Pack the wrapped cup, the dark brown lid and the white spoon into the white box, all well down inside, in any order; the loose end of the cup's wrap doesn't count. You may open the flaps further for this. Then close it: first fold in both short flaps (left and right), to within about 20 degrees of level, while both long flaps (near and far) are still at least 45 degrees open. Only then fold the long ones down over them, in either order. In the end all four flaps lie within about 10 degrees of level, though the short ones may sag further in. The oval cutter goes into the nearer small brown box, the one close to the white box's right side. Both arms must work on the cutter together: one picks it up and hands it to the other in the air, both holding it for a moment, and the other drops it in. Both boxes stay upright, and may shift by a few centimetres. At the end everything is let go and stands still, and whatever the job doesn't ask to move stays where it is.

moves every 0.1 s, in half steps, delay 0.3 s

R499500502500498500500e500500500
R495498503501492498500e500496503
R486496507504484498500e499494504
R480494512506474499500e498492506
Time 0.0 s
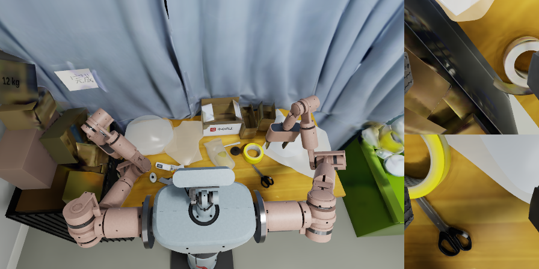C557 R598785412497600501600503505082e631751373 L392775398499597525578517440081e435749366

R472492515508466499500e496490507
R463492516510460498500e494488510
R457490517513454497500e493484512
R449488517513448497500e491482514
R445488516514444496500e490478515
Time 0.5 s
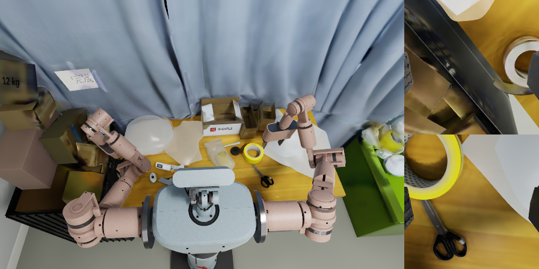C557 R592784415497600506597501526082e630749374 L392775398499597525578517440081e435749366

R438486516515440494500e489474517
R433486512515434492500e487472518
R431486508515430492500e487470518
R429488504516428490500e489468517
R427490497517424488500e489466517
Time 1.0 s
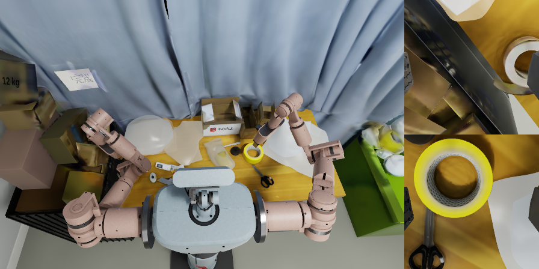C557 R577781419495599516570492571082e627744378 L392775398499597525578517440081e435749366

R427490491516424487500e489464517
R429494485516422487500e489462517
R433496481516422484500e490462515
R438500474516422484500e488458514
R442504470514422483500e491458514
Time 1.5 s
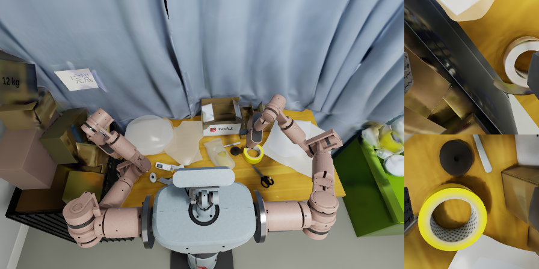C557 R557779419489596525506475597082e623736382 L392775398499597525578517440081e435749366

R450508466515424482500e488456514
R457512464515426482500e490456512
R464514462514428480500e490456509
R472518461511430481500e490454509
R481520461509432479500e491454508
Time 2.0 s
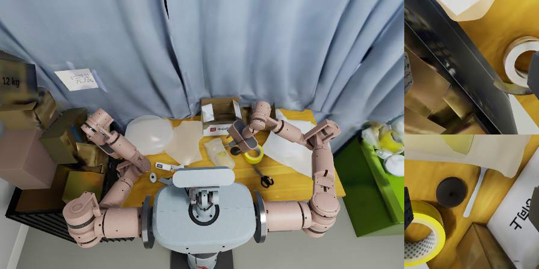C557 R540780411483594529436467570082e620725386 L392775398499597525578517440081e435749366

R488522461509436479500e492456506
R494522464508440481500e493458505
R501522467507444482500e495460503
R507522470507450482500e496460502
R512522473506454484500e496462502
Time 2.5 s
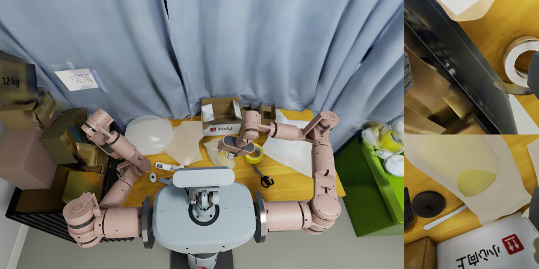C557 R533785401482595526403478513082e617714388 L392775398499597525578517440081e435749366

R512520476504458485500e497466500
R517518480503464487500e497470500
R517516483503468487500e498474499
R516514487503474490500e497478500
R512510489501480493500e498482499
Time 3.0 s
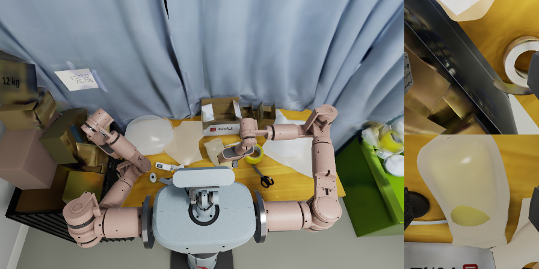C557 R534790394484596524406492468082e616705389 L392775398499597525578517440081e435749366

R512508492501486493500e500486500
R509504495501492496500e500492500
R506502499e504496498
R504502501
R506502499
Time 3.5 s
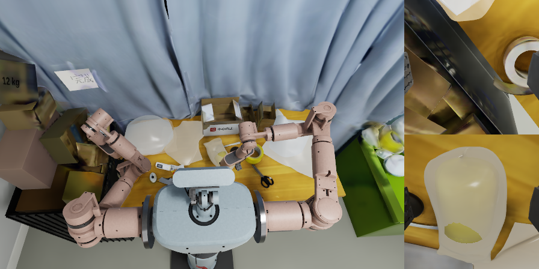C557 R536793390486596523413499450082e614700389 L392775398499597525578517440081e435749366

R506500499
R504500501
hold
R495538512500504500500e493520502
R487608531500508500500e476560506
R488622529500508500500e474568507
R497566510e486536501
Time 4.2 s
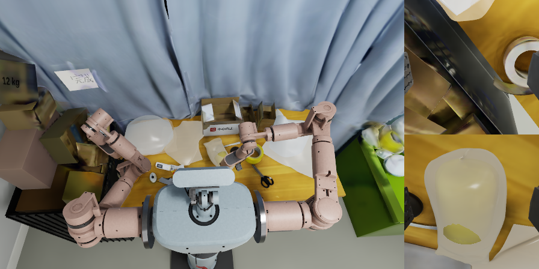C557 R537794391487596523414500450082e614701389 L392775398499597525578517440081e435749366

R500518500
hold
hold
hold
R499498502500498500460
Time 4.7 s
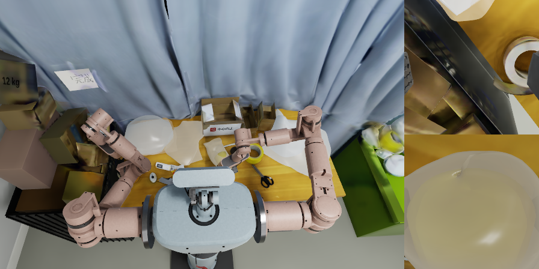C557 R535811395488597523412500453082e611710390 L392775398499597525578517440081e435749366

R500500500500498500460
R500500500500500500460
R500500500500500500460
R500500500500500500460
R500470500500510500490
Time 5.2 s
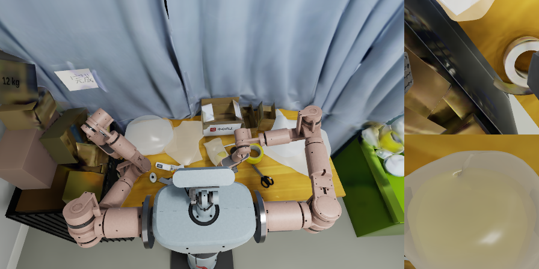C557 R535811395488597523412500453078e611709390 L392775398499597525578517440081e435749366

R500440500500522500490
R499446502500530500490
R499462504500534500490
R499470502501536498490
R499472502501536498490e467472502
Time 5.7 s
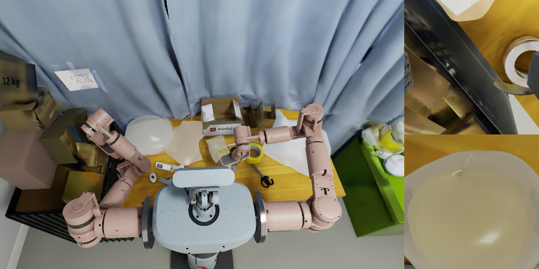C557 R535804395490597524407499464078e609706390 L392775398499597525578517440081e435749366

R499474502500534500490e469472500
R500474500500536500490
R500474500501536498490
R499474502501536498490
R500476500500536500490
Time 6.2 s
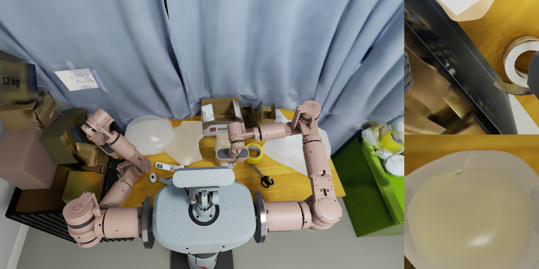C557 R535797395499597526400499498078e602700390 L392775398499597525578517440081e435749366

R500476500500536500490
R499476502500536500490
R497476500500536500490
R497476500500536500490
R497474503500536500490
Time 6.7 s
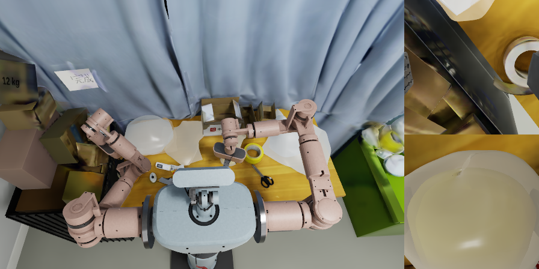C557 R535791395508597524406500533078e596697390 L392775398499597525578517440081e435749366

R495470506500536503490
R491468508501536506490
R490464512501536506490
R487462515501536506490
R481456520499536510490
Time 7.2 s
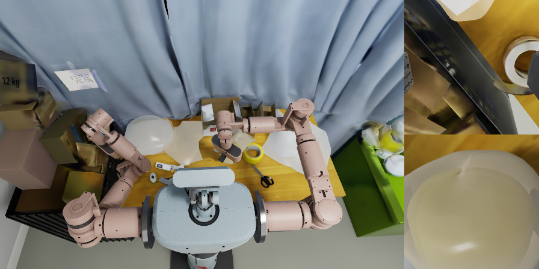C557 R535784396514597520423498564078e591694389 L392775398499597525578517440081e435749366

R477452525500536513490
R472444534502534517490
R464438540505530519490
R456430552505526525490
R450424560505522528490
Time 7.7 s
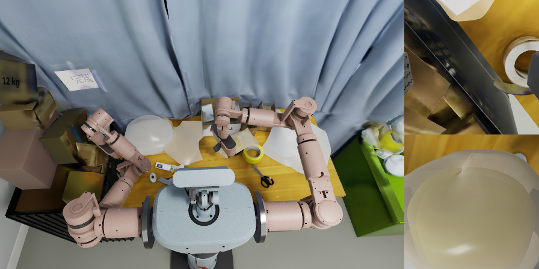C557 R529773401511598515449493586078e590690388 L392775398499597525578517440081e435749366

R448424563507514529490
R443426565508506530490
R443428565510504532490
R443428565510504532490
R445428566511502530490
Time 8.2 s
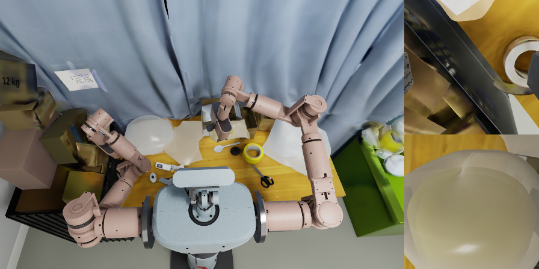C557 R517754415491598519469479593078e592684387 L392775398499597525578517440081e435749366

R444428568511502530490
R443428565510502532490
R443428565508502530490
R468460538504502517490
R491490508
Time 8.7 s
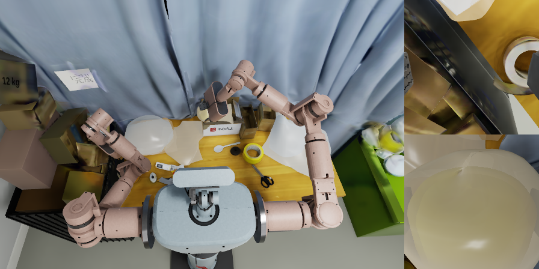C557 R501735433464589528479463590078e594683387 L392775398499597525578517440081e435749366

hold
hold
hold
hold
R512522520499506504490e516518506
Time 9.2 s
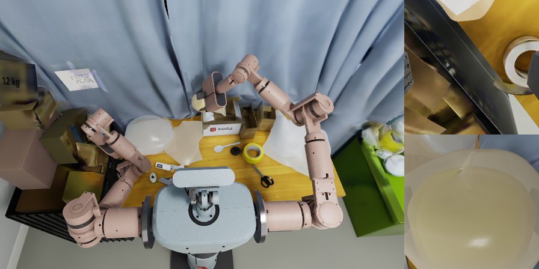C557 R496728440455584532485458589078e595685387 L392775398499597525578517440081e435749366

R546578567495516512490e551562517
R591648607493528518490e588610519
R625700612490536518490e609636510
R632702582488534514490e603628495
R596646541492522506490e570586488
R545562514497508503490e530536492
R509512502
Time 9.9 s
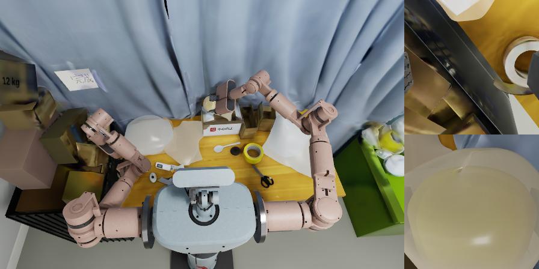C557 R514759460452579538509461592078e609703390 L392775398499597525578517440081e435749366

hold
hold
hold
R500506503500502497490
R503514505499504494490
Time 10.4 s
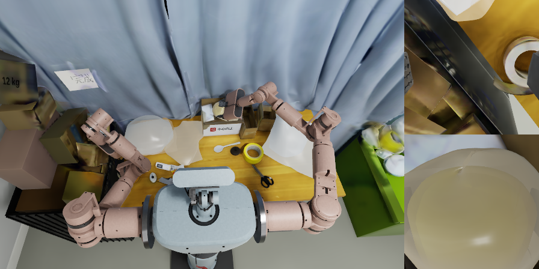C557 R524772464453579539516464592078e618713388 L392775398499597525578517440081e435749366

R503518505499504494490
R505518504499504494490
R505518504499504494490
R503518505499504494490
R503518505499504494490
R503518505499504494490
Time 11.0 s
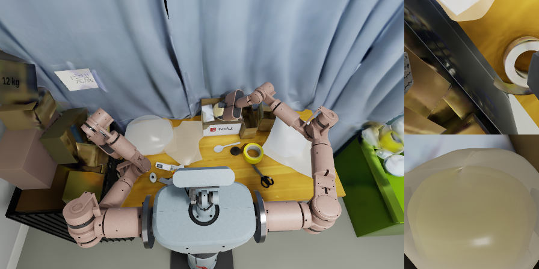C557 R524776465457581540518464592078e615713389 L392775398499597525578517440081e435749366

R505516504498504496490
R503518503498504496490
R503518503498502496490
R503518503497500495490
R502520504497502495490
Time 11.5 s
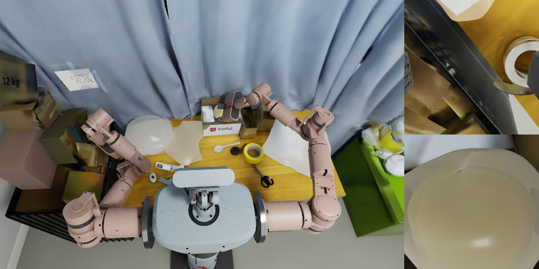C557 R526780466463583541520464591078e612713389 L392775398499597525578517440081e435749366

R502520504497502495490
R503520503497502495490
R503518503497502495490
R503516503497500495490
R500514503497500495490
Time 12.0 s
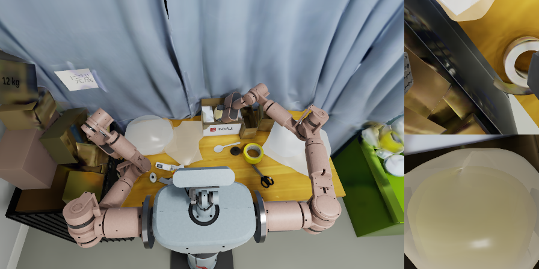C557 R526785467467586539520465592078e608714390 L392775398499597525578517440081e435749366

R499510502
R498510499
R501512498498498496490
R503512500497498495490
R500510500
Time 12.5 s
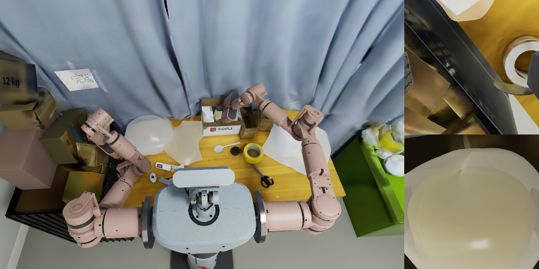C557 R527789468471588537519467592078e603714390 L392775398499597525578517440081e435749366

R498508499497498497490
R500508500
R500508500498498499490
R501508498
R501508498497498497490
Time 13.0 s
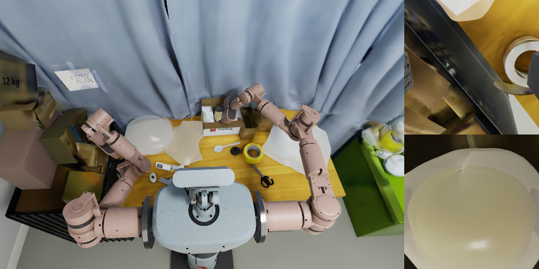C557 R527791468473589536516468593078e600715390 L392775398499597525578517440081e435749366

R500506500
R498504499
R498504499
R500506500500498497490
R501506498
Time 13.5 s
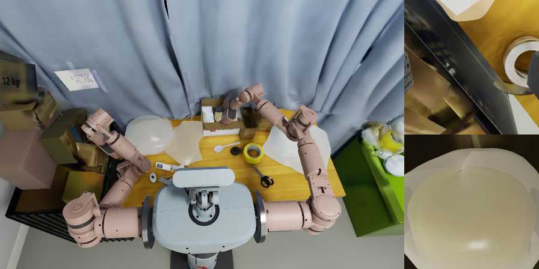C557 R528793468474591534514469594078e598715390 L392775398499597525578517440081e435749366

R501506498498500499490
R500506500497500497490
R500506500
R498504499498498499490
R501504498
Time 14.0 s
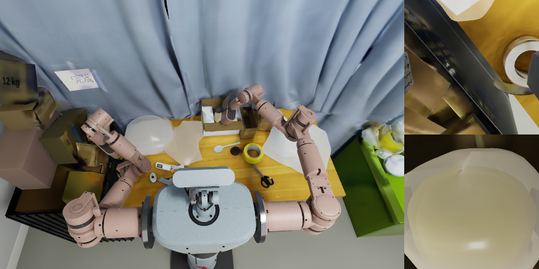C557 R527794468475591533513470594078e597715390 L392775398499597525578517440081e435749366

R500504500
hold
hold
hold
hold
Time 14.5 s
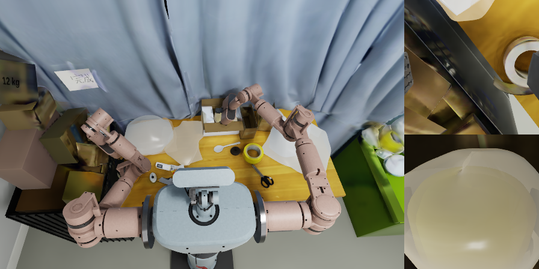C557 R528795468475592532512471595078e595716390 L392775398499597525578517440081e435749366

R501502498500500500514
hold
hold
hold
hold
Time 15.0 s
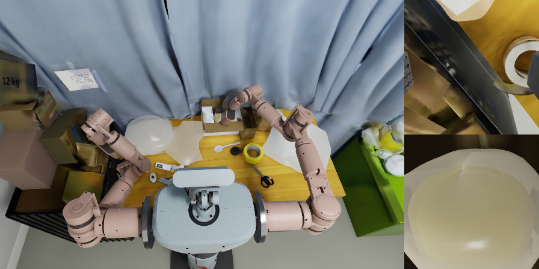C557 R527795468475592531511471595080e595716390 L392775398499597525578517440081e435749366

hold
R498460496513506500500
R499420492524512499500
R502400478522502492500
R507396470516496487500
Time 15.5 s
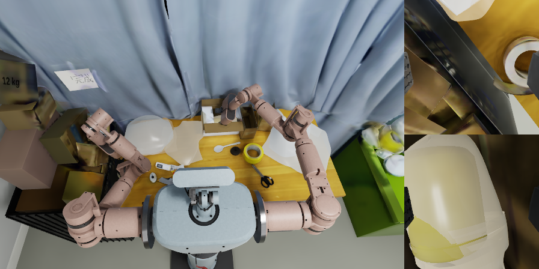C557 R527794467475591533513469594082e596714390 L392775398499597525578517440081e435749366

R508408462509482489500
R509420458505468491500
R515438460502466494500
R518450466501464498500
R517458467500464500500
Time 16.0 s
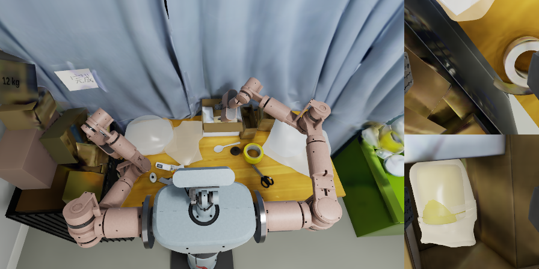C557 R527770460478587544505455589082e607701390 L392775398499597525578517440081e435749366

R517460467500466500500
R517462467498466499500
R517464470498464499500
R516464469500464500500
R516464469500466500500
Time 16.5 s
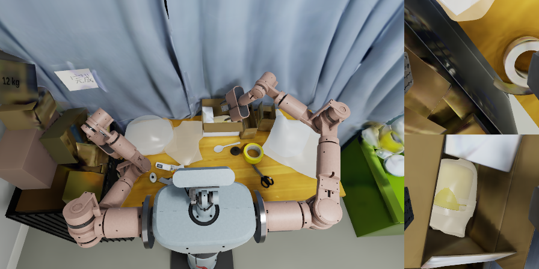C557 R530758450467587535472455585082e619696387 L392775398499597525578517440081e435749366

R516464469498466499500
R514466467498466499500
R510480482500482500500
R504494495
hold
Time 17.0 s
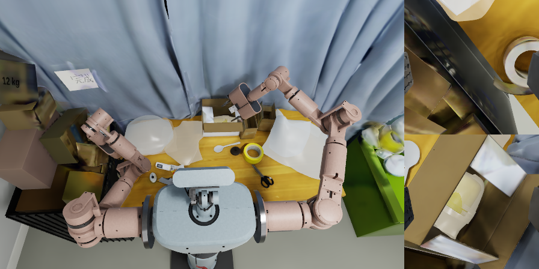C557 R534749441458588522443456569082e625695385 L392775398499597525578517440081e435749366

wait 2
R498502499501498498500e497498500
R497512497504490495500e497498500
R492524494508482494500e497496500
R491536490512474489500e497492500
R490546484514466486500e494490501
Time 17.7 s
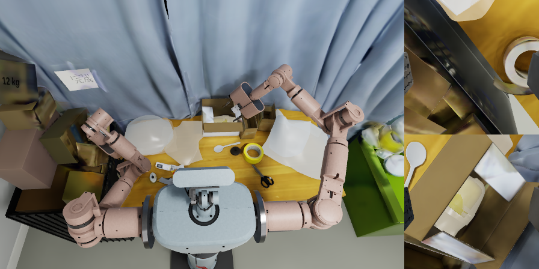C557 R535748439457588520439456566082e626694385 L392775398499597525578517440081e435749366

R491554482518460484500e496488499
R494564479520454483500e496486499
R501570474518450481500e494484498
R506574471519448480500e493482499
R513578469519446480500e491480498
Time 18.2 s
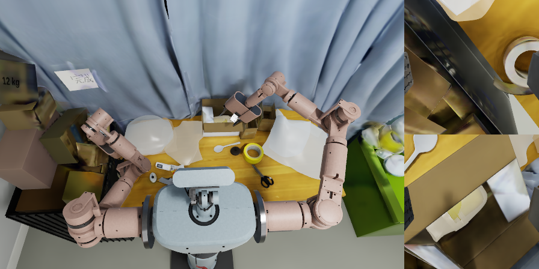C557 R533759436462590520418457537082e625692385 L392775398499597525578517440081e435749366

R521580468518444478500e491478498
R531578469516446477500e491478498
R537574468515446479500e491478498
R543568468512448479500e491476498
R547562472511454481500e490478497
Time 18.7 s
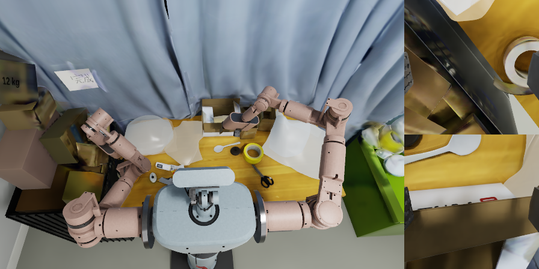C557 R536779428469593519406472483082e624687384 L392775398499597525578517440081e435749366

R549554476510458482500e493478496
R549548478508462484500e493480496
R544538482506468487500e493482496
R540530486503474490500e495484496
R532522490504482493500e497488497
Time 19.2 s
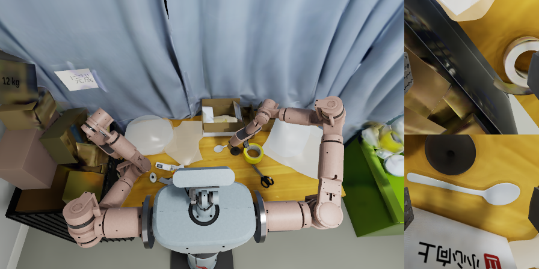C557 R548796421478596517420492440082e622681383 L392775398499597525578517440081e435749366

R518512494502490494500e498494499
R507504498e497498500
hold
hold
hold
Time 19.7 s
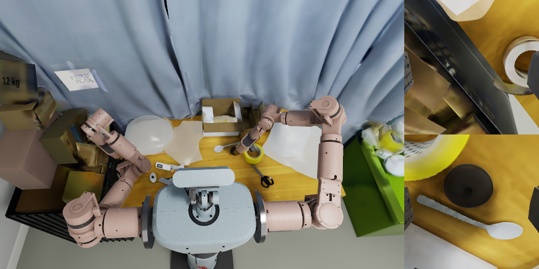C557 R555802418482597516432500427082e621679383 L392775398499597525578517440081e435749366

hold
R495508503e503520505
R480530512498502499500e500558518
R466552519494508498500e491598526
R474566522493516496500e487618525
R486566517492520494500e486612517
R494546510494514495500e490578509
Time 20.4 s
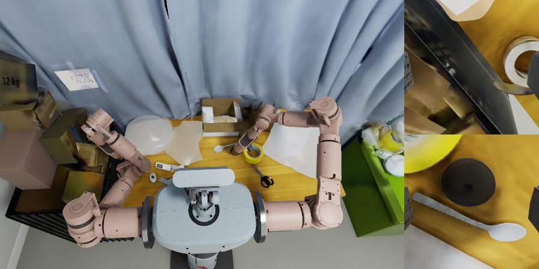C557 R552805420483597516432500427082e620685385 L392775398499597525578517440081e435749366

R497522500496506499500e496532502
R498506499
hold
hold
hold
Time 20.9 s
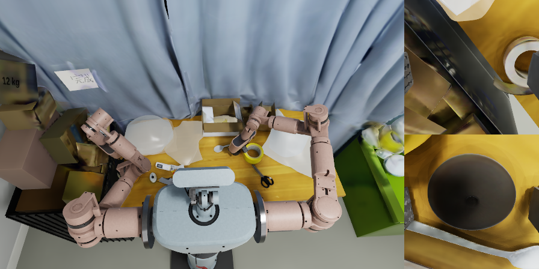C557 R550817424488598513424500436082e618705388 L392775398499597525578517440081e435749366

R500502500
R500504500
R498504499
R498504499
R500506500
R500506500
R500506500
R500506500
R500506500
R500504500
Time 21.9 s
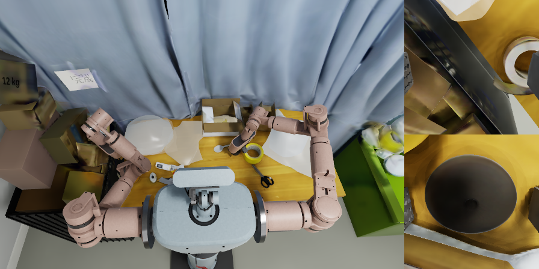C557 R550818424488598513423499436082e618706388 L392775398499597525578517440081e435749366

R500500500
hold
R501500498
R501498498
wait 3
R500498500500500500460
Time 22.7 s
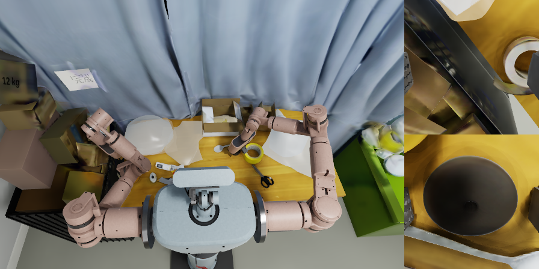C557 R550818424488598513423499436082e617706388 L392775398499597525578517440081e435749366

R500496500500500500460
R500498500500500500460
R500500500500500500460
R500500500500500500460
R500500500500500500460
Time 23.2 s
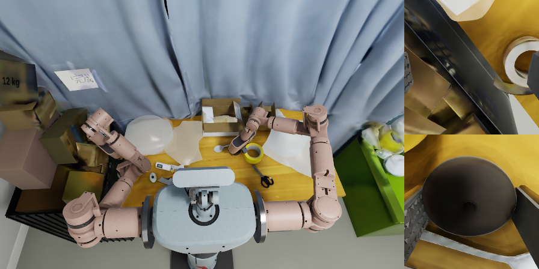C557 R550818423488598513423499436057e618706388 L392775398499597525578517440081e435749366

R501456493
R500412484
R496408471503506503490
R496424458505514504490
R493440484507524504490
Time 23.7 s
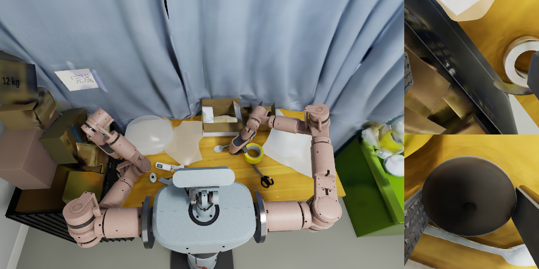C557 R550812422488599513424499435057e618703388 L392775398499597525578517440081e435749366

R487450513509532505490
R483456527510532506490
R483460530510532506490
R483462533510534506490
R482462534510534506490
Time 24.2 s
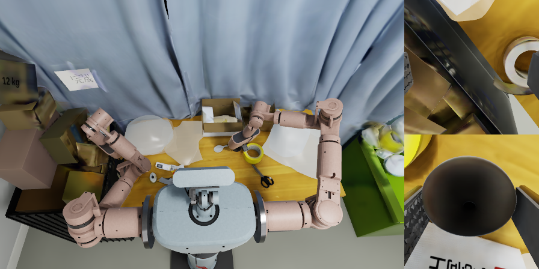C557 R548795418488597520411498455057e620689386 L392775398499597525578517440081e435749366

R481464536510532506490
R481464536510534506490
R481464536509534505490
R482464537509532505490
R481464539510534506490
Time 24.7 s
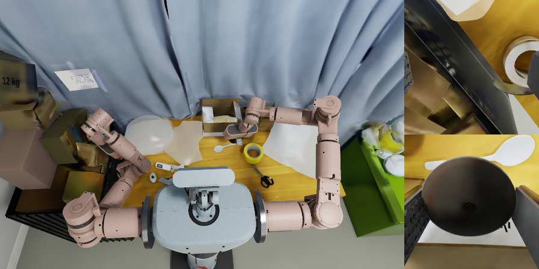C557 R543786427491594532401495486057e614683385 L392775398499597525578517440081e435749366

R481466539510534506490
R481466536510534506490
R481466536510534506490
R479464537510534506490
R479466537509534505490
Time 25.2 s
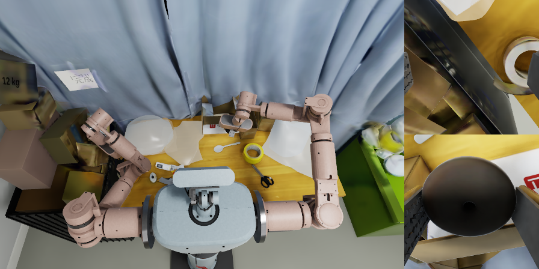C557 R539777437498591542403489520057e604678385 L392775398499597525578517440081e435749366

R482466537509534505490
R482466537510534506490
R479466537510534506490
R479466535509534508490
R486480520505520504490
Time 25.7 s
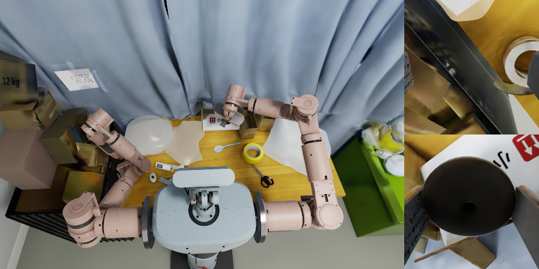C557 R534768447508587549415480549057e591677384 L392775398499597525578517440081e435749366

R495496506
hold
hold
hold
hold
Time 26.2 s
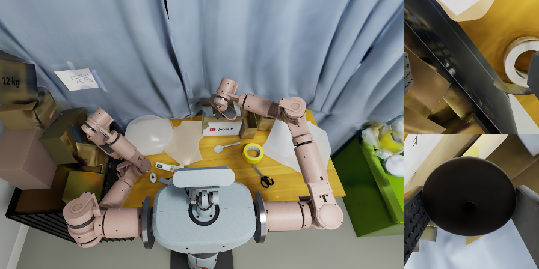C557 R531762453515585551427475563057e582677383 L392775398499597525578517440081e435749366

hold
hold
hold
hold
R497508503499498502490e500506503
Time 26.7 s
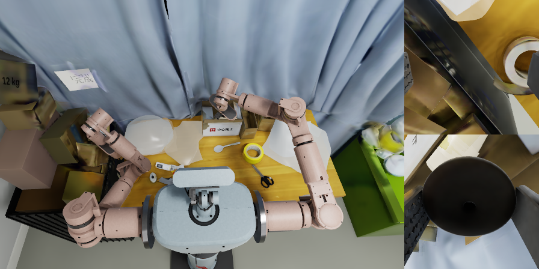C557 R531762453515585551427475563057e581678383 L392775398499597525578517440081e435749366

R491530514493494502490e495524506
R485556527487490503490e484546513
R483580536485490503490e477566515
R488596539483490504490e476578514
R495600540486490504490e478578511
R505592535489490504490e481572507
R500500500500500500490
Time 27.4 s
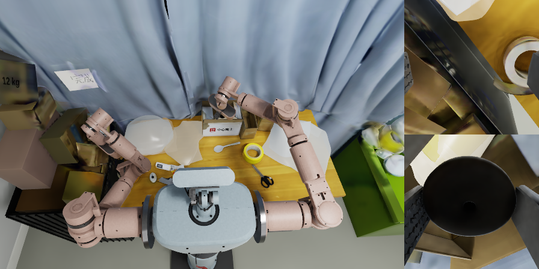C557 R529774460510589544422479559057e579686386 L392775398499597525578517440081e435749366

R500500500500500500490
R504504495
R501496498
hold
hold
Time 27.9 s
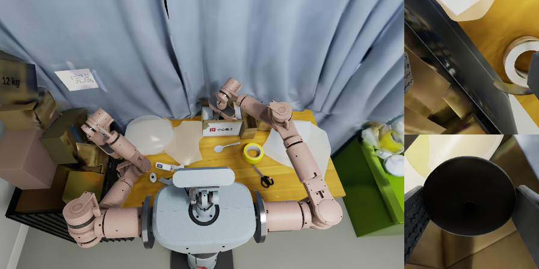C557 R528781462508591541421481558057e577693386 L392775398499597525578517440081e435749366

hold
R500496500
R498496499
R500496497
R500496497
R501496498
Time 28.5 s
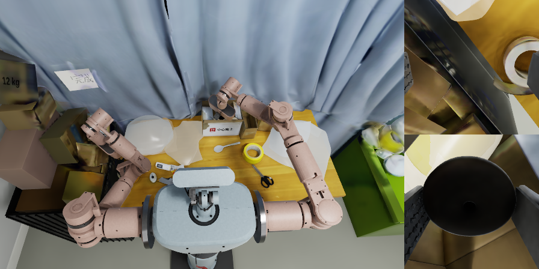C557 R529780462508591541421480559057e577692386 L392775398499597525578517440081e435749366

R501496498
R500494497
R500494497
R500496497e507508504
R501496498e507510504
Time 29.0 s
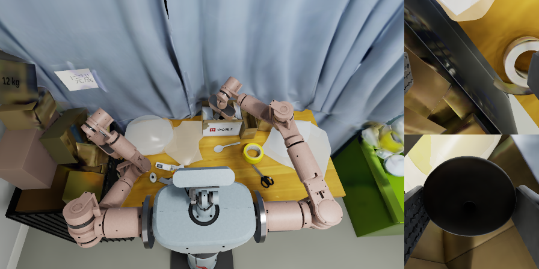C557 R528779461508591541421480558057e578692386 L392775398499597525578517440081e435749366

R501498498
R500496497
R500496497
R501496498
R501496498
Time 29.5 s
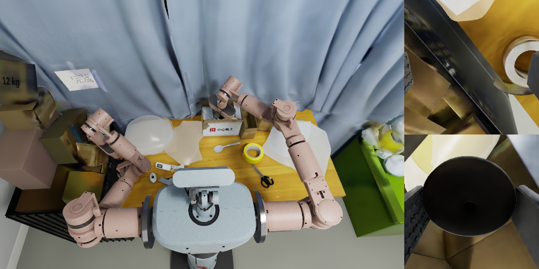C557 R528778461507591541421480558057e579692387 L392775398499597525578517440081e435749366

R500496497
R500496497
R500496497
R501494498
R500496500e506510502
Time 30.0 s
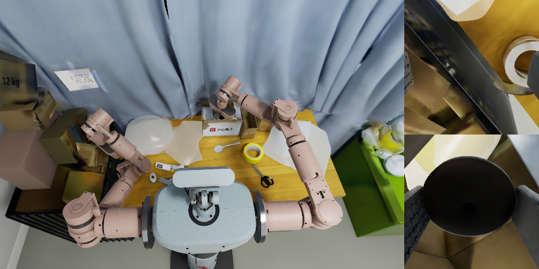C557 R528777460507591541421480558057e579692387 L392775398499597525578517440081e435749366

R500498497e507512504
R499500494
R501500496
R501500496
R501498496
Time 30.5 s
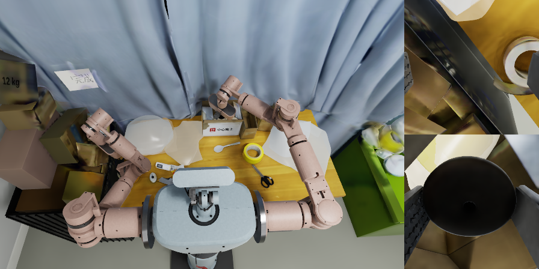C557 R528776459507591541421480558057e580692387 L392775398499597525578517440081e435749366

R501498496
R501498496
R501500496
R501500496
R501498496
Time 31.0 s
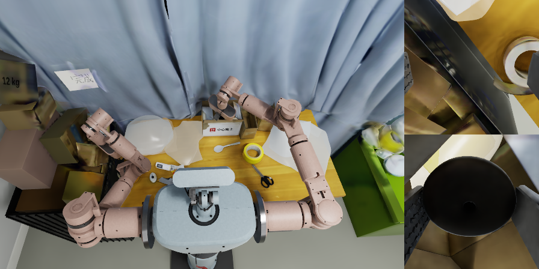C557 R528776458507591541421480558057e581692387 L392775398499597525578517440081e435749366

R501498496
R501498496e506510502
R501498496e506510502
hold
R501500496
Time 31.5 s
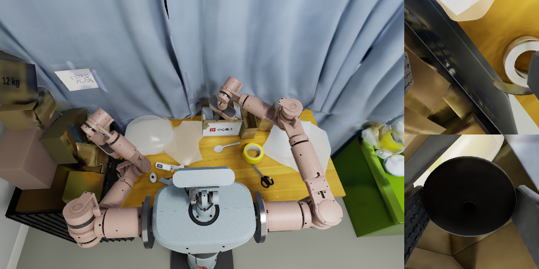C557 R528775457507591541421480558057e582691387 L392775398499597525578517440081e435749366

R501500496
R501500496
R501498496
R501498496
R501498496
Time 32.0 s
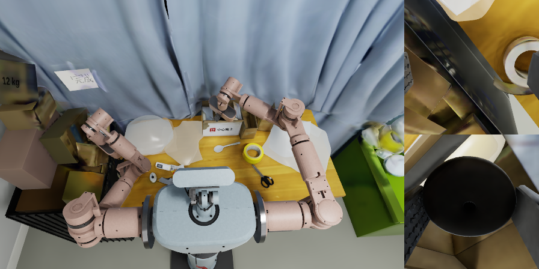C557 R528775456507591541421480558057e583692388 L392775398499597525578517440081e435749366

R501500496
R501500496
R501498496
R501498496
R501498496e506510502
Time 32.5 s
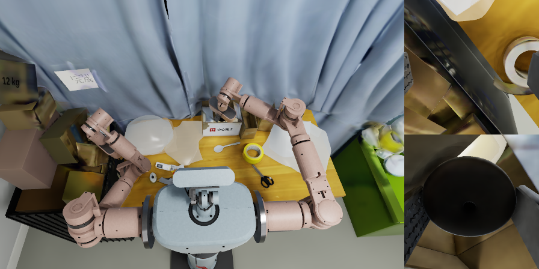C557 R528775454507591541421480558057e584692388 L392775398499597525578517440081e435749366

R501500496e506510502
R501500496
R501500496
R501498496
R501498496
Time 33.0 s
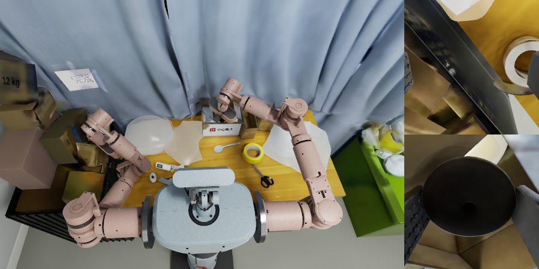C557 R528774453507591541421480558057e585692388 L392775398499597525578517440081e435749366

R501500496
R501500496
R501500496
R501498496
hold
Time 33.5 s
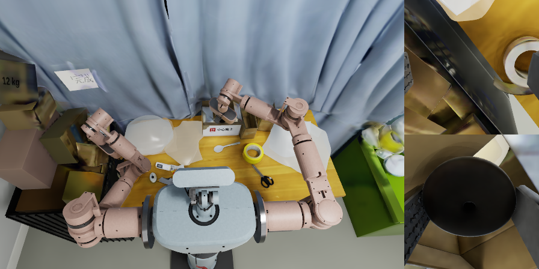C557 R529774452507591541421480558057e585692388 L392775398499597525578517440081e435749366

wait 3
R500500503
R500502503
R499502504
R501500506
R501500506
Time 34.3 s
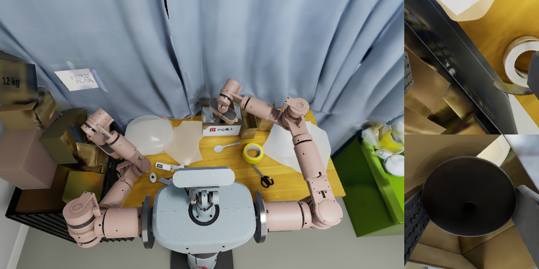C557 R529774452507591541422480559057e586692388 L392775398499597525578517440081e435749366

R499502504
R499502504
R499500504
R499500504
R501502506
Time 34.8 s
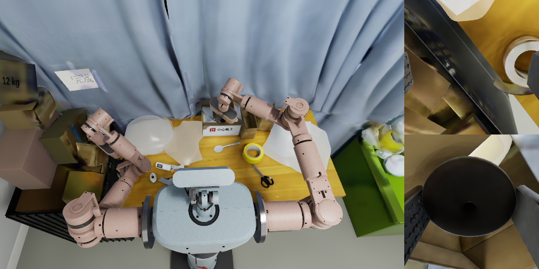C557 R530774453508591541422480559057e586692388 L392775398499597525578517440081e435749366

R501502506
R498500506
R498500506
R499502504
R501502506
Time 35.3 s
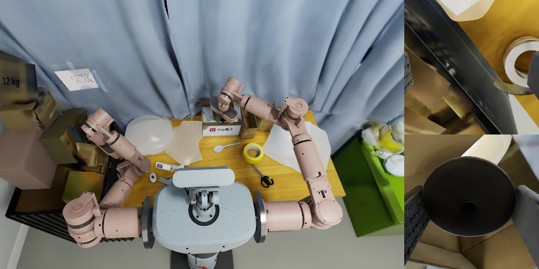C557 R530774454508591541422480559057e585693388 L392775398499597525578517440081e435749366

R501500506
R499500504e499512502
R499502504e499514502
R499502504
R501502506
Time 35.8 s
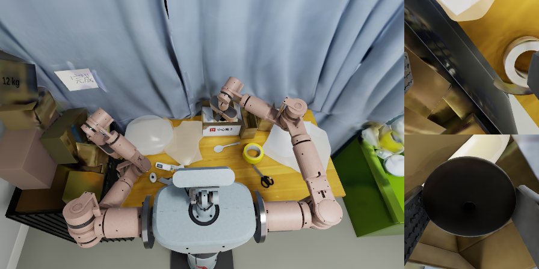C557 R529774455508591541422480559057e584693388 L392775398499597525578517440081e435749366

R501500506
R499502504
R499502504
R499502504
R501500506
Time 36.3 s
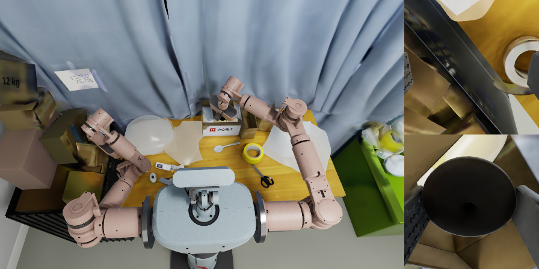C557 R529775456508591541422480559057e584695388 L392775398499597525578517440081e435749366

R501500506
R501500506
R499500504
R497502503
R499504504
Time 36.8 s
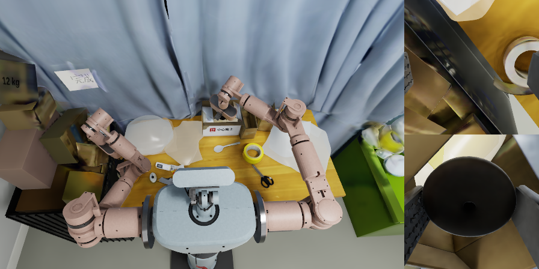C557 R530775458508591541422480559057e583695388 L392775398499597525578517440081e435749366

R499504504
R500504503
R500504503e500514503
R499504504e499514502
R497506503
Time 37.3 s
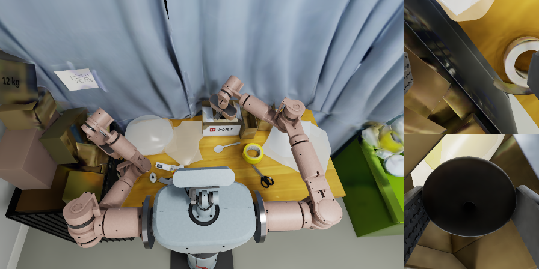C557 R530776459508591541422480559057e582696388 L392775398499597525578517440081e435749366

R500504503
R500502503
R500504503
R499504504
R499504504
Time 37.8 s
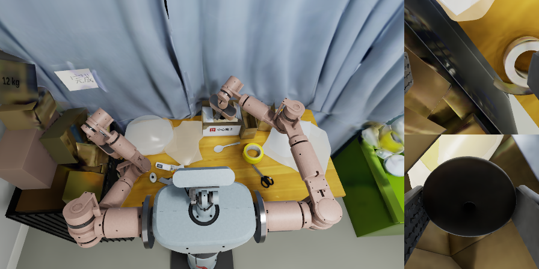C557 R529777459508591541422480559057e582698388 L392775398499597525578517440081e435749366

R499504504
R500504503500498500490
R500504503
R502504504
R499504504
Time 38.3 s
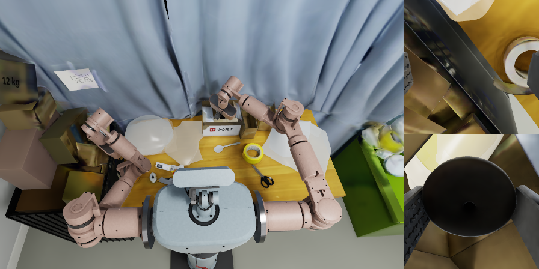C557 R529777460508591541422480559057e581698388 L392775398499597525578517440081e435749366

R499504504
R500504503
R500502503
R499502504
R499504504497498500490e497514500
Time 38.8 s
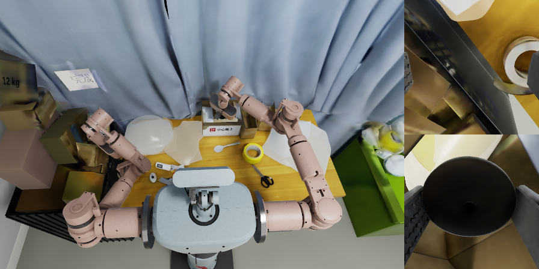C557 R530778461507591541421480559057e581699388 L392775398499597525578517440081e435749366

R499504504e497514500
R500506503
R500504503
R500504503
R500504503
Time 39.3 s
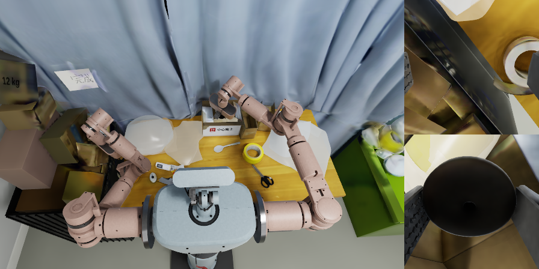C557 R529779462507591540421480558057e580701388 L392775398499597525578517440081e435749366

R500504503
R500504503
R499504502
R499504502
R499506502
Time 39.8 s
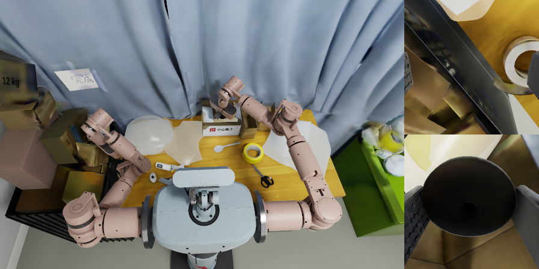C557 R530780463507592540421481558057e580702388 L392775398499597525578517440081e435749366

R500506503
R502504501
R502504501
R500506503
R499506502
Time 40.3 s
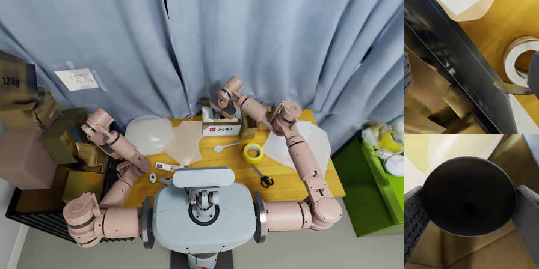C557 R529781463507592540421481558057e580702388 L392775398499597525578517440081e435749366

R499504502
R500504503500498500490
R502506501e503514503
R500506500e502514501
R500506500
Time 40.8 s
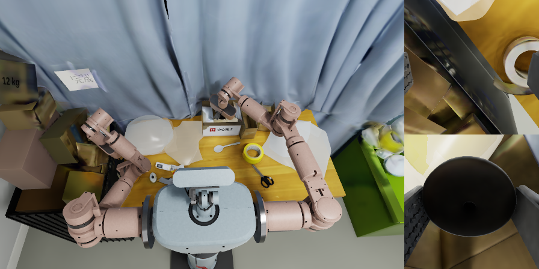C557 R529782464507592540421481558057e579703388 L392775398499597525578517440081e435749366

R500506503
R500506503
R500504500
R500504500499498502490
R500504503
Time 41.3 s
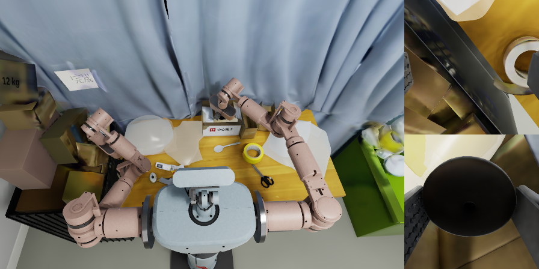C557 R529784464506592540420481557057e579705388 L392775398499597525578517440081e435749366

R500504503
R502506501
R502506501
R499506502
R499506502
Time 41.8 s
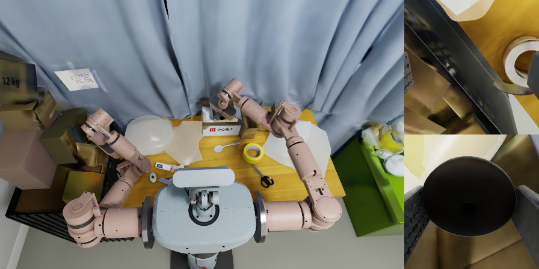C557 R529785464506592540420480557057e580706388 L392775398499597525578517440081e435749366

R499504502
R500504503
hold
R500504500498498499490
R500504500
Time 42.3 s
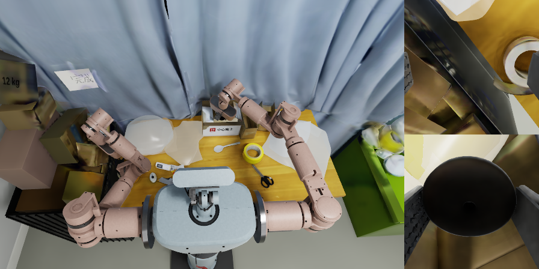C557 R530786465506592539420480557057e580706388 L392775398499597525578517440081e435749366

R500506500
R499506502e500514500
R500506503e500514500
R500506500
R500506500
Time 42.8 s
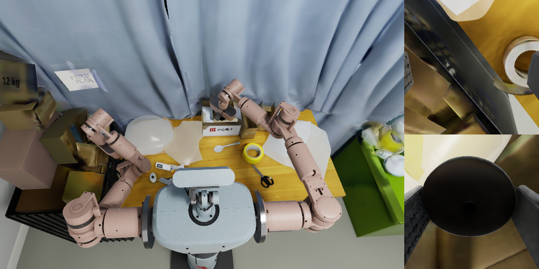C557 R529787465506592539420481556057e579707388 L392775398499597525578517440081e435749366

R500506500
R500506500
R502504501
R500504503
R500506503
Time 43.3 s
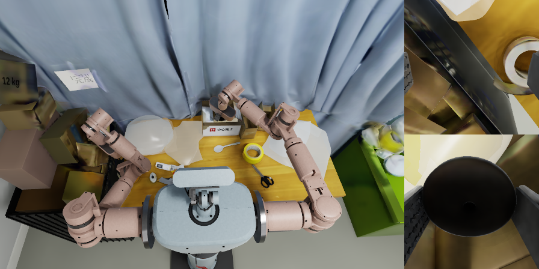C557 R529788465505592539419481556057e578709388 L392775398499597525578517440081e435749366

R500506500500498500490
R500506500
R502506501
R502506501
R500504503
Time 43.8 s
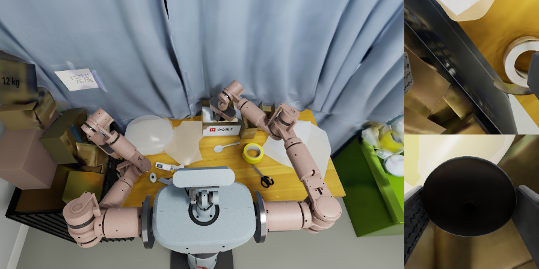C557 R529789465505592539419481556057e578709388 L392775398499597525578517440081e435749366

R500504503497498500490
R500506500
R500506500
R499506502
R499504502
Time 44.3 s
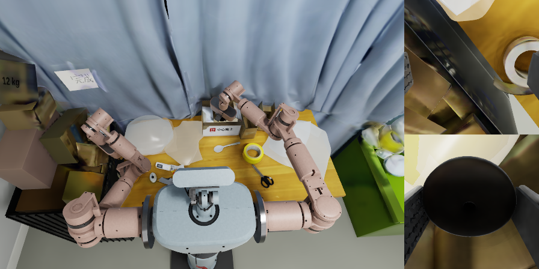C557 R530791466505592538419482555057e578710388 L392775398499597525578517440081e435749366

R500504500
R500506500e503514500
R500506503e500514500
R502506501
R500506500
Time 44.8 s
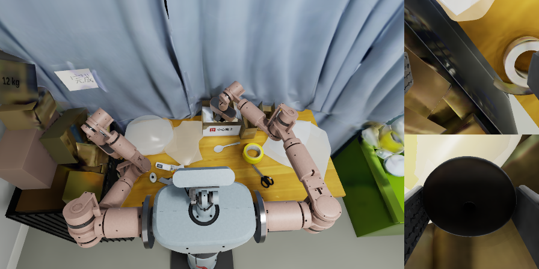C557 R529792466505592538419482555057e577711388 L392775398499597525578517440081e435749366

R500504500
hold
hold
hold
hold
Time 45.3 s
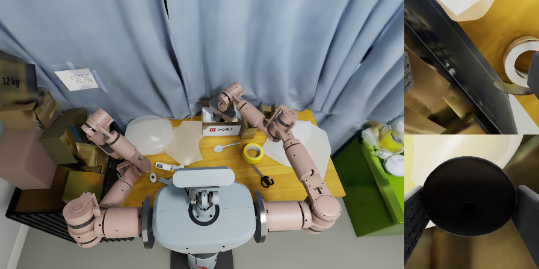C557 R529793466505593538419482555057e577713388 L392775398499597525578517440081e435749366

R500500500500498500514
R500500500500498500513
R500500500500500500507
hold
hold
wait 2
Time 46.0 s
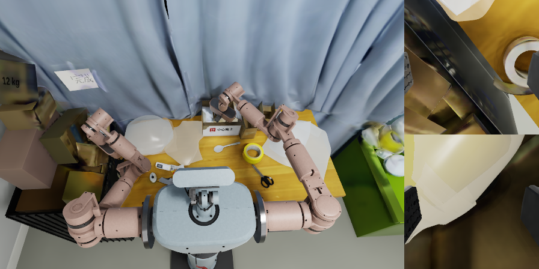C557 R529793466505592538418482555070e577712388 L392775398499597525578517440081e435749366

R499454489
R498408477
R499394473500502503500
R500400469501504506500
R499412455498510514500
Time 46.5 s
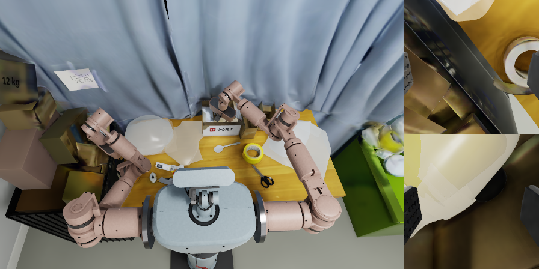C557 R529787464505593537418482555070e579710388 L392775398499597525578517440081e435749366

R499418442496514523500
R501426436497516526500
R503430434497516529500
R504432433497516529500
R504434433495516527500
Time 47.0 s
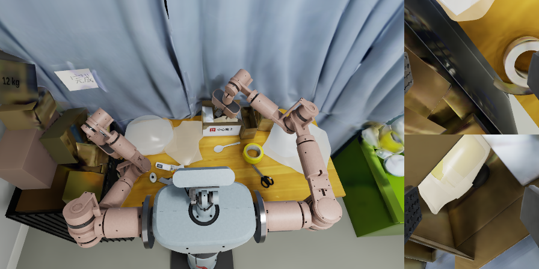C557 R528764452495593536427473563070e592700390 L392775398499597525578517440081e435749366

R503436434495516527500
R503436434497518529500
R503436434497518529500
R503434434497516529500e556478486
R502462463498508514500e532482490
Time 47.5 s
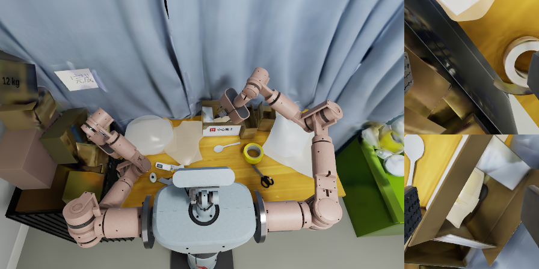C557 R527746434476591534449458575070e609697389 L392775398499597525578517440081e435749366

R502490494
hold
hold
hold
hold
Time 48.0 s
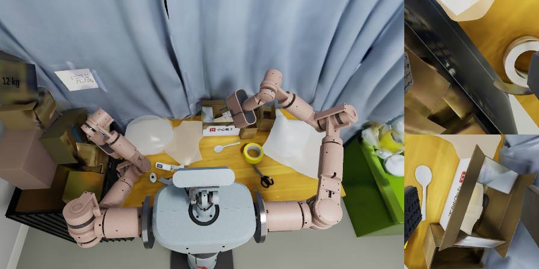C557 R528736424466587535463453580070e618694387 L392775398499597525578517440081e435749366

R496518499498498496500e492504504
R486572498493494484500e464516509
R477638494490490468500e430530515
R477686486489484454500e401540516
R490706481491480445500e382548511
R504702480495478441500e375552500
R513674485502474442500e374548492
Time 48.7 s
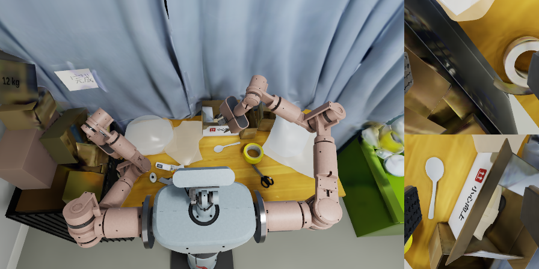C557 R525756423480594529451465580070e608698389 L392775398499597525578517440081e435749366

R518634494507474448500e389540483
R512590502508478462500e413530482
R506550502506486477500e446518486
R498518499502494491500e477508494
hold
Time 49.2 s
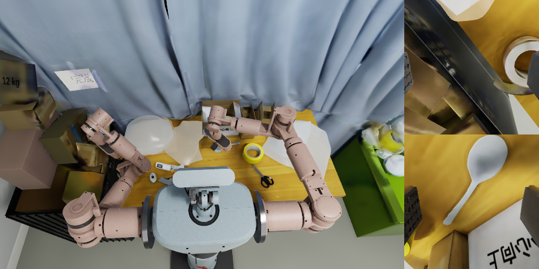C557 R528800421521593529426496567070e580709388 L392775398499597525578517440081e435749366

hold
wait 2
R512524523502506501500e503526500
R544576560502520501500e511572496
R564592558498524499500e514582493
R539554522497514497500e507546495
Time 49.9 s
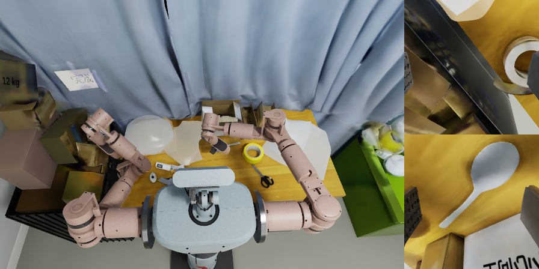C557 R529805422526591532423499564070e574713387 L392775398499597525578517440081e435749366

R510516501
hold
hold
hold
R500500500500500500460
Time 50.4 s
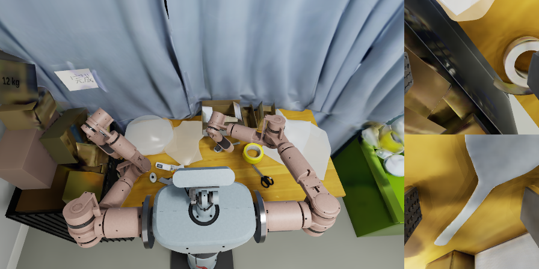C557 R538817431531591529431500573070e576724386 L392775398499597525578517440081e435749366

R500500500500500500460
R500500500500500500460
R500500500502500501466
R500500500500500500484
R500500500500500500491
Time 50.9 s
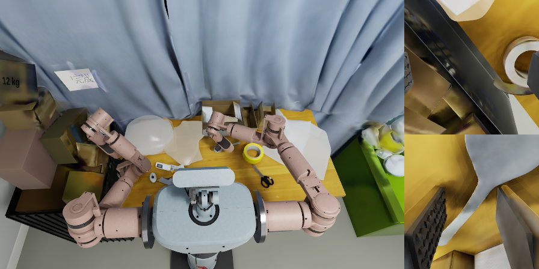C557 R538817431531591529431500573025e576724386 L392775398499597525578517440081e435749366

R498500499500500500491
R500500500500500500491
R488460477
R476420454
R469410440
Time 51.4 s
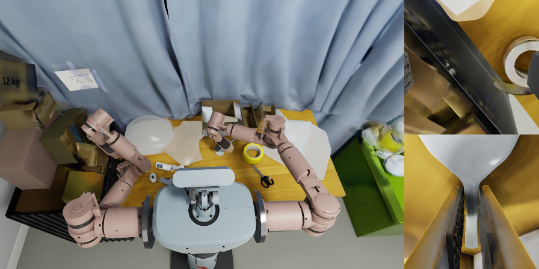C557 R537817431531591529431500572009e576723386 L392775398499597525578517440081e435749366

R470414433500502500491
R468418429
R465418429502502501491
R463408454504510511491e488466498
R461400478506514518491e500462500
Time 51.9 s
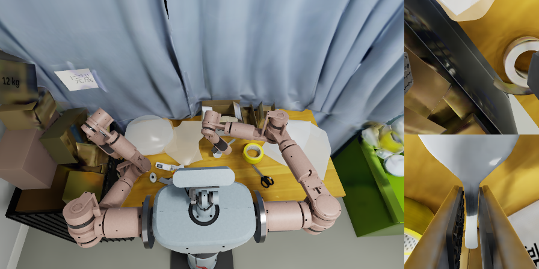C557 R531799417531591528433500574009e575714387 L392775398499597525578517440081e435749366

R467404509509520523491
R472410534511524527491
R476420550511524527491
R480428559511524527491
R482434563511524530491
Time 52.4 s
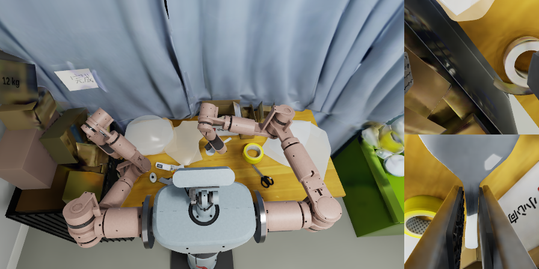C557 R522775410522593529443487582009e573704387 L392775398499597525578517440081e435749366

R485436565513524529491
R486436567511526527491
R482436566510524529491
R483436567510524529491
R483436567511524527491
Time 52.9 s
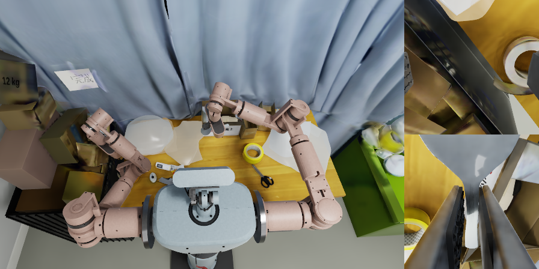C557 R517757425505593536469467589009e580696388 L392775398499597525578517440081e435749366

R491462539507514516491
R498490509
hold
hold
hold
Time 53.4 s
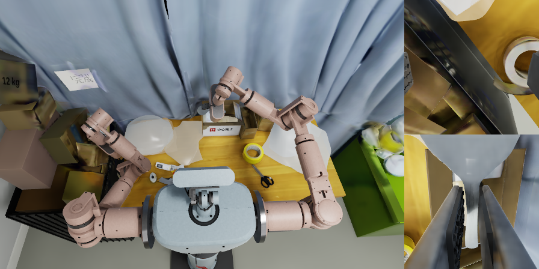C557 R513743440492590544494456589009e584692388 L392775398499597525578517440081e435749366

R506522518497504503491e503514503
R526584563488516511491e517554511
R559660604482530516491e530598514
R598714610480538515491e541622510
R614716585482536509491e543616502
R592656546489526504491e528580497
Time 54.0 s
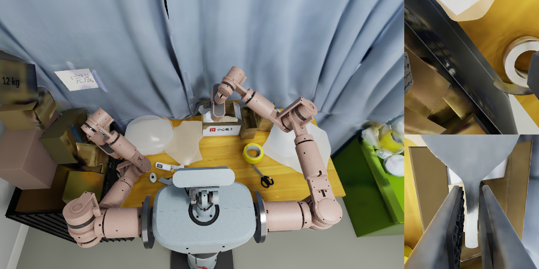C557 R516755448490591540503460592009e586698389 L392775398499597525578517440081e435749366

R544572513494510501491e515536497
R509516502
hold
hold
hold
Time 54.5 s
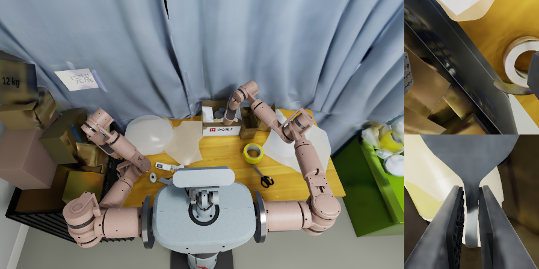C557 R536792464493595532525471592009e593719390 L392775398499597525578517440081e435749366

hold
R500500500500500500519
R498500499500500500519
R500500500500500500509
hold
hold
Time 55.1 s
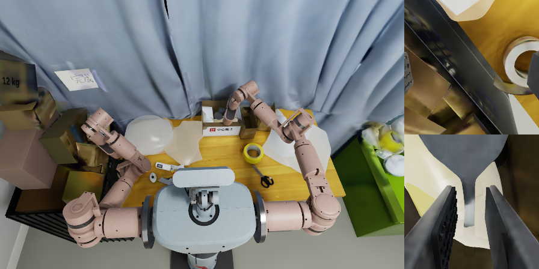C557 R536792464493595532525471592023e593719390 L392775398499597525578517440081e435749366

hold
R502454488
R504406477
R514388483505494497500
R525388489512488492500
R534414500517482488500
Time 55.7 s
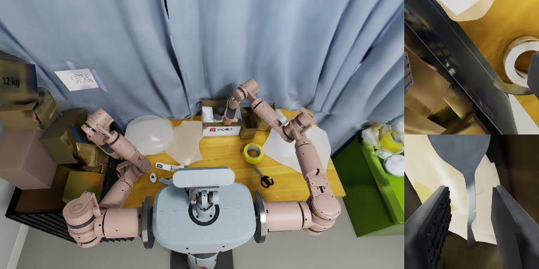C557 R536786462493595532525471593027e594716390 L392775398499597525578517440081e435749366

R539438509521476484500
R544454513523474482500
R545460514523474482500
R529478509513486490500
R510494503
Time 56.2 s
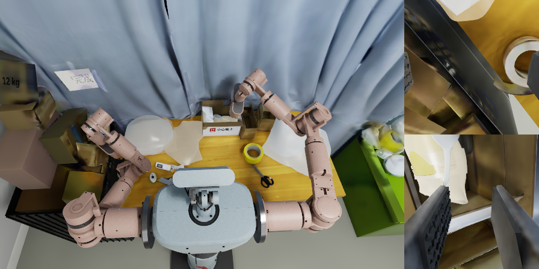C557 R542763460496590543506457590027e604706390 L392775398499597525578517440081e435749366

hold
hold
hold
R493542502e496524502
R479622503e490568499
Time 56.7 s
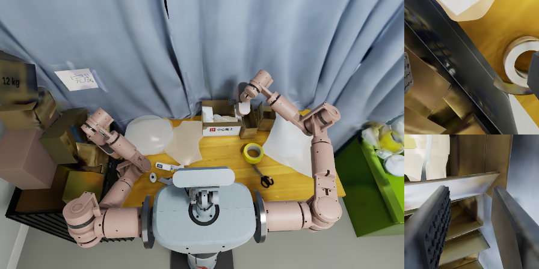C557 R548759462497587550496450587027e610705390 L392775398499597525578517440081e435749366

R477644496e488578498
R488580493e494544498
R497520495
hold
hold
hold
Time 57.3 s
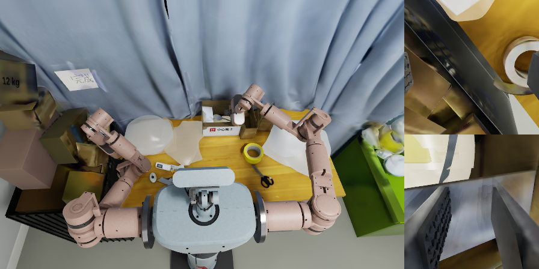C557 R545780462498587550495450587027e609715390 L392775398499597525578517440081e435749366

R508472522509500502472
R518442544519500503472
R523430550523500501495
R526432550523500501500
R523432550524500502500
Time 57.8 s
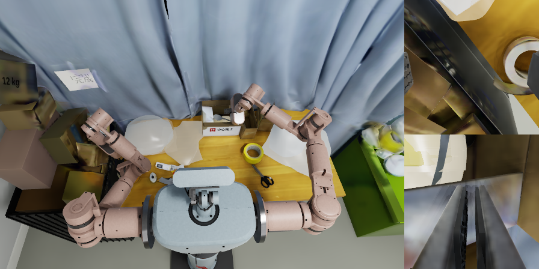C557 R545776465496584553495446584002e610714389 L392775398499597525578517440081e435749366

R523432550524500502500
R514460527513500500500
R505488507
hold
hold
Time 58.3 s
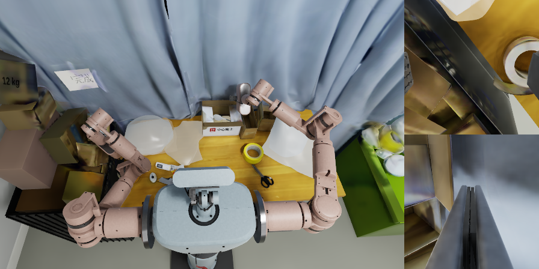C557 R550759478495571570496430571000e616710389 L392775398499597525578517440081e435749366

hold
R502512507
R505520512
R505524512
R502522510
R499522507
R500522503
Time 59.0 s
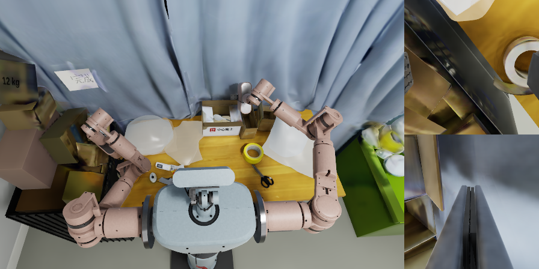C557 R551760480495571570497430571000e617710389 L392775398499597525578517440081e435749366

R501522498
R501518493
R502514486496502499500
R502510486
R501506490496500499500
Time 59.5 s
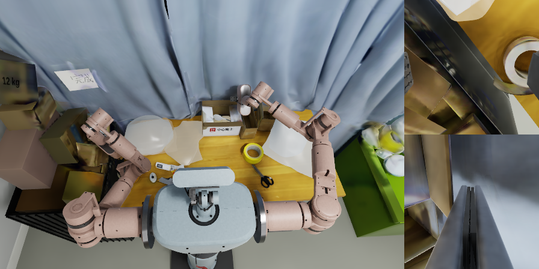C557 R551766481495571570497430571000e616713388 L392775398499597525578517440081e435749366

R500510484
R501512477497500500500
R502512478496500499500
R503516481
R503520481497500500500
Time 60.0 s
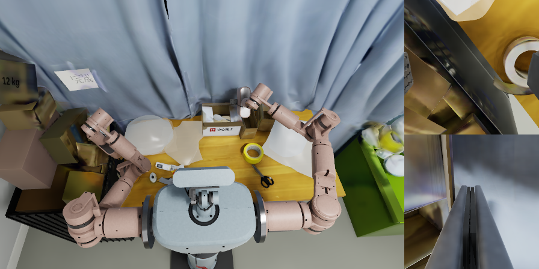C557 R551768477496573568496432573000e617714388 L392775398499597525578517440081e435749366

R503520484
R503522487496500499500
R502526488
R499520492497500500500
R501520496
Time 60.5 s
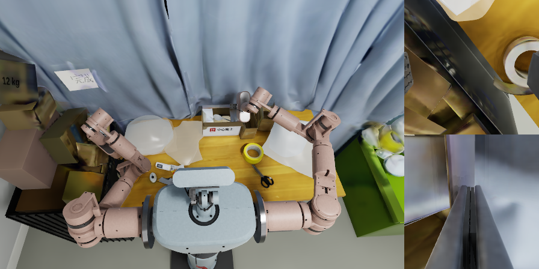C557 R551773472496575566496434575000e618716388 L392775398499597525578517440081e435749366

R501522496
R500516497
R500506500
R493466484
R486430467
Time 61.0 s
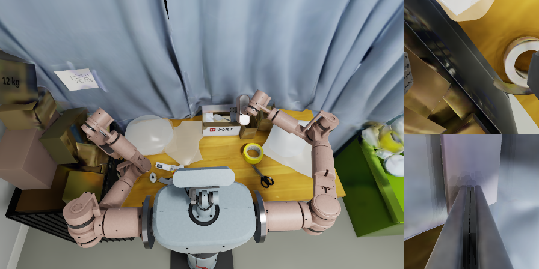C557 R551778470496576564496436576000e618717388 L392775398499597525578517440081e435749366

R477420455
R472426446
R467432439503498500500
R466434438
R466436438503500500500
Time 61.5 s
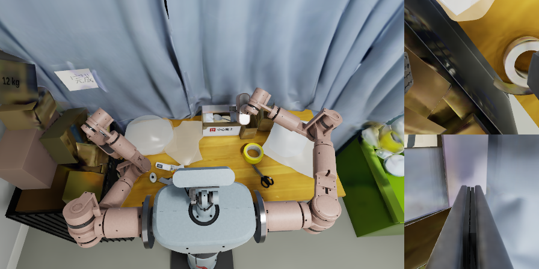C557 R549767463497577564497436577000e618711388 L392775398499597525578517440081e435749366

R464436436504500501500
R464436436
R466436438
R478462464
R492488491
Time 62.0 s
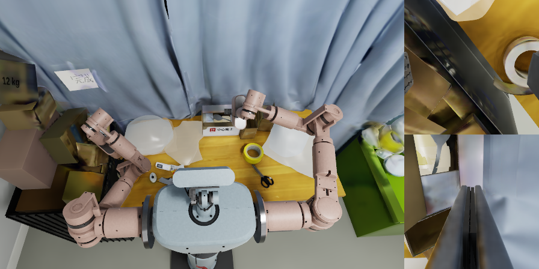C557 R540750446497575566497434575000e612702389 L392775398499597525578517440081e435749366

hold
hold
R498506499503500500500e497500500
R493522496506502499500e492500501
R487542494507502498500e484498500
R483560489510502498500e477498502
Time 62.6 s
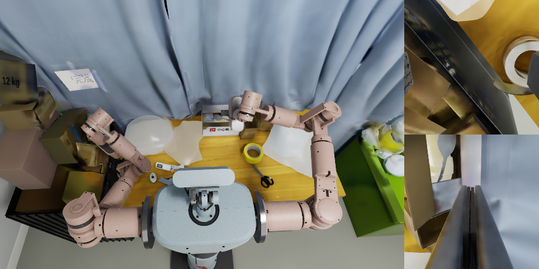C557 R536743439496575567497433574000e607697389 L392775398499597525578517440081e435749366

R484572484513502497500e473498501
R485580480513498497500e467494502
R492582478513496497500e469492500
R497578479511496499500e466492500
R502572478508494499500e469492500
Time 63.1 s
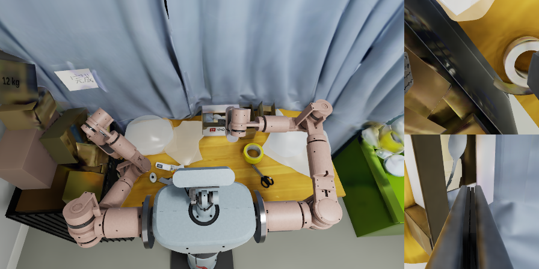C557 R534758437499569573500427569000e603696390 L392775398499597525578517440081e435749366

R507562480507492498500e473492498
R510546485505494497500e477494499
R505526491e484498500
R501510496e494500501
hold
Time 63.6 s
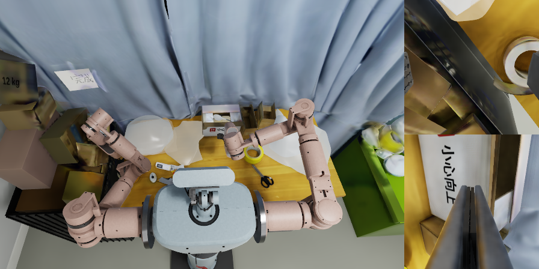C557 R534776431496562578498422562000e596694389 L392775398499597525578517440081e435749366

hold
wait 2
R498498512
R498496524497500500500
R500496528496502502500
R500494528
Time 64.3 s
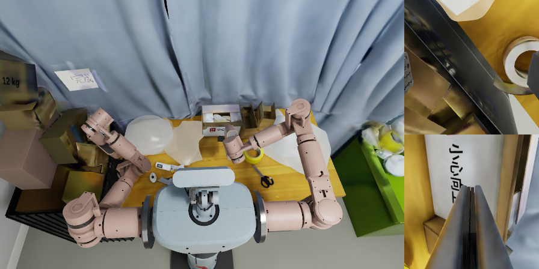C557 R534778431495562578496421562000e595694389 L392775398499597525578517440081e435749366

R500496528496500502500
R499498520e505482497
R501478524493502499500e508466494
R500458534488500498500
R497466534492502501500
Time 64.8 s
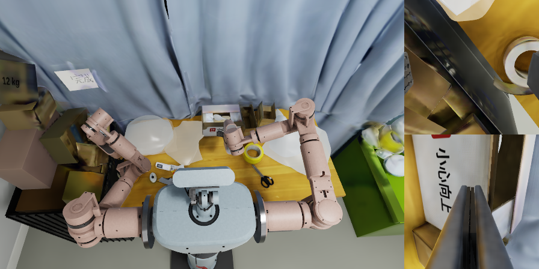C557 R533778438495564577497423564000e598692389 L392775398499597525578517440081e435749366

R500480531494502501500
R499488526494500501500
R498490522496500502500
R499496523494502501500
R498500527494502501500
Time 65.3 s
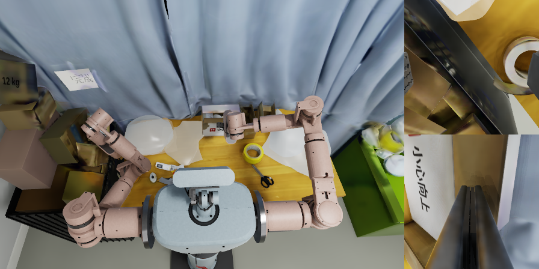C557 R532771445496570572496428569000e601687388 L392775398499597525578517440081e435749366

R500500528494500501500
R500500516
R500504516496502502500
R498512522494500501500
R498514524493500499500
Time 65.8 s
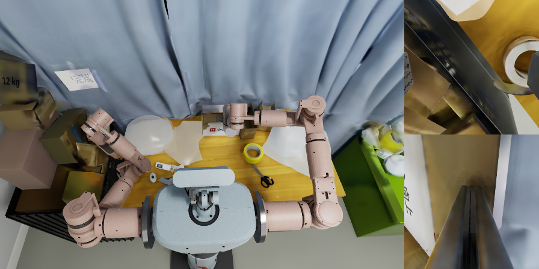C557 R532770452496573569496431572000e602687388 L392775398499597525578517440081e435749366

R498508514
R500510513
R497518516494500501500
R499522517493500499500
R499520520
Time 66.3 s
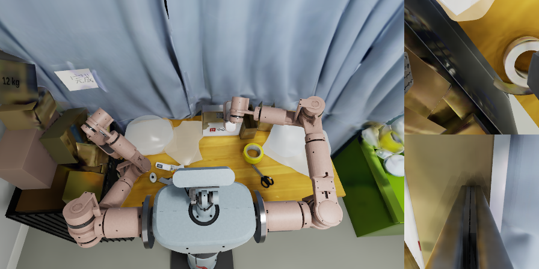C557 R533772457496575566496434575000e602689388 L392775398499597525578517440081e435749366

R499520517497500500500
R497518516
R498518514497500500500
R499512510
R499506504
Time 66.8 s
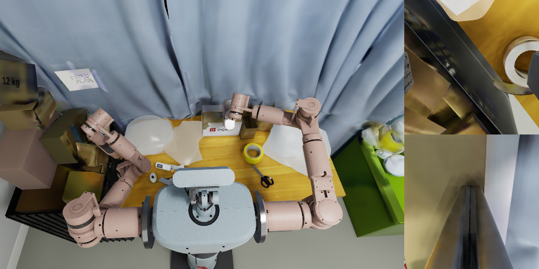C557 R532777461496578563496437578000e600693389 L392775398499597525578517440081e435749366

hold
R495466488
R491430480
R493448489
R498484499
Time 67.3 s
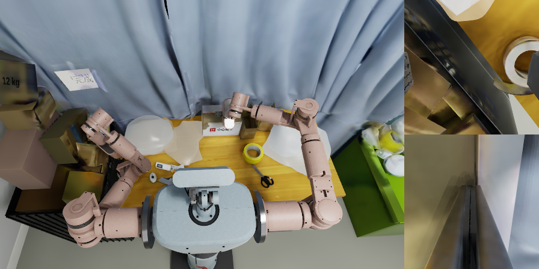C557 R532778463496579562496438578000e599694389 L392775398499597525578517440081e435749366

hold
hold
R483474473494490501536
R467446449490478499536
R462434442489474501516
R465434442489476501500
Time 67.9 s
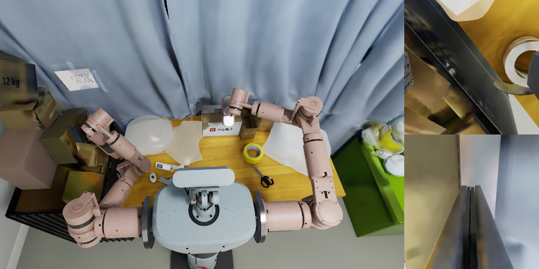C557 R530770459495579561494439579010e599689388 L392775398499597525578517440081e435749366

R465432445489476501500
R462434442489474501500
R480462468494486501500
R494488492
hold
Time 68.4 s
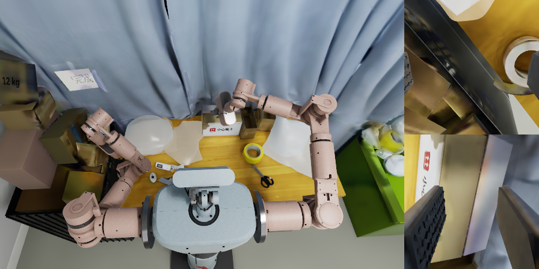C557 R520754444482585549474448581035e603680386 L392775398499597525578517440081e435749366

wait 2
Le500500500
L500502503498500499500e499496502
L502502507494498498500e499492504
L504504511493498496500e499488507
L503504515491498495500e498486509
L506506518488496495500e497482510
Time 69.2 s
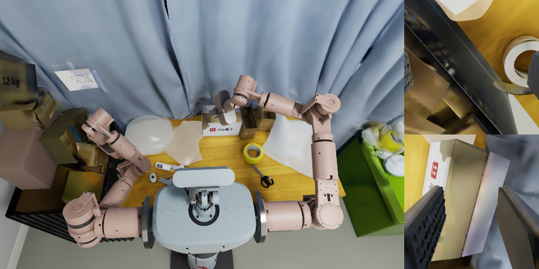C557 R518750441480586547471449581035e603678385 L392775398499597523578515440081e435748366

L509506520487498494500e498480512
L511506522487498494500e497476513
L512508526484498494500e497474513
L517508527481498495500e496470515
L519508527481500495500e496468515
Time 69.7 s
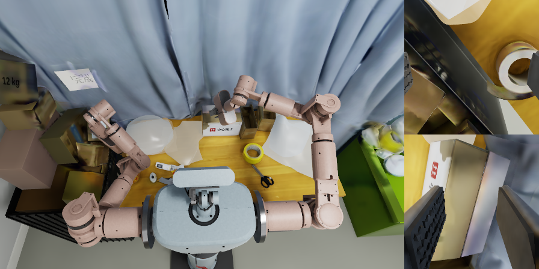C557 R518750441480586547471449581035e603678385 L394777403503599513580505441081e434744369

L524508528483502496500e497466513
L529508527483502496500e497464513
L534508528481502495500e496460515
L539506528481504497500e493458515
L544502526483506499500e494458513
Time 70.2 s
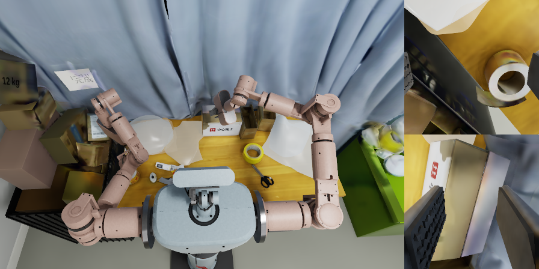C557 R518750441480586547471449581035e603678385 L399780409508600496581491442081e433736372

L549502523483508499500e494454513
L553500521483510499500e493454512
L558498517484512500500e494454510
L562496513487514503500e495454509
L566492508489514504500e496454507
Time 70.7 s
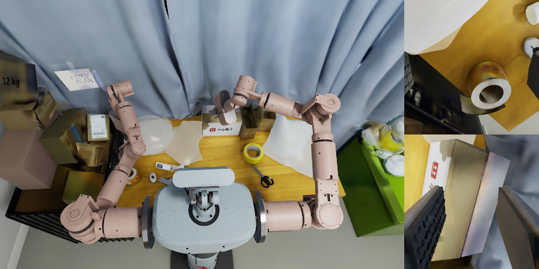C557 R518750441480586547471449581035e603678385 L411781416509597478579480442081e432725376

L567490504489516504500e492452506
L568486499492518504500e492452506
L570484494495520503500e496454502
L569482489496518505500e496456502
L567480485499518504500e496456502
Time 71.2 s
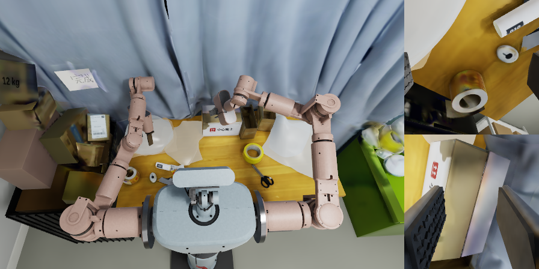C557 R518750441480586547471449581035e603678385 L428780418503594466572475436081e430713378

L564478480500520503500e501460498
L566478474501520506500e496454499
L565480468502520504500e480442502
L558480468505518504500e461430506
L540478461502518504500e477442499
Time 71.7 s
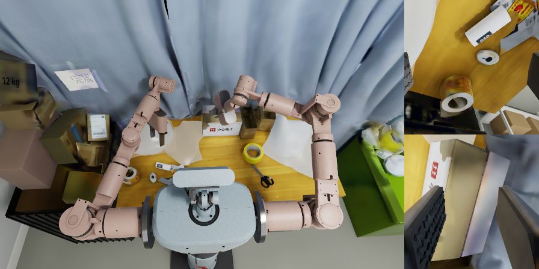C557 R518750441480586547471449581035e603678385 L445776415493593465563477426081e430704378

L534476469506516505500e495462496
L537480468506516505500e497468495
L533482467506516502500e499472494
L527484471504512501500e495476496
L522486474504512501500e498480496
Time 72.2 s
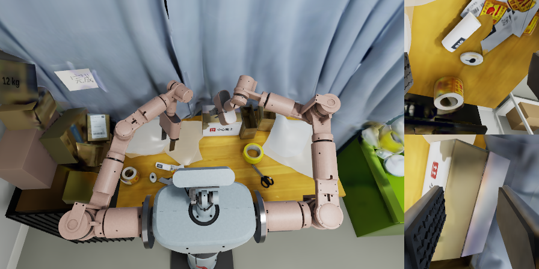C557 R518750441480586547471449581035e603678385 L459771406484594470551482416081e427693377

L518488476504510501500e498482496
L513490482504508501500e500486497
L509494486503506503500e501492498
L505496494e503496497
L503498497e500498500
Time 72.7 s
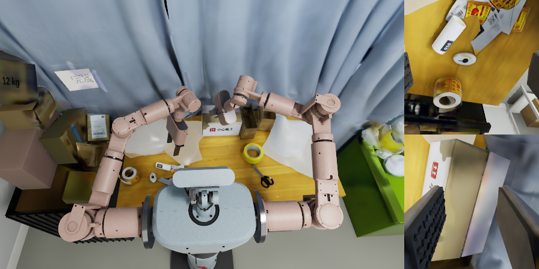C557 R518750441480586547471449581035e603678385 L465767399480595476542486410081e427687376

hold
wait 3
L497502500498502499500e496502502
L491508498497510497500e486508504
L485518493494520495500e477516509
L475528490491528492500e466524513
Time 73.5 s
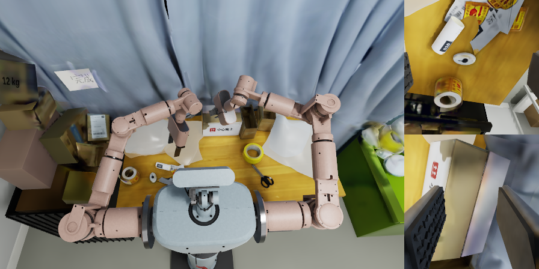C557 R518750441480586547471449581035e603678385 L466766398479595477540487409081e426687376

L469536487488534490500e456532515
L463540485486542488500e448540516
L460546482486548486500e440548515
L459550481487552481500e432552513
L457550480487554478500e425558508
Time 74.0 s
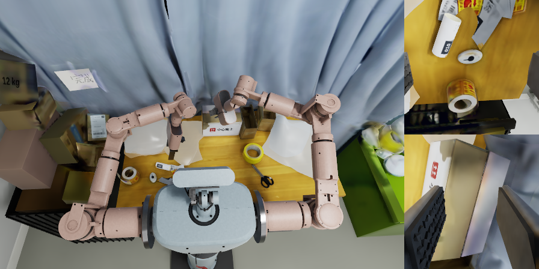C557 R518750441480586547471449581035e603678385 L460772395479595476515478403081e418692379

L457550477488556477500e424562504
L458552475491558477500e422566497
L460550477492558475500e421566492
L461546475496556473500e419566485
L464542475501554474500e421564479
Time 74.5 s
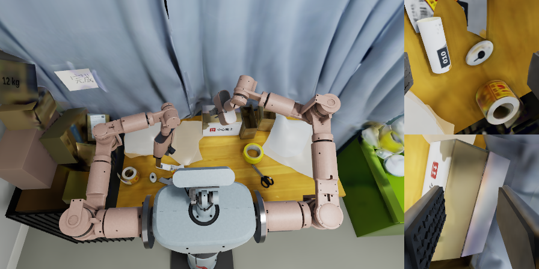C557 R518750441480586547471449581035e603678385 L449785390483595475459470414081e400706381

L464536478502552476500e427560475
L468532479502548478500e433554471
L473526480505544481500e440548469
L473522483507538482500e445542470
L476518485506532487500e452534470
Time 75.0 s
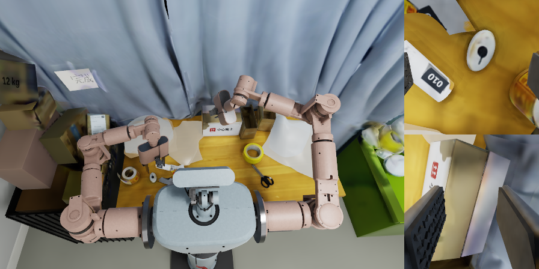C557 R518750441480586547471449581035e603678385 L440796384493598481415484449081e381722376

L482512487506524490500e465528476
L488508490506516492500e474520481
L492504494503510497500e485510490
L497502497e495504496
hold
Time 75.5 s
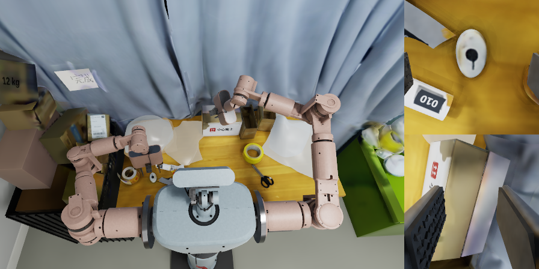C557 R518750441480586547471449581035e603678385 L434800380501599487403498477081e369731369

hold
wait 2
L501532506501496498500e498518493
L502594510500492500500e499552479
L499610504499494502500e502558476
L498558499e500532487
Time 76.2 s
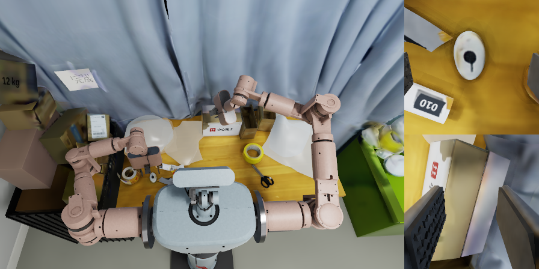C557 R518750441480586547471449581035e603678385 L434801380502599488402500480081e368733368

L500514497
hold
hold
hold
L500502500500500500472
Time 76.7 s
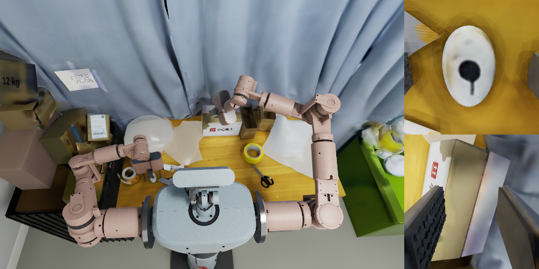C557 R518750441480586547471449581035e603678385 L434817381502599488403499477081e368741365

L499504502500500500472
L500506500500500500489
L500506500
L500506500
L500504500e502520491
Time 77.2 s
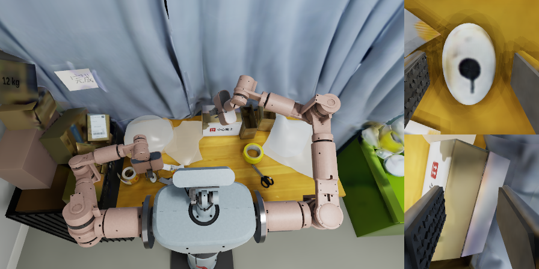C557 R518750441480586547471449581035e603678385 L434817381502599488403499477056e368742365

L500504500e503522490
L501506498
L501506498
L500500500
L500500500
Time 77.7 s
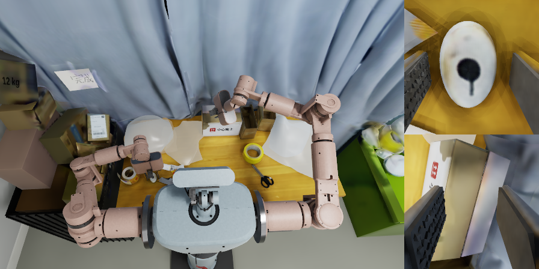C557 R518750441480586547471449581035e603678385 L434818381502599488403499477055e368744363

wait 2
L500500500500500500460
L500498500500500500460
L500498500500500500464
L500500500500500500464
L500500500500500500464
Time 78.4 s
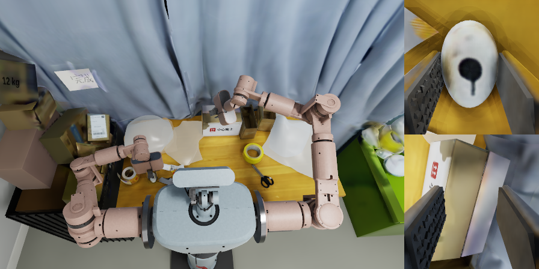C557 R518750441480586547471449581035e603678385 L434818381502599488403500477036e368744363

hold
L508460506498496496490
L514420512495490491490
L524416525493482484490
L533428533491476480490e496486505
L534436534491474477490e499494502
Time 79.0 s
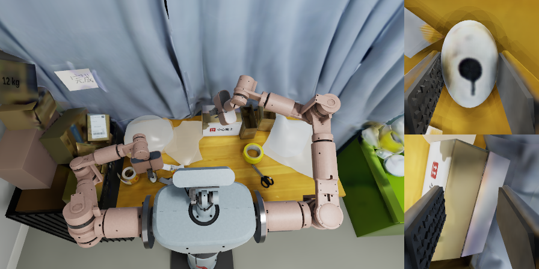C557 R518750441480586547471449581035e603678385 L435813381504599486403501475036e368743364

L536440532491474477490
L534444534489474478490
L534444534489474478490
L533444533491474477490
L534446531491474477490
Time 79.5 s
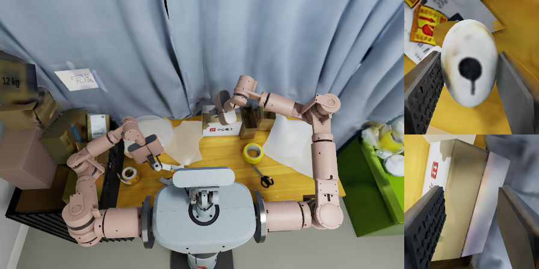C557 R518750441480586547471449581035e603678385 L443795389526595482413515453036e367738366

L533448533489474478490
L534446534491476477490
L534446534491476477490
L533446533489474478490
L533446533489474478490
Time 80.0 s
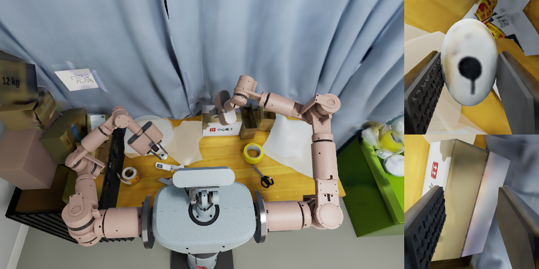C557 R518750441480586547471449581035e603678385 L452781398550585482431526432036e366737366

L533448533491474477490
L533448533491474477490
L533448533491476477490
L533448533489476478490
L533448533489474478490
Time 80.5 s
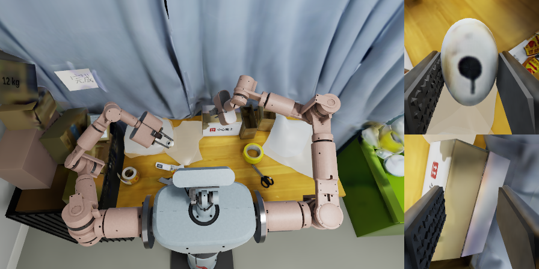C557 R518750441480586547471449581035e603678385 L462767407570571490457531416036e365738365

L519470518496486486490
L505494504
hold
hold
hold
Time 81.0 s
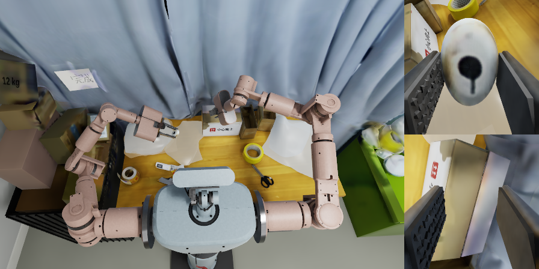C557 R518750441480586547471449581035e603678385 L468756414582558500478530407036e364740364

R488500495503492500500e497500500
R454498483510472498500e494502501
R411496463519446495500e486504501
R381494437528426495500e482506503
R366490411532416496500e482506503
R370488394535416498500e480506502
R386488387534424500500e482506503
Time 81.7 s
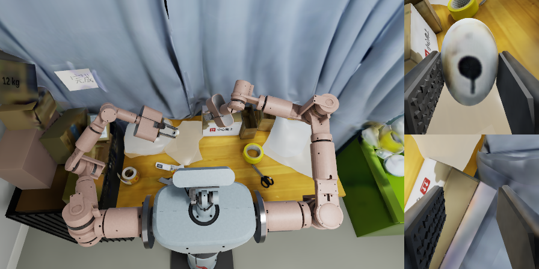C557 R506749436468581549448442563035e601679385 L468756414582558500478530407036e364740364

R414490397527438499500e483504502
R449494434516462500500e492502501
R481498473506486502500e497502500
R497500495
hold
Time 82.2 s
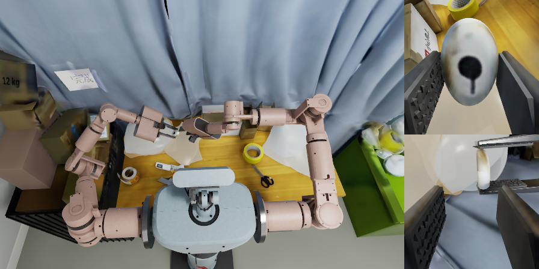C557 R477747410439569539425434500035e597680386 L468756414582558500478530407036e364740364

hold
hold
R487514510e488518505
R461540528e464554515
R457550527e459564515
R478530511e476536506
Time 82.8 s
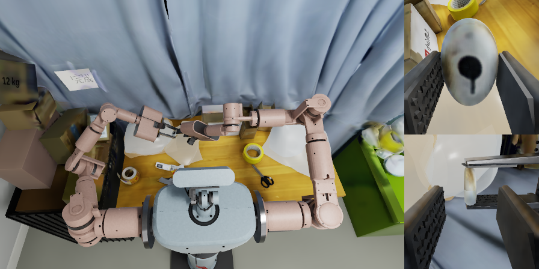C557 R475747409437568538425434495035e596681386 L468756414582558500478530407036e364740364

R494510501
hold
hold
hold
R500500500500500500464
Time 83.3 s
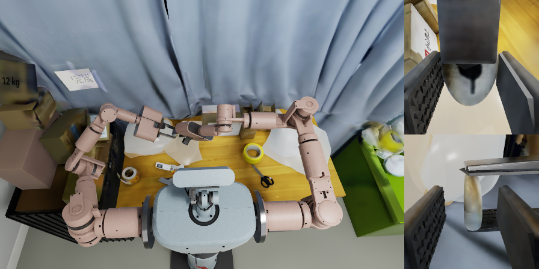C557 R469754412437568538425433496035e591690388 L468756414582558500478530407036e364740364

R500500500500500500464
R500500500500500500489
R500500500500500500490
R500500500500500500490
hold
hold
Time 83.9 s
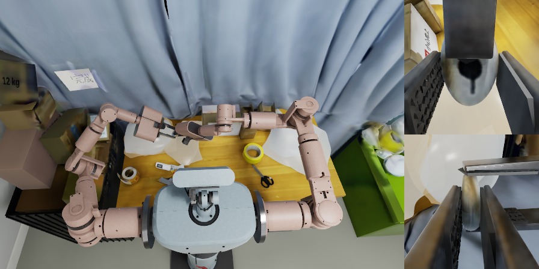C557 R469754412437568538425434495011e591690388 L468756414582558500478530407036e364740364

hold
hold
L500500500500500500525
L500500500500500500524
L500500500500500500515
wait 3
L469470500
L438442500
L425430503
L427428504
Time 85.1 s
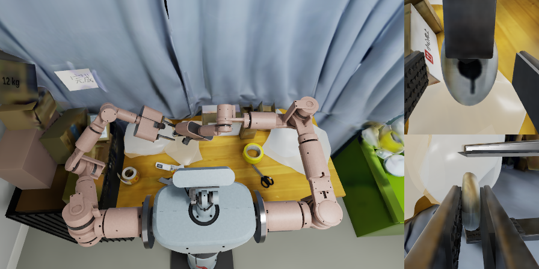C557 R469754412437568538426433495011e591690388 L467755413582558499478530407059e364739364

L456456503
L487486503
hold
hold
R505500507500502497490e500498500
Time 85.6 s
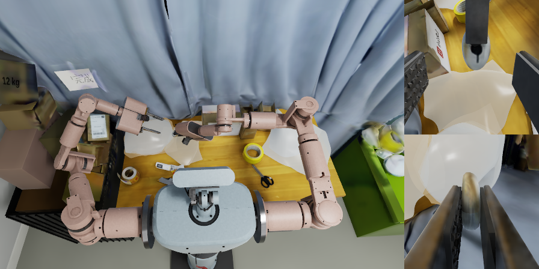C557 R469754412437568538426433495011e591690388 L453741414582557500479531407059e357732362

R521504525502502494490e506498499
R543510549507504488490e517498501
R566514571508506481490e523498501
R587518586506506477490e530496502
R607520597506508474490e537496499
R624520598507508470490e540498499
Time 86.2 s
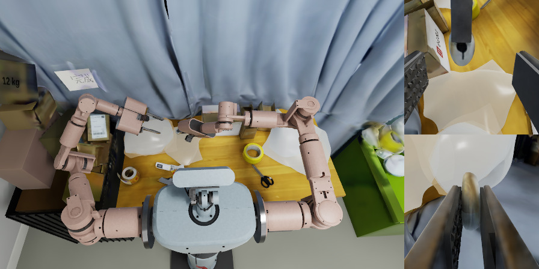C557 R475755419442571541421439494011e593689388 L453741414582557500479531407059e357732362

R639520595504506467490e543498499
R650522586498504467490e547496497
R656520575496504468490e548496496
R659518562492502470490e546498494
R656516547489500473490e546498494
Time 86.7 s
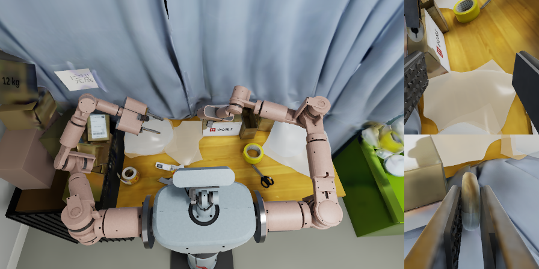C557 R506761444466581547407464494011e603689388 L453741414582557500479531407059e357732362

R650512536486500476490e543498492
R637510523487498478490e540498492
R622508513486498483490e536498491
R603506505486498488490e532498493
R582504501489498491490e526500493
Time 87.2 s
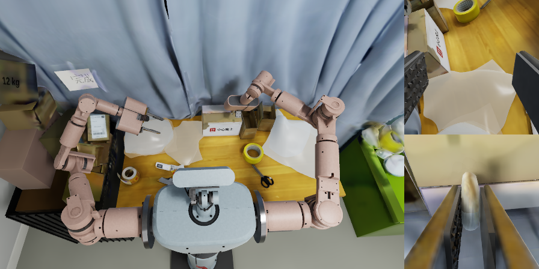C557 R546765457488591540401490493011e614688387 L453741414582557500479531407059e357732362

R561502499492498494490e519500495
R535502498494500498490e511500496
R513500500e503500500
hold
hold
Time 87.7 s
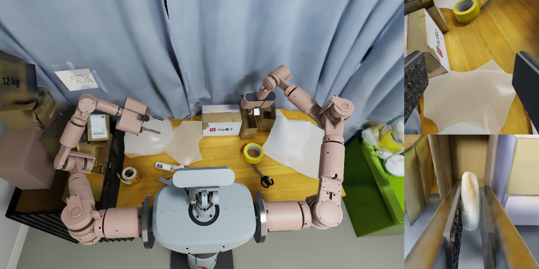C557 R568767458497595530400499491011e621688385 L453741414582557500479531407059e357732362

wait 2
R497536513e492518506
R494614539e471560520
R495674550e455594525
R497654531e461584519
R501574508e482540506
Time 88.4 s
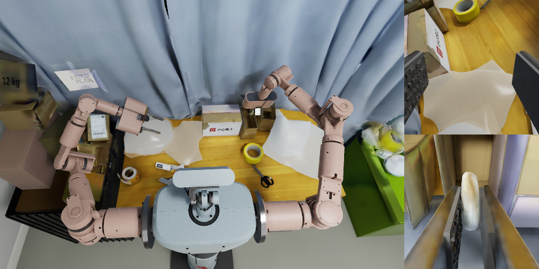C557 R569772461496595530400499492011e620690386 L453741414582557500479531407059e357732362

R498518499
hold
hold
hold
R499500502500500500520
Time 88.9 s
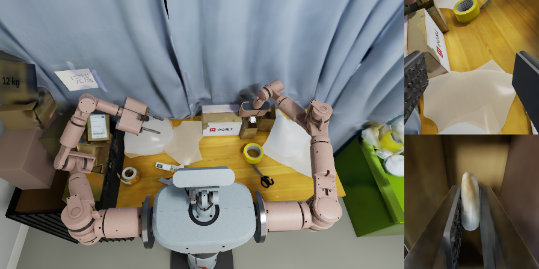C557 R569795466497596529400499492011e614703389 L453741414582557500479531407059e357732362

R500500500500500500520
R500500500500500500509
hold
hold
hold
R502454486
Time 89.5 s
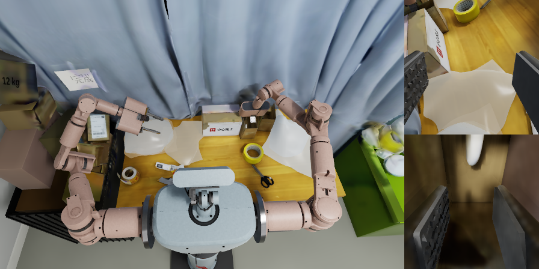C557 R569795467497596529400500491029e614703389 L453741414582557500479531407059e357732362

R502410473
R501394467
R505394463503498500500
R504398454
R505400447
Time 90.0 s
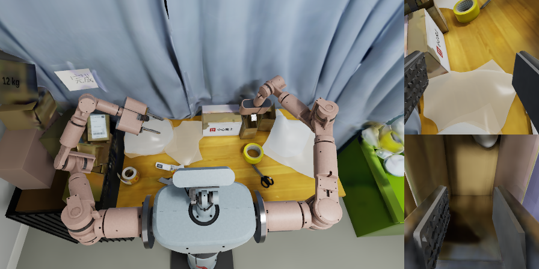C557 R568784463497596529400499491029e618696387 L453741414582557500479531407059e357732362

R505404444
R505404441
R504444467
R502482494
hold
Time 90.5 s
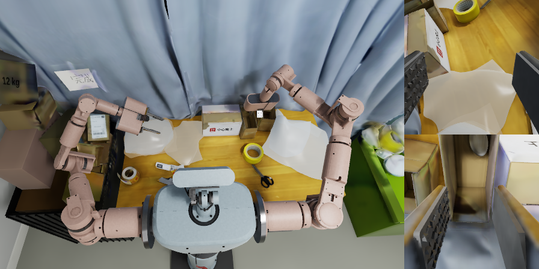C557 R570759449497596529400500491029e626681382 L453741414582557500479531407059e357732362

hold
hold
hold
hold
hold
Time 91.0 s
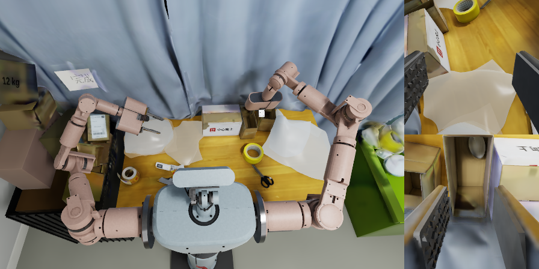C557 R570754446497595529400499490029e628677379 L453741414582557500479531407059e357732362

hold
hold
hold
hold
hold
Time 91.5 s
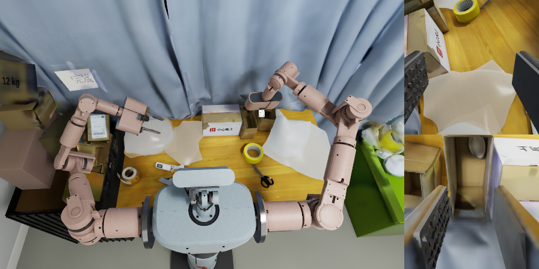C557 R570754446497595529400499490029e628677379 L453741414582557500479531407059e357732362

hold
hold
hold
hold
hold
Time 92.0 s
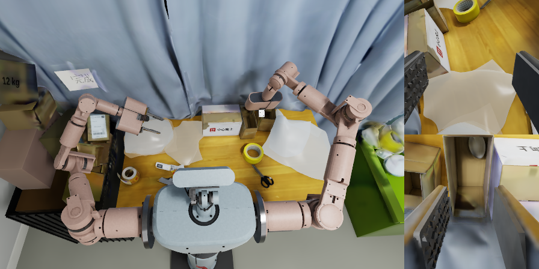C557 R570754446497595529400499490029e628677379 L453741414582557500479531407059e357732362

done
